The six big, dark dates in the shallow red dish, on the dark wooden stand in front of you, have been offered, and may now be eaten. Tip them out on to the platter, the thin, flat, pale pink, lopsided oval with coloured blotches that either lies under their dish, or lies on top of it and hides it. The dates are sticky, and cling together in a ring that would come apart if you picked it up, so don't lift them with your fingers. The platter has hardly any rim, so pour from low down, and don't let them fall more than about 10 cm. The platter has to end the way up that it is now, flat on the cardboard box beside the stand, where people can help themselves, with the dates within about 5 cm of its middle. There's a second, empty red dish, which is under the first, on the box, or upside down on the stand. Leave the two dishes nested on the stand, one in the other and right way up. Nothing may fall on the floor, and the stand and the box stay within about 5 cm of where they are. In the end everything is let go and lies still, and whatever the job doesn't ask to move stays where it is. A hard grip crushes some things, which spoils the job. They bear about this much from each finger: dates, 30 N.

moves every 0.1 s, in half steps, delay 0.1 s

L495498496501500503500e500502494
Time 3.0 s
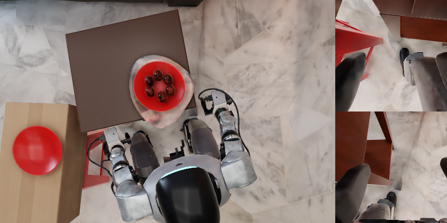C586 R544820293480569569596501527078e550748239 L445832249481588543594504533078e465749216

L477494486505500510500e501504477
L454482474511500523500e502506456
L430464463519500536500e506506434
L414442456524502548500e505502417
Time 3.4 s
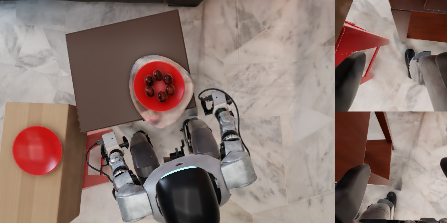C586 R544820293480569569596501527078e550748239 L439830242471584546593513534078e466749209

L413418451527508556500e508494408
L424396451529512557500e515486401
L437376455529518558500e517476400
L450364462527522558500e517468407
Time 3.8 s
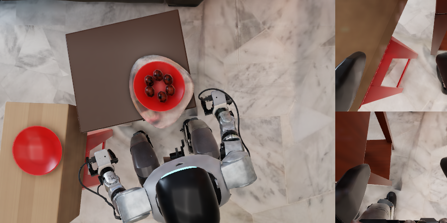C586 R544820293480569569596501527078e550748239 L425815230450563559586539532078e468747192

L472364471525526551500e516462417
L488376481521526543500e515462431
L498396489518522534500e511468449
L500430494511514523500e507478468
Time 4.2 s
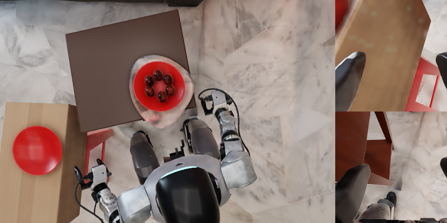C586 R544820293480569569596501527078e550748239 L423794225446541573578557526078e471742180

L499462497506506513500e503488484
L495484496502502505500
L496494492
L497498490
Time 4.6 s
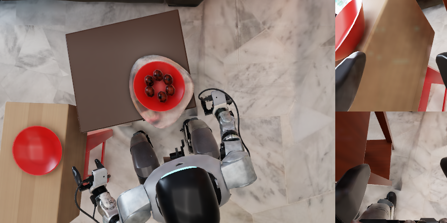C586 R544820293480569569596501527078e550748239 L423790226447536577576560525078e471740177

L497498490
L497500490
L496498492
L496498494
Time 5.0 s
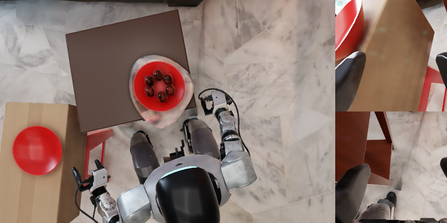C586 R544820293480569569596501527078e550748239 L423790226447536576576560524078e471740177

L498498495
hold
hold
hold
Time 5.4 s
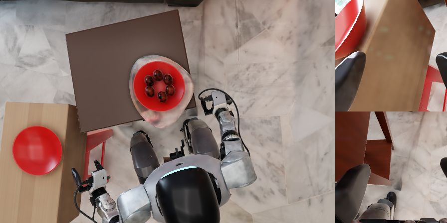C586 R544820293480569569596501527078e550748239 L422790225446537576576560525078e471739176

hold
L492494497496506505500e494496498
L476482490485520514500e480488491
L454464480466538526500e462472481
L437452468447550537500e449458476
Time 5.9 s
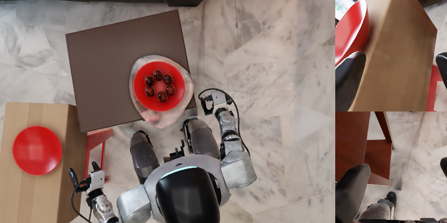C586 R544820293480569569596501527078e550748239 L418786223452540578573567511078e467736175

L424438461434558543500e440448477
L420434456428556543500e440444484
L423432454426548542500e444444489
L431440460437536536500e457452496
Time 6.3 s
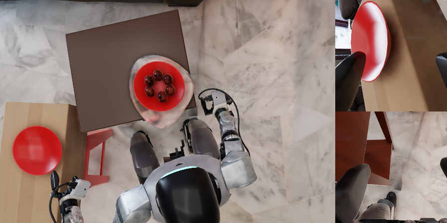C586 R544820293480569569596501527078e550748239 L405775216466562571549576456078e458728172

L450456472457522526500e473468499
L472476484480508514500e487486500
L489490490494500506500
L492494497
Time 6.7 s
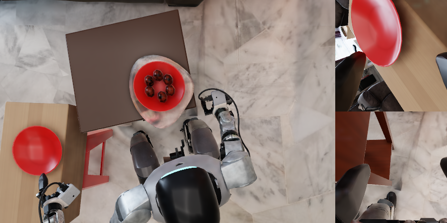C586 R544820293480569569596501527078e550748239 L400770213466571562536571439078e453723171

L492496497
L493496496
L493496496
L494496498
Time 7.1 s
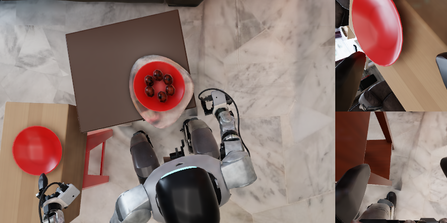C586 R544820293480569569596501527078e550748239 L400770213466571562535571439078e453723171

L496498499
L498500499
hold
hold
L494516513500500500460
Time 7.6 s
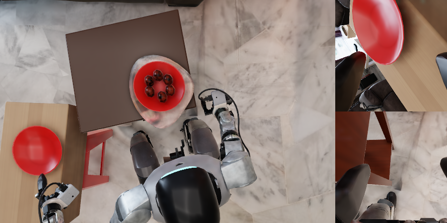C586 R544820293480569569596501527078e550748239 L399770213465571562535571439078e453724172

L485532525500500500460
L484544528498500499461
L485546525496500499480
L494532513496502499492
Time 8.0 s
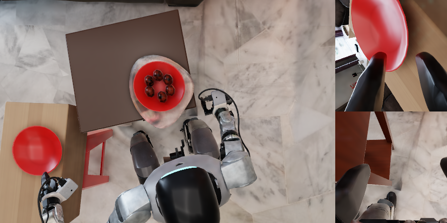C586 R544820293480569569596501527078e550748239 L396775218465569563535572440026e450726176

L494528513496502499495
L492524516496502499495
L492524518
L493520514
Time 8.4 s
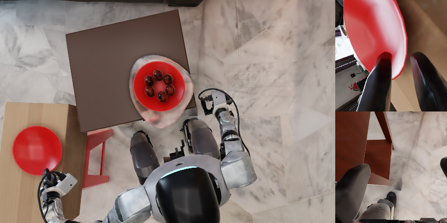C586 R544820293480569569596501527078e550748239 L394779221465570562536571440020e447728181

L494518511
L494512511
L497510509
L499508510
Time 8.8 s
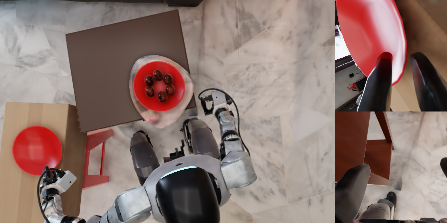C586 R544820293480569569596501527078e550748239 L393782222465571561537570439020e446729184

L498508512
L496506511
L498506506499502502492
L501504503499502502492
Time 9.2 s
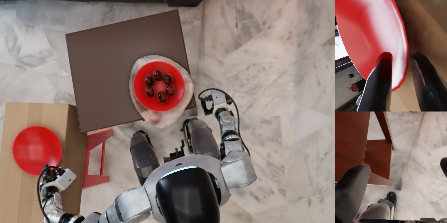C586 R544820293480569569596501527078e550748239 L393783223465571561536570439017e445730185

L503502503500504500484
L502502505500504500487
L503502503500502500495
L501500503498502499495
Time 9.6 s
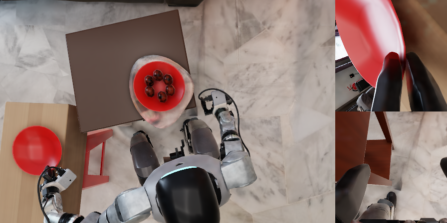C586 R544820293480569569596501527078e550748239 L393784223464571561536571439006e445730186

L502500505498502499495
L502500505
hold
hold
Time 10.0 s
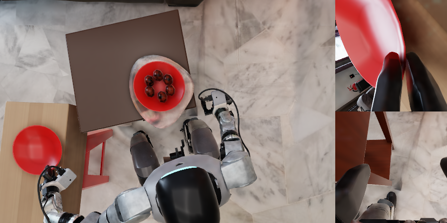C586 R544820293480569569596501527078e550748239 L393784223465571561536570439006e445729185

hold
L502470501
L502440501
L496444505
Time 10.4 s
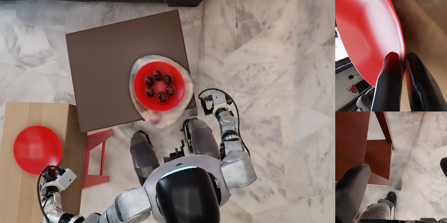C586 R544820293480569569596501527078e550748239 L395781222468575558537567435006e445729184

L488458517511498506495
L490480511509498505495
L489484507507498504495
L490488505507498504495
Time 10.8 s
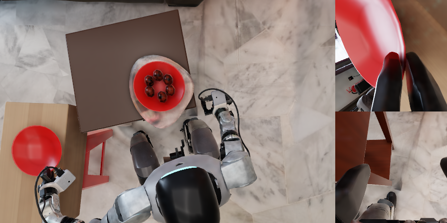C586 R544820293480569569596501527078e550748239 L394778223467573560536568436006e446728181

L490488505505498504495
L492490504
L495494502
L497494503
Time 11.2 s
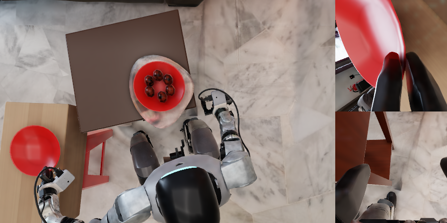C586 R544820293480569569596501527078e550748239 L393777223466572561536570438006e446728181

hold
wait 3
L504502514503502499495e499504504
L513504549505508498495e499514516
L530504597508516494495e495526534
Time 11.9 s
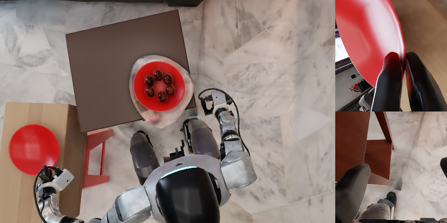C586 R544820293480569569596501527078e550748239 L393776227466570563535571439006e446729184

L551498640510524491495e496534549
L569486668511530491495e495536564
L583466678513534492495e496534573
L593450673515536494495e497528577
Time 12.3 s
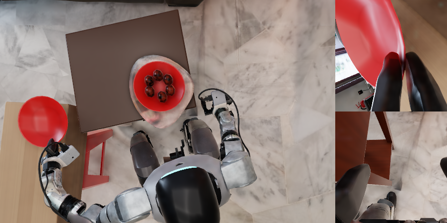C586 R544820293480569569596501527078e550748239 L403772256480565573528576441006e445734193

L592440652513534498495e498520573
L582444619511530499495e500512561
L561460576506520500495e501506540
L534482537502512501495e502502520
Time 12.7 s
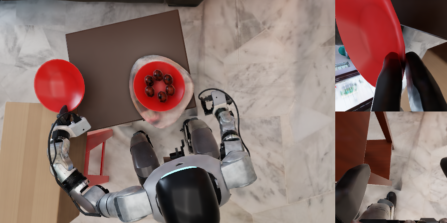C586 R544820293480569569596501527078e550748239 L416762278494559580519580443006e444737204

L518494517
L511496510
L509496510
L509496510
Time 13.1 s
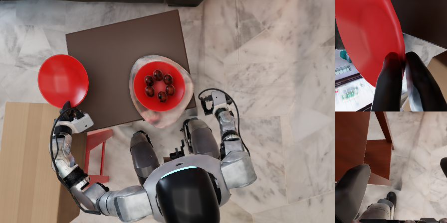C586 R544820293480569569596501527078e550748239 L417762279494560580518579442006e444737205

L509496510
L508496507
L504498506
L503498503
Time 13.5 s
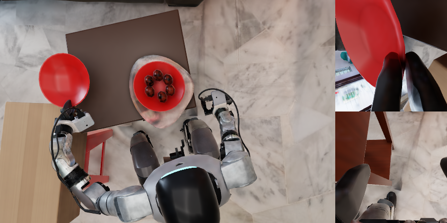C586 R544820293480569569596501527078e550748239 L418762280495559581517580442006e444737206

hold
hold
L502504507e502502507
L509514524496500499495e504504525
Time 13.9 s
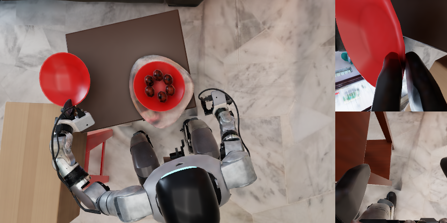C586 R544820293480569569596501527078e550748239 L418762280496559581517580442006e445738208

L520524551493502496495e506504551
L534534573486504497495e510502571
L549538586481508500495e515496586
L560534590478512507495e519488591
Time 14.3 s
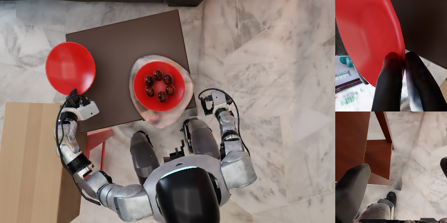C586 R544820293480569569596501527078e550748239 L424764294499562579516578439006e446737218

L566524586479514512495e523480588
L563512576480516516495e524474578
L551506560483514518495e520474564
L534504537487510514495e515480541
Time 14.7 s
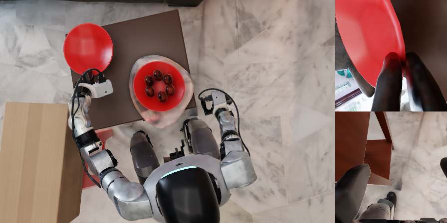C586 R544820293480569569596501527078e550748239 L436765309502569572504572431006e450735232

L514506513492504510495e509492518
L505502504496502505495
L503496503
L505496504
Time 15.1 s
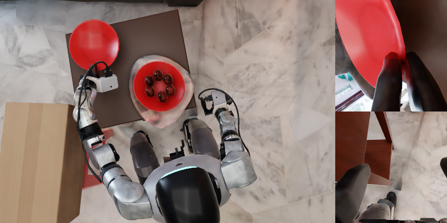C586 R544820293480569569596501527078e550748239 L437767310500572570501570428006e451733235

L504494506
L504494506
L502494505
L501496504
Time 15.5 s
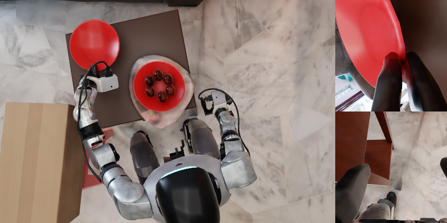C586 R544820293480569569596501527078e550748239 L437766310501572570500570428006e451733235

hold
hold
hold
hold
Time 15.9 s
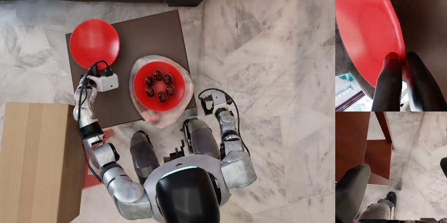C586 R544820293480569569596501527078e550748239 L437766311500572570500570428006e451733236

hold
L500514500
L500524500
L500530500
L500526500
L501522498
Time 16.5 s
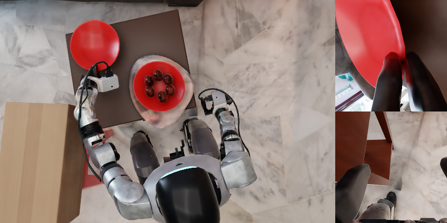C586 R544820293480569569596501527078e550748239 L437770311500571570500570429006e451732236

L501518498
L502514501
L502514501
L503514499
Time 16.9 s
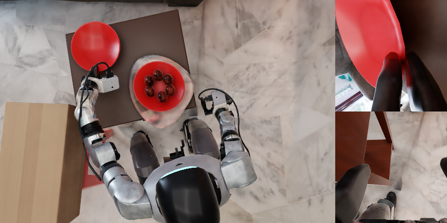C586 R544820293480569569596501527078e550748239 L437773311500571570500570429006e451732237

L503514499
L503512499
L503510499
L501508496
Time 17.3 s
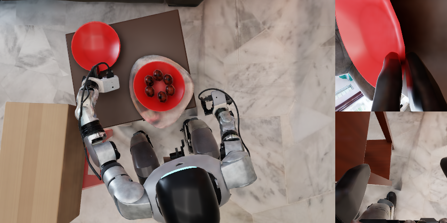C586 R544820293480569569596501527078e550748239 L437774311500571571500571429006e452732237

L502508494
L502508494
L502508494
L502508494
L501508496
L501506496
L501506496
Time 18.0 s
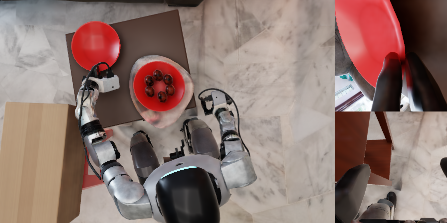C586 R544820293480569569596501527078e550748239 L437774311500570571500571430006e452731237

L501504496
L501504496
L501504498
L501504498
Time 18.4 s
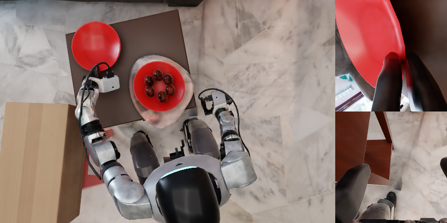C586 R544820293480569569596501527078e550748239 L437774311500571571500571429006e452732237

L501504498
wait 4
L500500500500500500515
L499498502500500500515
L501496504500500500510
L497490508
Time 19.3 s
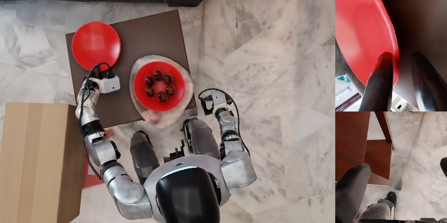C586 R544820293480569569596501527078e550748239 L437775310501573569500569427020e452732237

L498476493
L498462480
L496446473506500500500
L493436477510498501500
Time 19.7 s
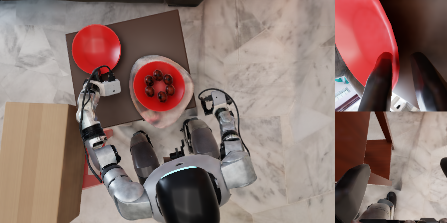C586 R544820293480569569596501527078e550748239 L438774305501575566500566425020e451735232

L495414473513498500516
L495398465511498499516
L494416479511500499509
L495448496511500499500
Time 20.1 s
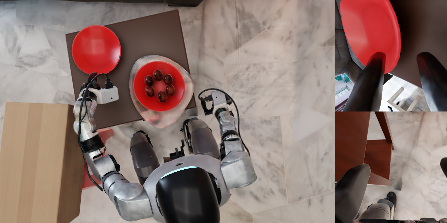C586 R544820293480569569596501527078e550748239 L438762299501574568500568426036e450739226

L494476504508500501500
L494482504508498501500
L494484504506498500500
L494484504506498500500
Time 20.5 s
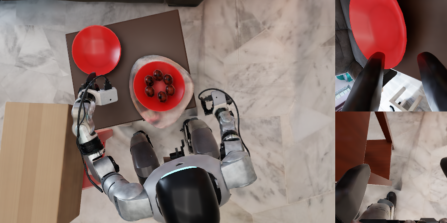C586 R544820293480569569596501527078e550748239 L437761299501573569500569427036e450739225

L496488505
L498490506
L499494504
L499496502
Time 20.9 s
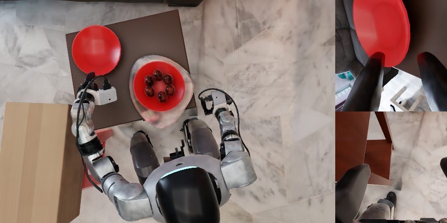C586 R544820293480569569596501527078e550748239 L437760299501572570501570428036e450738225

L499496502
hold
hold
hold
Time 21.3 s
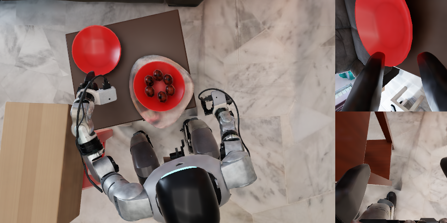C586 R544820293480569569596501527078e550748239 L437759300501571570500570429036e449738225

hold
L508498496501508503500e498500495
L529494489502524505500e488498485
L562490475502548507500e477494473
L598494453502572507500e471490462
L624498428499588502500e469486455
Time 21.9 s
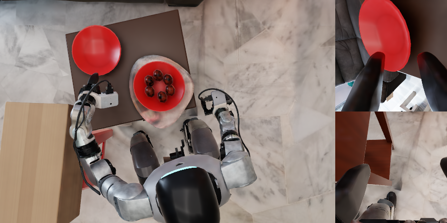C586 R544820293480569569596501527078e550748239 L444758296513571569481570432036e446737221

L636500407498594499500e469482454
L629500394496590494500e474480459
L606500399495576490500e480482466
L572500425495552490500e488488479
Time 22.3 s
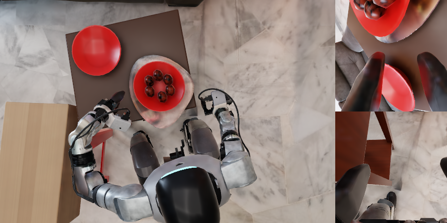C586 R544820293480569569596501527078e550748239 L465757279547572551449569449036e441734215

L539500460496526492500e495496490
L516500484498508495500
L503504492
L500504494
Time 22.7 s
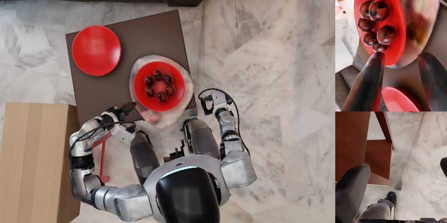C586 R544820293480569569596501527078e550748239 L470757275554571545445571455036e440732213

L498504495
L499504496
L499502497
hold
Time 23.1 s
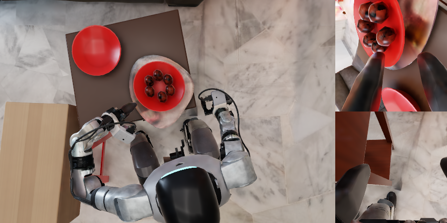C586 R544820293480569569596501527078e550748239 L470757274554571545446570454036e440733213

hold
hold
L506516506
L515530512
L518544517499500502488
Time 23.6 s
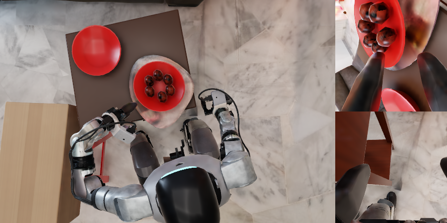C586 R544820293480569569596501527078e550748239 L471759275555570545447571454036e441734213

L519544517499502502488
L519540517499502504494
L519536517
L519532517499500504495
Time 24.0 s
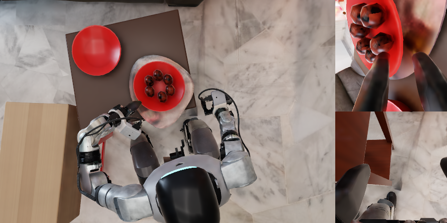C586 R544820293480569569596501527078e550748239 L475766278555570545447571454025e445737216

L518528517501500503495
L514522513
L513518513
L511514510
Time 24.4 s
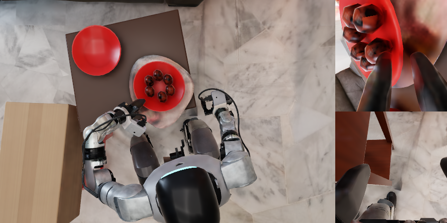C586 R544820293480569569596501527078e550748239 L478770280555570545447571454020e447739218

L512512508
L510510508
L509508510
L509508510
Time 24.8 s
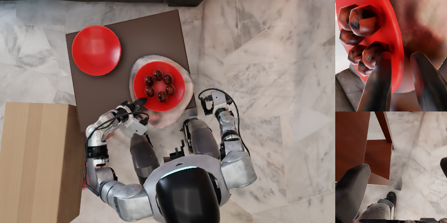C586 R544820293480569569596501527078e550748239 L479771281555571545447571454020e448740219

L508506507
L506504502499502502492
L502504501499502502492
L502502501499502502484
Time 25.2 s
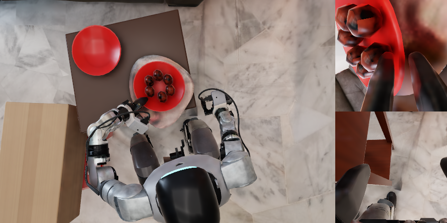C586 R544820293480569569596501527078e550748239 L479772282555571545447571453013e449740219

L502500501502502501487
L502502501499502502494
L502502501499502502494
L500502500499502502494
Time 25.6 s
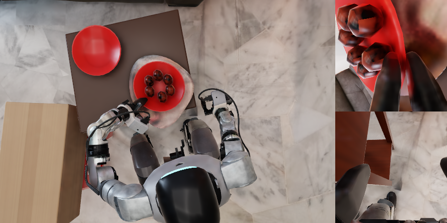C586 R544820293480569569596501527078e550748239 L480772282555570545447571454008e449740220

hold
hold
hold
hold
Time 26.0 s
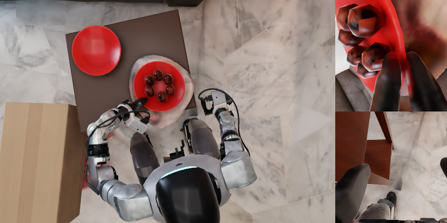C586 R544820293480569569596501527078e550748239 L480772282555571545446571454008e448739220

L500456500
L500408500
L504416501
L516438510508500488494
L512470508508500490494
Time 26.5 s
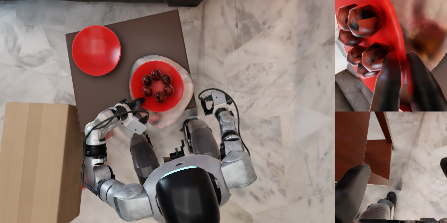C586 R544820293480569569596501527078e550748239 L479764281552574542443567452008e447738220

L508478507507498492493
L509478510507500492494
L510480508507500492494
L508484507506500494494
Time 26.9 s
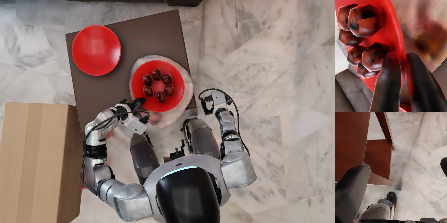C586 R544820293480569569596501527078e550748239 L479762281553573543444568453008e447738220

L504488506504500495494
L503494503
hold
hold
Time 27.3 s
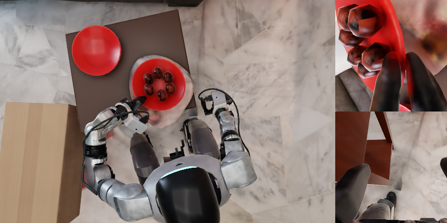C586 R544820293480569569596501527078e550748239 L480761282554571544446570454008e447738220

hold
L494500500500496500494e499502496
L476504496501488496494e500504483
L448508491500478494494e497508465
L417514482500468494494e495508452
L393516474499458496494e495506439
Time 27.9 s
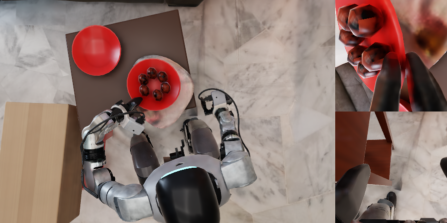C586 R544820293480569569596501527078e550748239 L473762280552569550455572448008e447739215

L376518462501452498494e496502431
L368514448501452503494e497498427
L367512438500454506494e499492428
L375506432499456510494e500488432
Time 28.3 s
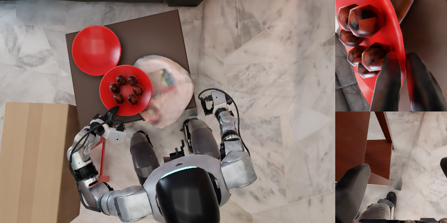C586 R544820293480569569596501527078e550748239 L451766271537569562473572436008e446739203

L390502433498462512494e501486441
L414496441500472513494e501486454
L442494459501482509494e500488470
L470498477498492506494e499492485
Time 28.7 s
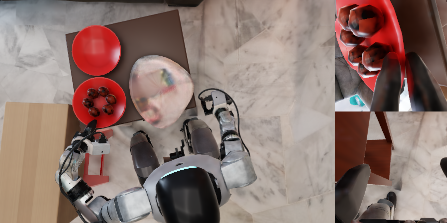C586 R544820293480569569596501527078e550748239 L436766261521570568482571432008e447737195

L487502489
L494504492
L494504492
L494504492
L494504492
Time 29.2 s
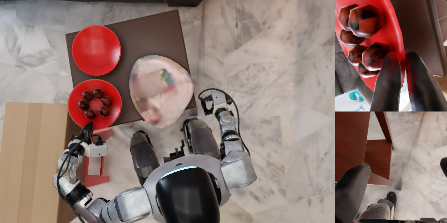C586 R544820293480569569596501527078e550748239 L435765261520570568482571432008e447737194

L496504494
L498504495
L499502497
hold
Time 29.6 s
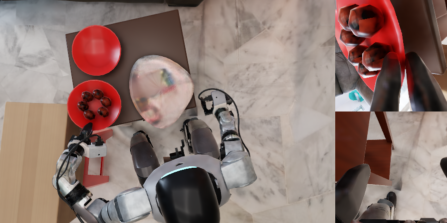C586 R544820293480569569596501527078e550748239 L434766260519571567482570431008e447737194

hold
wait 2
L500514500
L499526502
L497532503
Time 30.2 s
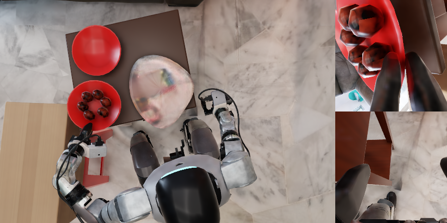C586 R544820293480569569596501527078e550748239 L434768260519572567482570431008e447737194

L499528504
L501522504
L503518503
L502514505
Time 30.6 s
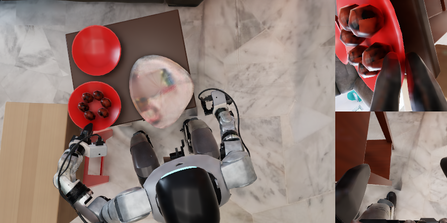C586 R544820293480569569596501527078e550748239 L433772260518572567482569430008e447738195

L502514505
L502512505
L503512503
L503510503
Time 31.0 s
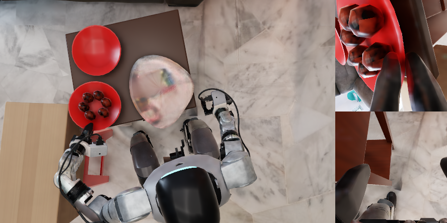C586 R544820293480569569596501527078e550748239 L433773261518571568482570431008e448738196

L504510501
L504508501
L504508499
L504508499
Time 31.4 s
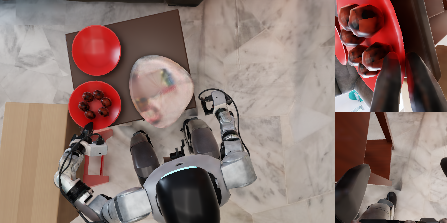C586 R544820293480569569596501527078e550748239 L433774261519571568482571432008e448739196

L504506499
L503506499
L501506496
L501506496
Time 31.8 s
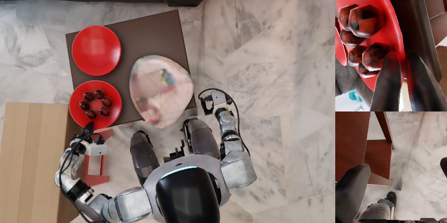C586 R544820293480569569596501527078e550748239 L433774261519571568482571431008e448739196

L501504496
L501504496
L501504496
L501504498
L501502498
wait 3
L500500500500500500520
L500500500500500500520
L500498500502500501513
hold
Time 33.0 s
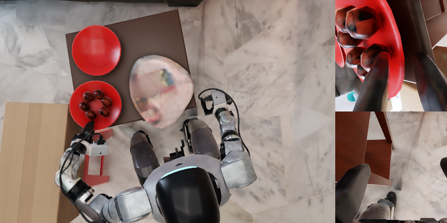C586 R544820293480569569596501527078e550748239 L434775261519572567482569430026e448739196

L499496504
L497496503
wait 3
L494486485
L491472470
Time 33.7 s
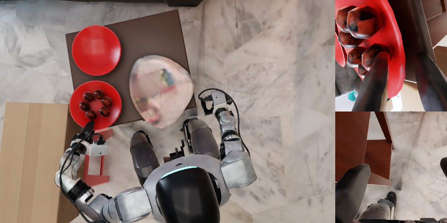C586 R544820293480569569596501527078e550748239 L433774260518572567482570431026e448738195

L490454461503500499510
L491444463503500499510
L493416470503500499506
L495392477
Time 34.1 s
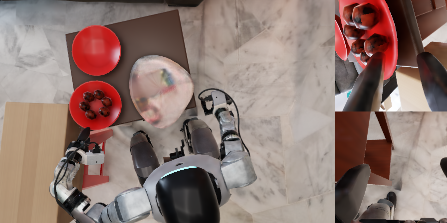C586 R544820293480569569596501527078e550748239 L431766252518573566481568430036e446733189

L497376484505500498500
L499374485506500496500
L500414494506500496500
L502456501506498496500
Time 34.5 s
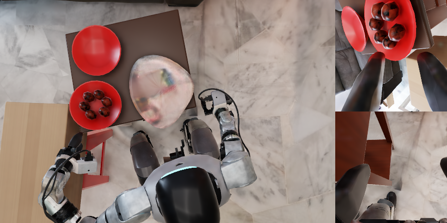C586 R544820293480569569596501527078e550748239 L430746249519572567480569431036e442724184

L500488500
L498496499
hold
hold
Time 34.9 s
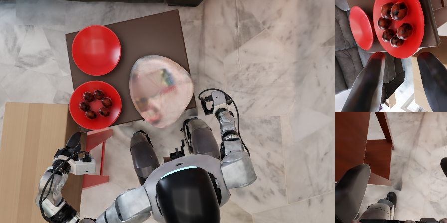C586 R544820293480569569596501527078e550748239 L431745250519571568481570431036e442722183

L501504498e503502499
L508516501500500500500e505506498
L518532504503504499500e510514497
L532550507503508499500e513522498
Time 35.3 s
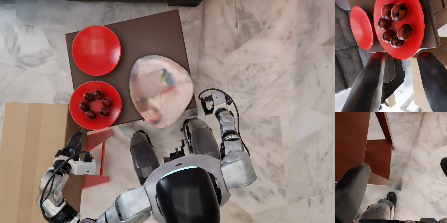C586 R544820293480569569596501527078e550748239 L432747250520570569483571432036e443724183

L548562508504512499500e520528498
L564566511506518500500e524532498
L580568513509522499500e528536499
L595568513512526496500e530536500
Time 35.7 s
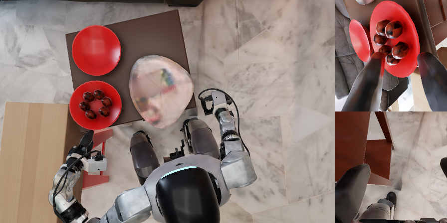C586 R544820293480569569596501527078e550748239 L441757252526566570479575437036e447729182

L608560512515530494500e534536501
L617550510517534493500e535534503
L622536508520534492500e535534503
L621524504520534490500e535530503
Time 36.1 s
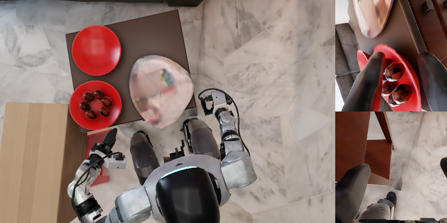C586 R544820293480569569596501527078e550748239 L460766255541556572475583450036e453735182

L614514501520532490500e532524505
L600508498518528491500e526520505
L582502496513524492500e520514505
L556500496508518494500e514510503
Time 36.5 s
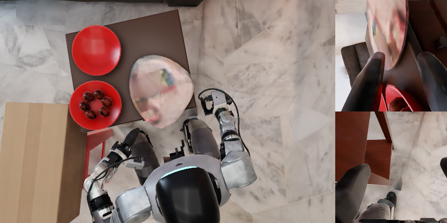C586 R544820293480569569596501527078e550748239 L476768255555545571473589464036e458739183

L535500497505510498500e508506503
L520498498503506499500
L515498499
L511500498
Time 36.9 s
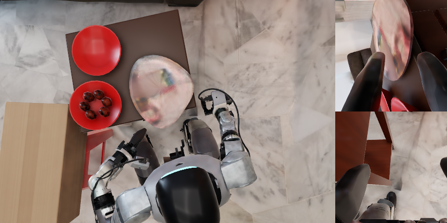C586 R544820293480569569596501527078e550748239 L479767255557543570472590466036e459740183

L512500496
L512500496
L510500497
L506500500
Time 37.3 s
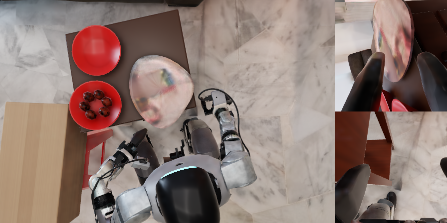C586 R544820293480569569596501527078e550748239 L480767255558543569472590467036e459740183

hold
hold
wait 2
L506512508
L514524515
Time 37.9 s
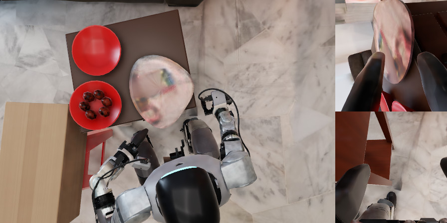C586 R544820293480569569596501527078e550748239 L481768255559543569473590467036e459741184

L518534521
L518536521
L521532524
L521526524
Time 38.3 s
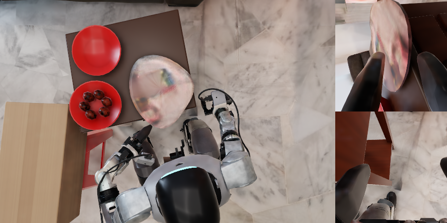C586 R544820293480569569596501527078e550748239 L484773259559542569473591467036e462744187

L518520521
L511512512
L509508511
L511508512
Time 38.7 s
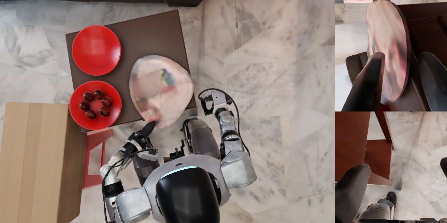C586 R544820293480569569596501527078e550748239 L487775262559543569473590467036e463746190

L511508512
L509508511
L507506511
L507506511
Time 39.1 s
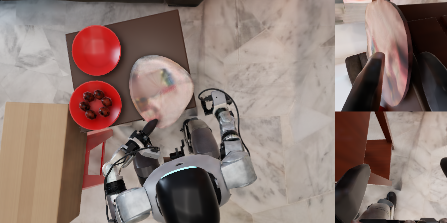C586 R544820293480569569596501527078e550748239 L488777264558543569473590467036e464746192

L509506510
L508504509
L504502506500500500484
L503500503500500500484
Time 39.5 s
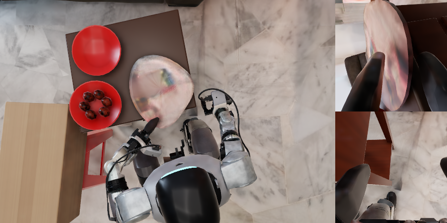C586 R544820293480569569596501527078e550748239 L489778265558543569473590467029e465747193

L503498503500502500492
hold
hold
hold
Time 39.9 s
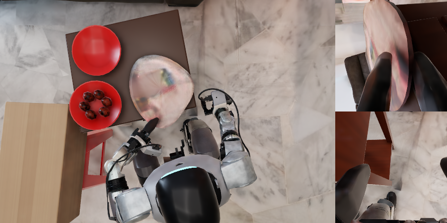C586 R544820293480569569596501527078e550748239 L489778265558544569472590467021e465747193

L502498501501500498479
L500498500501500498479
L498506499499500502485
L498506499499500502485
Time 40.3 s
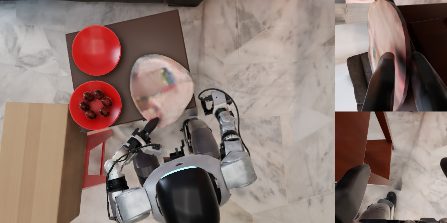C586 R544820293480569569596501527078e550748239 L490777266559541569474591468016e465747193

L499506497499500504485
L499506497
L499504497
L499504497
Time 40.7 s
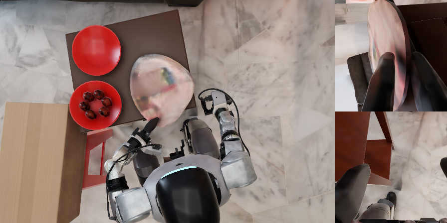C586 R544820293480569569596501527078e550748239 L490777266559541569474591469016e465747193

L499504497
L499504497
L499504497
hold
L498456499505500491490
L500406500514500484490
L501366503522498474490
L504348506529498470488
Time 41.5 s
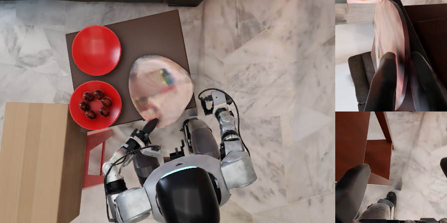C586 R544820293480569569596501527078e550748239 L489769264560540570476592469011e464746191

L506336508533498465490
L505332510536500464490
L504382508526500473490
L504428506517500481490
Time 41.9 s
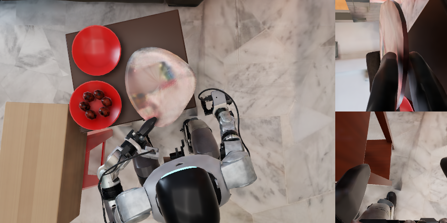C586 R544820293480569569596501527078e550748239 L489747265564521574490598481011e462745190

L501462504510500489490
L501468503511500491490
L503470503511500491490
L503472503511500491490
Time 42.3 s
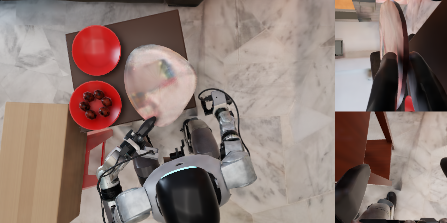C586 R544820293480569569596501527078e550748239 L489745265564519575491598482011e462745190

L501478503509500492490
L501486503506500496490
L501492503
L502496501
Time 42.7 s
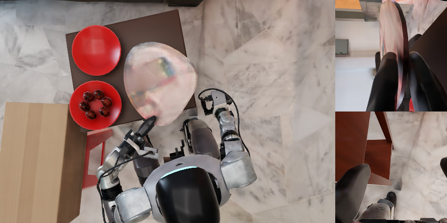C586 R544820293480569569596501527078e550748239 L489742266564515575494599485011e462745190

hold
hold
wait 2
L482504509499492497490e501500498
L428514530498464489490e509500492
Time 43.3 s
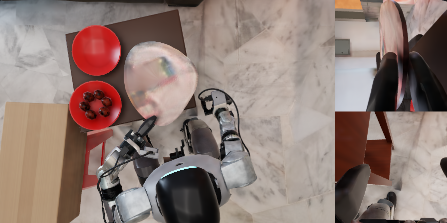C586 R544820293480569569596501527078e550748239 L489742266564514576495599486011e463745189

L348532547494426481490e518500485
L262558539492388480490e529500478
L199578490493362485490e534498474
L285558475493404496490e523498482
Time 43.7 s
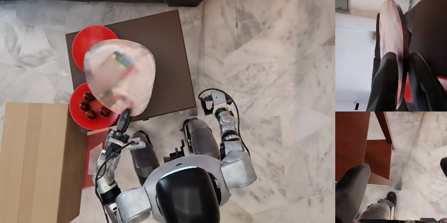C586 R544820293480569569596501527078e550748239 L455749272513510599517598488011e466745187

L279562418490400503490e521496482
L270564358490388511490e527494477
L317554374488410511490e523494482
L349544349483418518490e520494486
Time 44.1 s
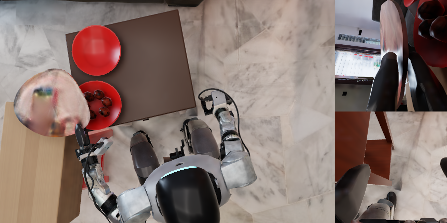C586 R544820293480569569596501527078e550748239 L418760253453515587522597495011e471744184

L381530343485428520490e517494487
L397530350483434518490e515494486
L447514414487466513490e505496491
L480502466491490508490
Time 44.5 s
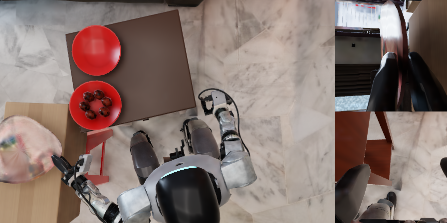C586 R544820293480569569596501527078e550748239 L403764232426514565515599497011e474744182

L492500487494498504490
L492500491495498502490
L494500492495500502490
L494500492494500504490
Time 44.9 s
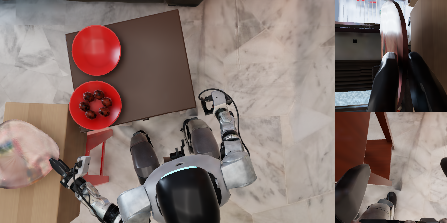C586 R544820293480569569596501527078e550748239 L402764232425513565515599497011e474744182

L496500494
L498500495
hold
hold
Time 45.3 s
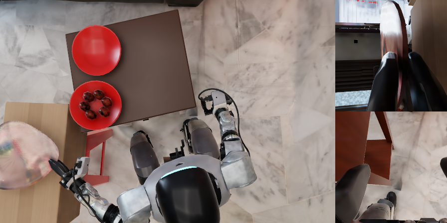C586 R544820293480569569596501527078e550748239 L402764231425514565513599495011e474744182

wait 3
L504530501498500493490
L506554502497500490490
L509568503498500489490
L509546505499502491490
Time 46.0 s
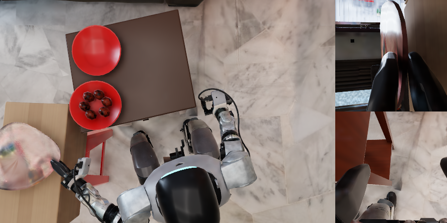C586 R544820293480569569596501527078e550748239 L402771230425518564517598493011e473744182

L507536504500502494490
L506532506500502494490
L506536506500500494490
L507530504500500494490
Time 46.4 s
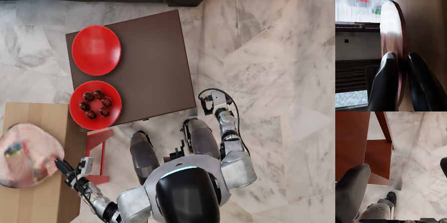C586 R544820293480569569596501527078e550748239 L403777230426521564521598493011e472745184

L505524504
L504520506
L504516506499502496490
L504516506
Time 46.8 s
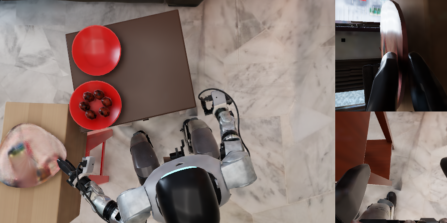C586 R544820293480569569596501527078e550748239 L403781230426522563522597492011e471745185

L504514508
L504516506
L504512506
L504508506
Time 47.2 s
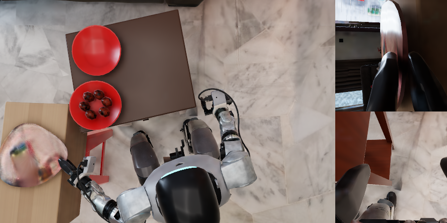C586 R544820293480569569596501527078e550748239 L403783230426523563523597492011e471746186

L504504508
L504504508
L504504508
L504502508
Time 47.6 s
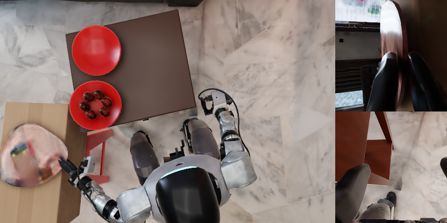C586 R544820293480569569596501527078e550748239 L403783230426523564523597492011e470746186

L502502505
L503502503
L503502503
hold
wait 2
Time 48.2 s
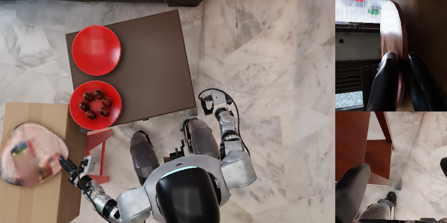C586 R544820293480569569596501527078e550748239 L404783231427523564523597492011e471746186

hold
L499494502490500492514
L497486503481502487514
L491480501475500485516
L488482498474498485508
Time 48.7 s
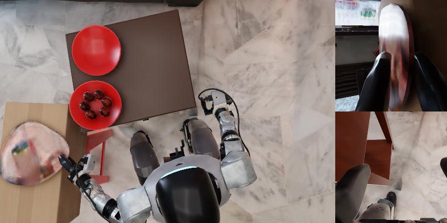C586 R544820293480569569596501527078e550748239 L404782233430534563530594482026e471745185

L491486497472498482506
L494490492470500481500
L510492478482500490500
L524494466492498497500
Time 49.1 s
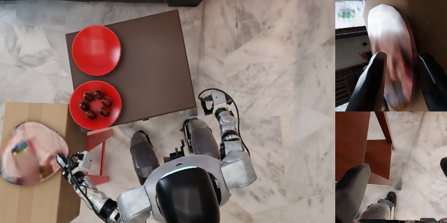C586 R544820293480569569596501527078e550748239 L405781232436551557539586466032e472744183

L534496461
L535492466
L542472489501510503500
L547454512501520503500
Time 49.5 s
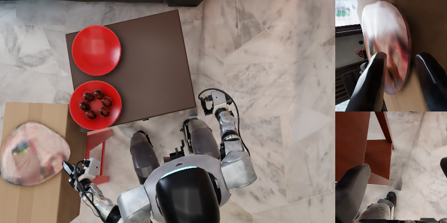C586 R544820293480569569596501527078e550748239 L412780226436552556539585466032e477741178

L549436536501528503500
L551430547502532501500
L533450533502522501500
L514476513502510501500
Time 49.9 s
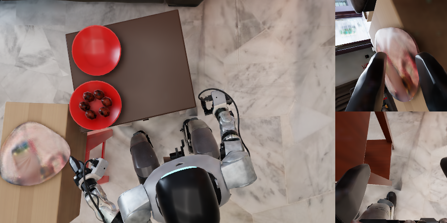C586 R544820293480569569596501527078e550748239 L420770233446551567531586460032e480739175

L502496501
L499500496
L499500496
L498500495
L499498496
L499498497
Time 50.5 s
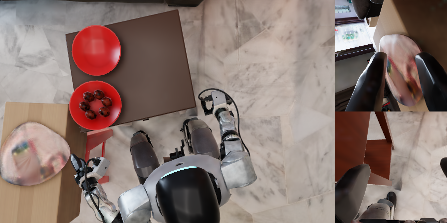C586 R544820293480569569596501527078e550748239 L420769233447551568531586460032e480738174

L499498497
hold
L501498504499504497500e492500499
L511490525498518495500e473498497
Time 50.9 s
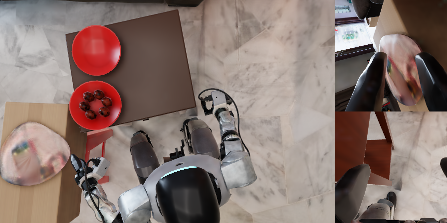C586 R544820293480569569596501527078e550748239 L420769233447552568532586459032e478738174

L524480546494536492500e449492495
L544470564489554488500e430488495
L560466565484564486500e420482500
L572464556479570488500e418476506
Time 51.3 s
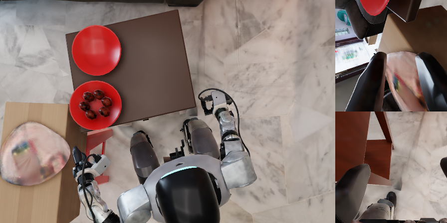C586 R544820293480569569596501527078e550748239 L426765243471559575522581445032e468735173

L571468539477566494500e425472508
L562476521478556497500e439474511
L542484508484536499500e463482509
L522492503492518497500e484492505
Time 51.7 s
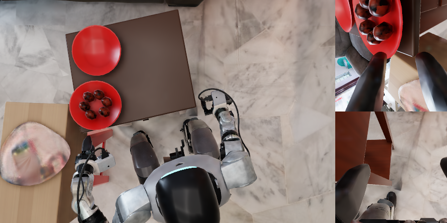C586 R544820293480569569596501527078e550748239 L437760247498571571501571429032e457731174

L507496504
L499498504
hold
hold
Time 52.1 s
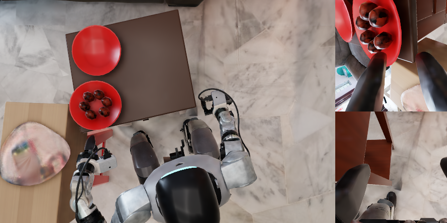C586 R544820293480569569596501527078e550748239 L438760247501571570500570429032e456731175

hold
hold
hold
hold
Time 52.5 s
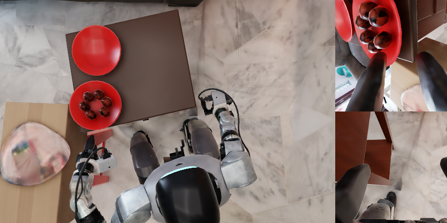C586 R544820293480569569596501527078e550748239 L438760248501571570500570429032e455731175

hold
L500516513
L500532525
L500544532499498502492
L500548530497498501492
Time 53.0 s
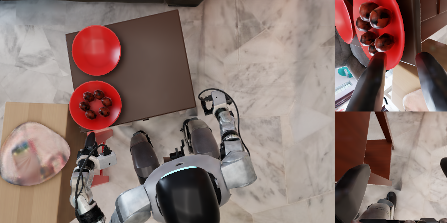C586 R544820293480569569596501527078e550748239 L438763252501570571500571430029e455733178

L500534517
L500530517497500501495
L502526520
L501524522
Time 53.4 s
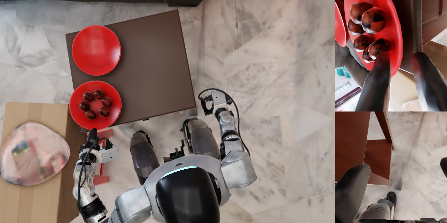C586 R544820293480569569596501527078e550748239 L438769256501571571500571429021e455736182

L501522515
L502518513
L502514513
L502510511
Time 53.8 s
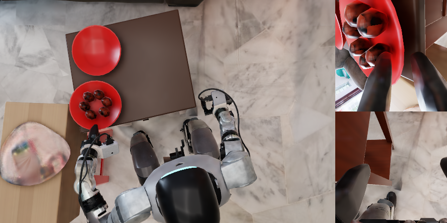C586 R544820293480569569596501527078e550748239 L438772258501571570500570429021e454738184

L501510511
L501510511
L501508511
L502506505500500500492
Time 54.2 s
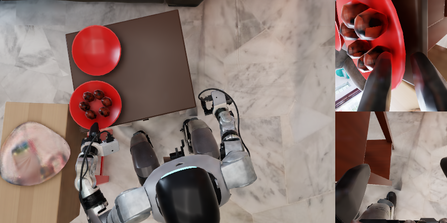C586 R544820293480569569596501527078e550748239 L437773260501571570500570429021e454739186

L502506501500500500492
L502502501502500501484
L502502501502500501487
hold
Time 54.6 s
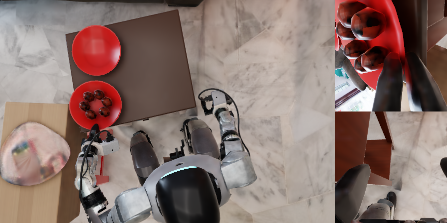C586 R544820293480569569596501527078e550748239 L437774260500571570500570429005e454739186

hold
hold
hold
hold
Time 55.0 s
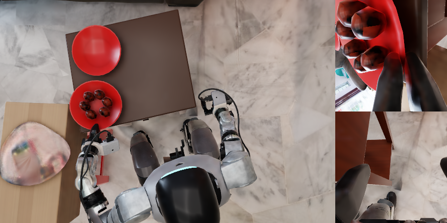C586 R544820293480569569596501527078e550748239 L437774260500571571500571429005e454739186

hold
hold
L502470501
L502440501
L501444504
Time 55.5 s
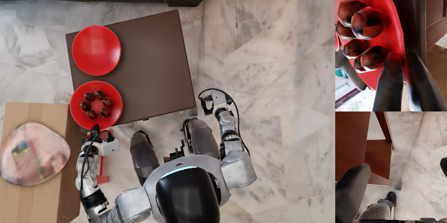C586 R544820293480569569596501527078e550748239 L438772258501574567499567426005e454739186

L496458511509498499496
L497482508
L495484509
L497484509506500500496
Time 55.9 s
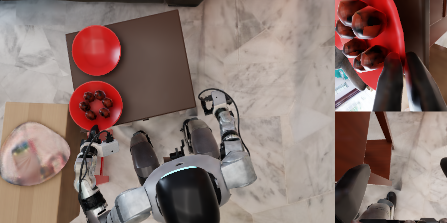C586 R544820293480569569596501527078e550748239 L438768259501573568500568427005e453738185

L497484509506500502496
L497488508
L498492506
L499496504
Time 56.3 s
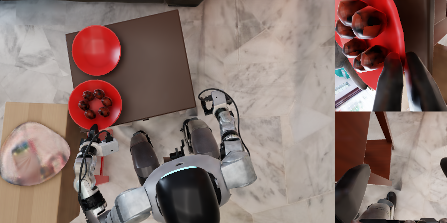C586 R544820293480569569596501527078e550748239 L438767259500572569500569428005e453738185

L499496502
hold
hold
hold
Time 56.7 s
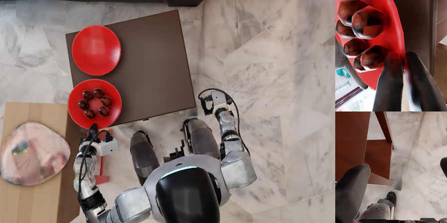C586 R544820293480569569596501527078e550748239 L438766260500571570500570429005e453738185

hold
L492500499501494496496e500500500
L473496499506478489496e503500497
L443494493510456482496e506502494
L414496481513434475496e511502491
L393500466515418469496e516504491
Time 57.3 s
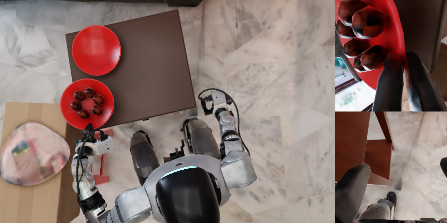C586 R544820293480569569596501527078e550748239 L430765259491568573521573435005e454738185

L383506445515410467496e517504489
L387514429512410470496e517502489
L401520419509416474496e515502488
L424522425507432479496e511502491
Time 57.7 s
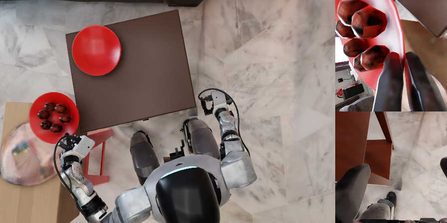C586 R544820293480569569596501527078e550748239 L411767249465566567562570464005e456739183

L451518445503454486496e509500492
L476510471500478494496e503500497
L492504487498494499496
L496500492
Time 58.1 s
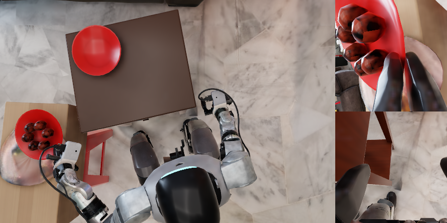C586 R544820293480569569596501527078e550748239 L405769243457567561573566480005e458739182

L498500495
L498502495
L498502495
L497502497
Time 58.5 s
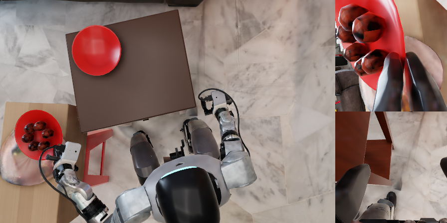C586 R544820293480569569596501527078e550748239 L405769242457567560573566479005e458739182

L499500497
hold
hold
hold
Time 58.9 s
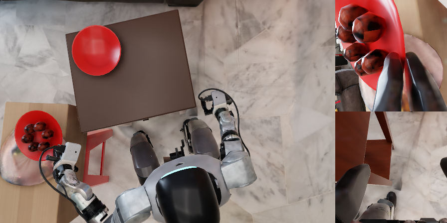C586 R544820293480569569596501527078e550748239 L405769242456567560572566479005e458739182

hold
L497502497514500490496
L494504492527500482496
L492506487537498472496
L490504486539498471496
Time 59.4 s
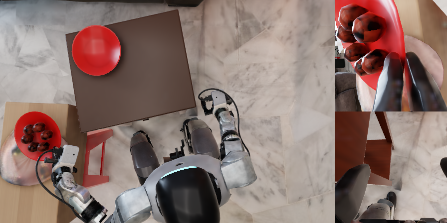C586 R544820293480569569596501527078e550748239 L404770240462563567577562486005e458739182

L488496485541500472496
L489490483541500472496
L490482486541500474496
L489474488540500476496
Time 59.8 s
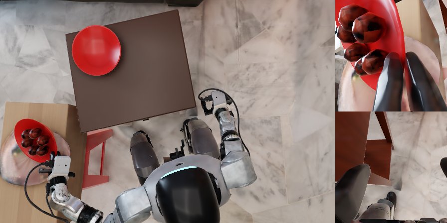C586 R544820293480569569596501527078e550748239 L402770237470553580587550499005e457738183

L489472488538500477496
L490472486535500478496
L492474487530500481496
L491476489527500482496
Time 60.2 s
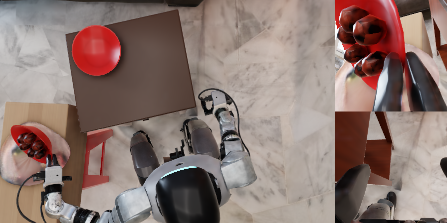C586 R544820293480569569596501527078e550748239 L400766235476541588592537508005e454738185

L491478490527500484496
L491478489527500484496
L492480487526500486496
L494482487524500485496
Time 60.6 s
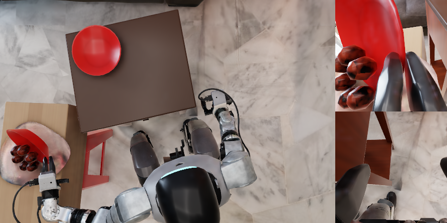C586 R544820293480569569596501527078e550748239 L399763234479529594595528513005e451738188

L494488485523500482496
L494486485523500482496
L496490488517500489496
L501498492507500492496
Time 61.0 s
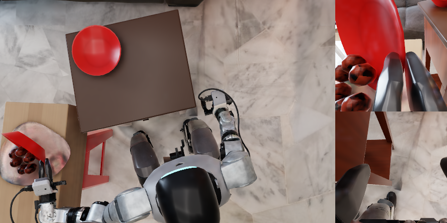C586 R544820293480569569596501527078e550748239 L397760232481518596597518516005e448737191

L504500495
L505500498
hold
hold
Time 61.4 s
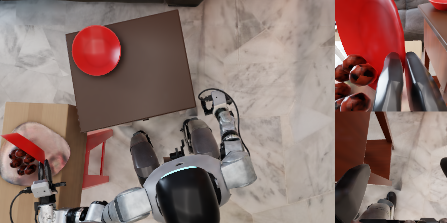C586 R544820293480569569596501527078e550748239 L397760231481518596597517516005e447737191

L504502499
hold
hold
hold
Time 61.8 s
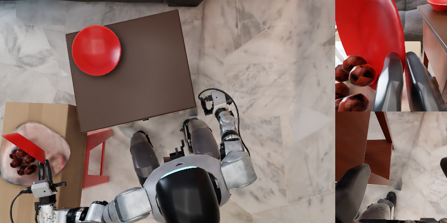C586 R544820293480569569596501527078e550748239 L398760231481518597597516516005e448737191

hold
L510500514
L520500528
L526498541
L523494544
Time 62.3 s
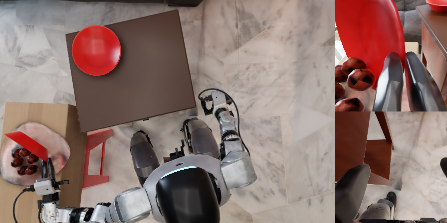C586 R544820293480569569596501527078e550748239 L401761235481518597598515517005e452739189

L525494544
L526498543
L527494543499502504496
L526490541496500505496
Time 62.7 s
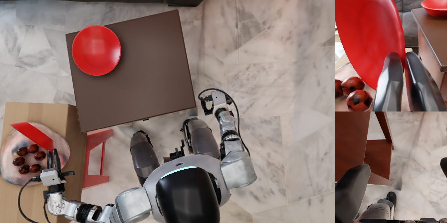C586 R544820293480569569596501527078e550748239 L405760242481517597597516516005e457741187

L530460542483500513496
L531432545472500520496
L532410549466502526496
L530406548466502526496
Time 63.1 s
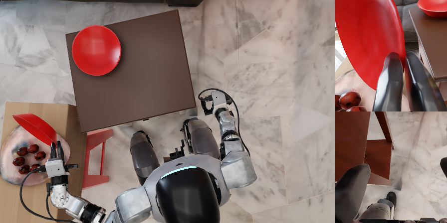C586 R544820293480569569596501527078e550748239 L410751249480529594596527512005e458740183

L517440529477498518496
L506476508489496507496
L491496495497494501496
L489496494501496504496
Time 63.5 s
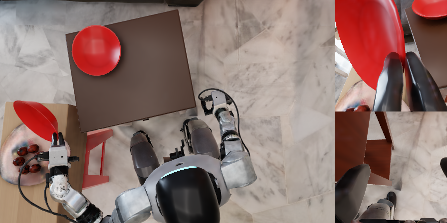C586 R544820293480569569596501527078e550748239 L414744253479537591594533508005e455736181

L491496497501496504496
L491496497501496504496
L491498495
L494498498
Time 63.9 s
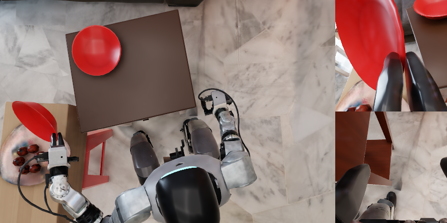C586 R544820293480569569596501527078e550748239 L413743253478536591593534509005e455736181

hold
hold
hold
hold
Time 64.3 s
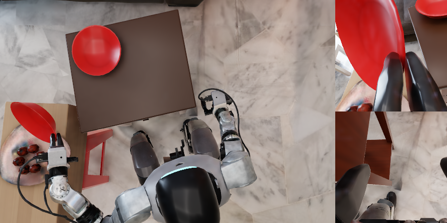C586 R544820293480569569596501527078e550748239 L412743253477536590593535510005e455737182

L501502504e499502504
L504508518499506502496e495506513
L508518539498512506496e488512528
L515530560496518507496e483516543
L525538581492526512496e479516556
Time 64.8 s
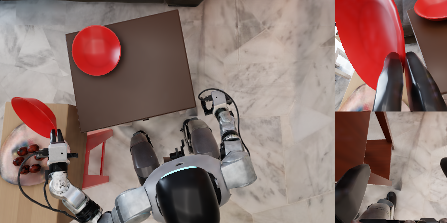C586 R544820293480569569596501527078e550748239 L413744259480535592593537506005e453738187

L539544596488532517496e475514567
L552548609483540526496e473510578
L564548615478546535496e473502584
L573546614475552542496e473494590
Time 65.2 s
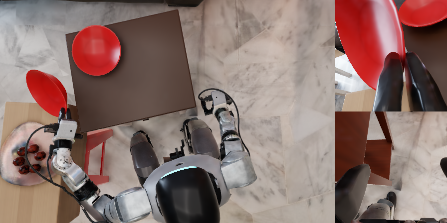C586 R544820293480569569596501527078e550748239 L420750279495539592585549483005e449740200

L578544607472554552496e478486590
L576540598472554558496e480478588
L566536584470552564496e483470585
L553532569471550566496e488466578
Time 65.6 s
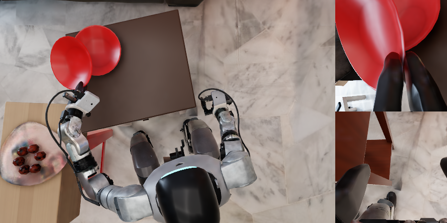C586 R544820293480569569596501527078e550748239 L433755298509553584555568451005e445737216

L537526553471544566496e491462569
L522520541474536563496e493462559
L509512530479528556496e496466547
L499506521484522545496e498472535
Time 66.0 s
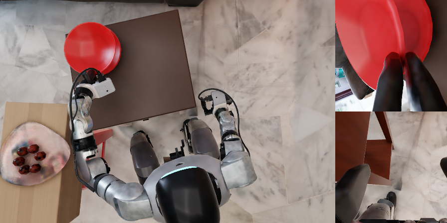C586 R544820293480569569596501527078e550748239 L438758306505568573513572432005e444732227

L495502513490514528496e499480523
L497496509495506515496e500488513
L497492508
L497488508
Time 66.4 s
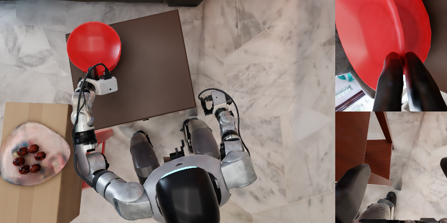C586 R544820293480569569596501527078e550748239 L438760307501572569500569428005e444729230

L499488508
L499486508
L500490506
L499494504
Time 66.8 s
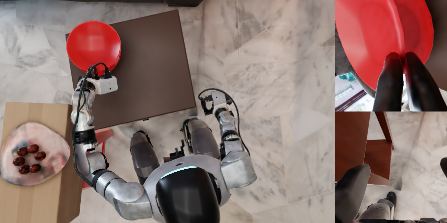C586 R544820293480569569596501527078e550748239 L438759308501572570500570428005e444729230

L499496502
hold
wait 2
L500516500
L500530500496500499496
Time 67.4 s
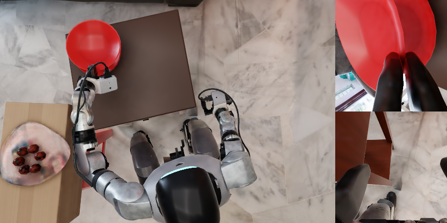C586 R544820293480569569596501527078e550748239 L438759308500572570500570428005e444729231

L500538500
L501536496494500500496
L503526499
L503524499
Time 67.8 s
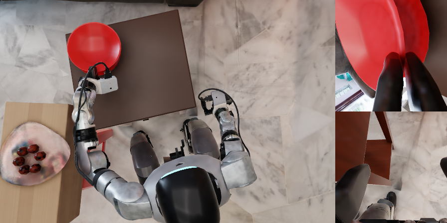C586 R544820293480569569596501527078e550748239 L437764308500573568501568427005e445730231

L503520499498502499496
L503518499
L504516499496502499496
L506514502
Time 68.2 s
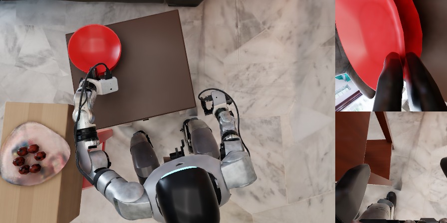C586 R544820293480569569596501527078e550748239 L437767307500574567501567426005e445730232

L504514501
L504512499
L504506499
L506502502
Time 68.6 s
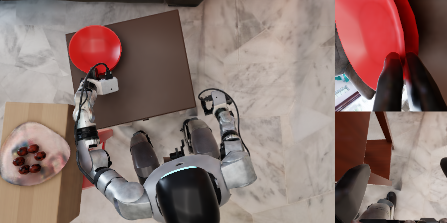C586 R544820293480569569596501527078e550748239 L437768307500575567501567425005e446730232

L506502500
L504504499
L504502501
L504502499
L503504499
hold
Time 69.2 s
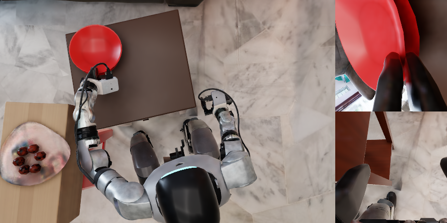C586 R544820293480569569596501527078e550748239 L438769308501574567500567426005e446729233

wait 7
L500500500496500501514
L501500498491500501514
L499502497478500501510
L497502497468498500500
L496506494460498499500
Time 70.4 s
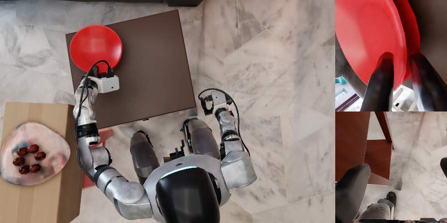C586 R544820293480569569596501527078e550748239 L438768308500581559499559419018e447727237

L498512489456498498500
L495494477469498498500
L493478466483498500500
L498450470500498500518
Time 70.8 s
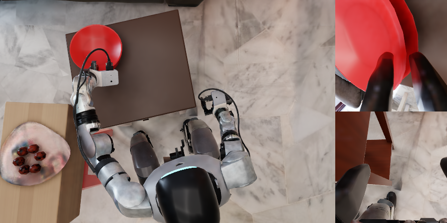C586 R544820293480569569596501527078e550748239 L437767305500591542500542409018e448721242

L506434481507500498518
L505420485522500497510
L504412489535500497500
L505404491543500498540
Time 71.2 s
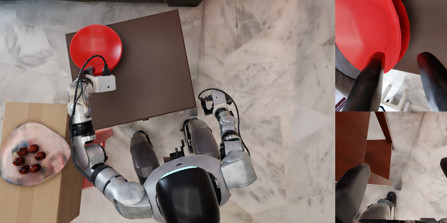C586 R544820293480569569596501527078e550748239 L437756301500586551499551414036e443724234

L506398494545500498540
L503430497530498498527
L500462500516498497508
L497486501
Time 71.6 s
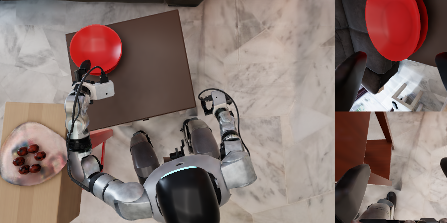C586 R544820293480569569596501527078e550748239 L438744301500575566499566425077e440726227

L496496499
L496496499
L496496499
L496498499
hold
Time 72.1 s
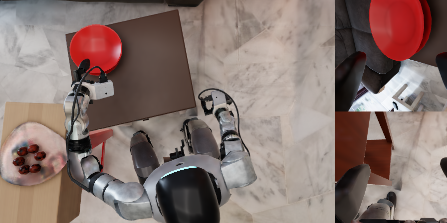C586 R544820293480569569596501527078e550748239 L438743301501575567500567425077e440726227

hold
hold
hold
hold
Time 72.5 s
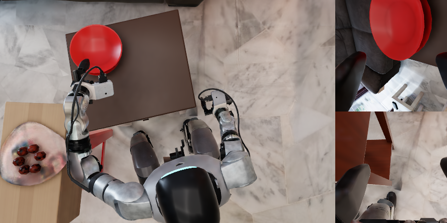C586 R544820293480569569596501527078e550748239 L438743301501575567500567425077e440726227

hold
hold
hold
hold
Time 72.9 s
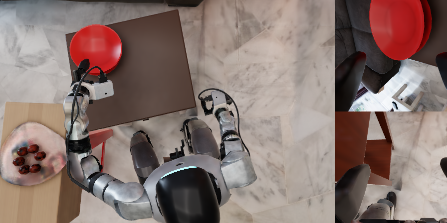C586 R544820293480569569596501527078e550748239 L438743301501575567500567425077e440726227

hold
hold
hold
hold
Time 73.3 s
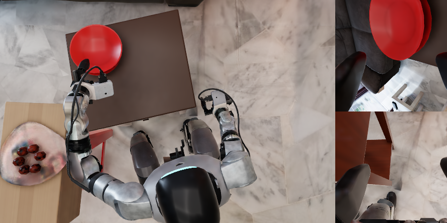C586 R544820293480569569596501527078e550748239 L438743301501575567500567425077e440726227

done
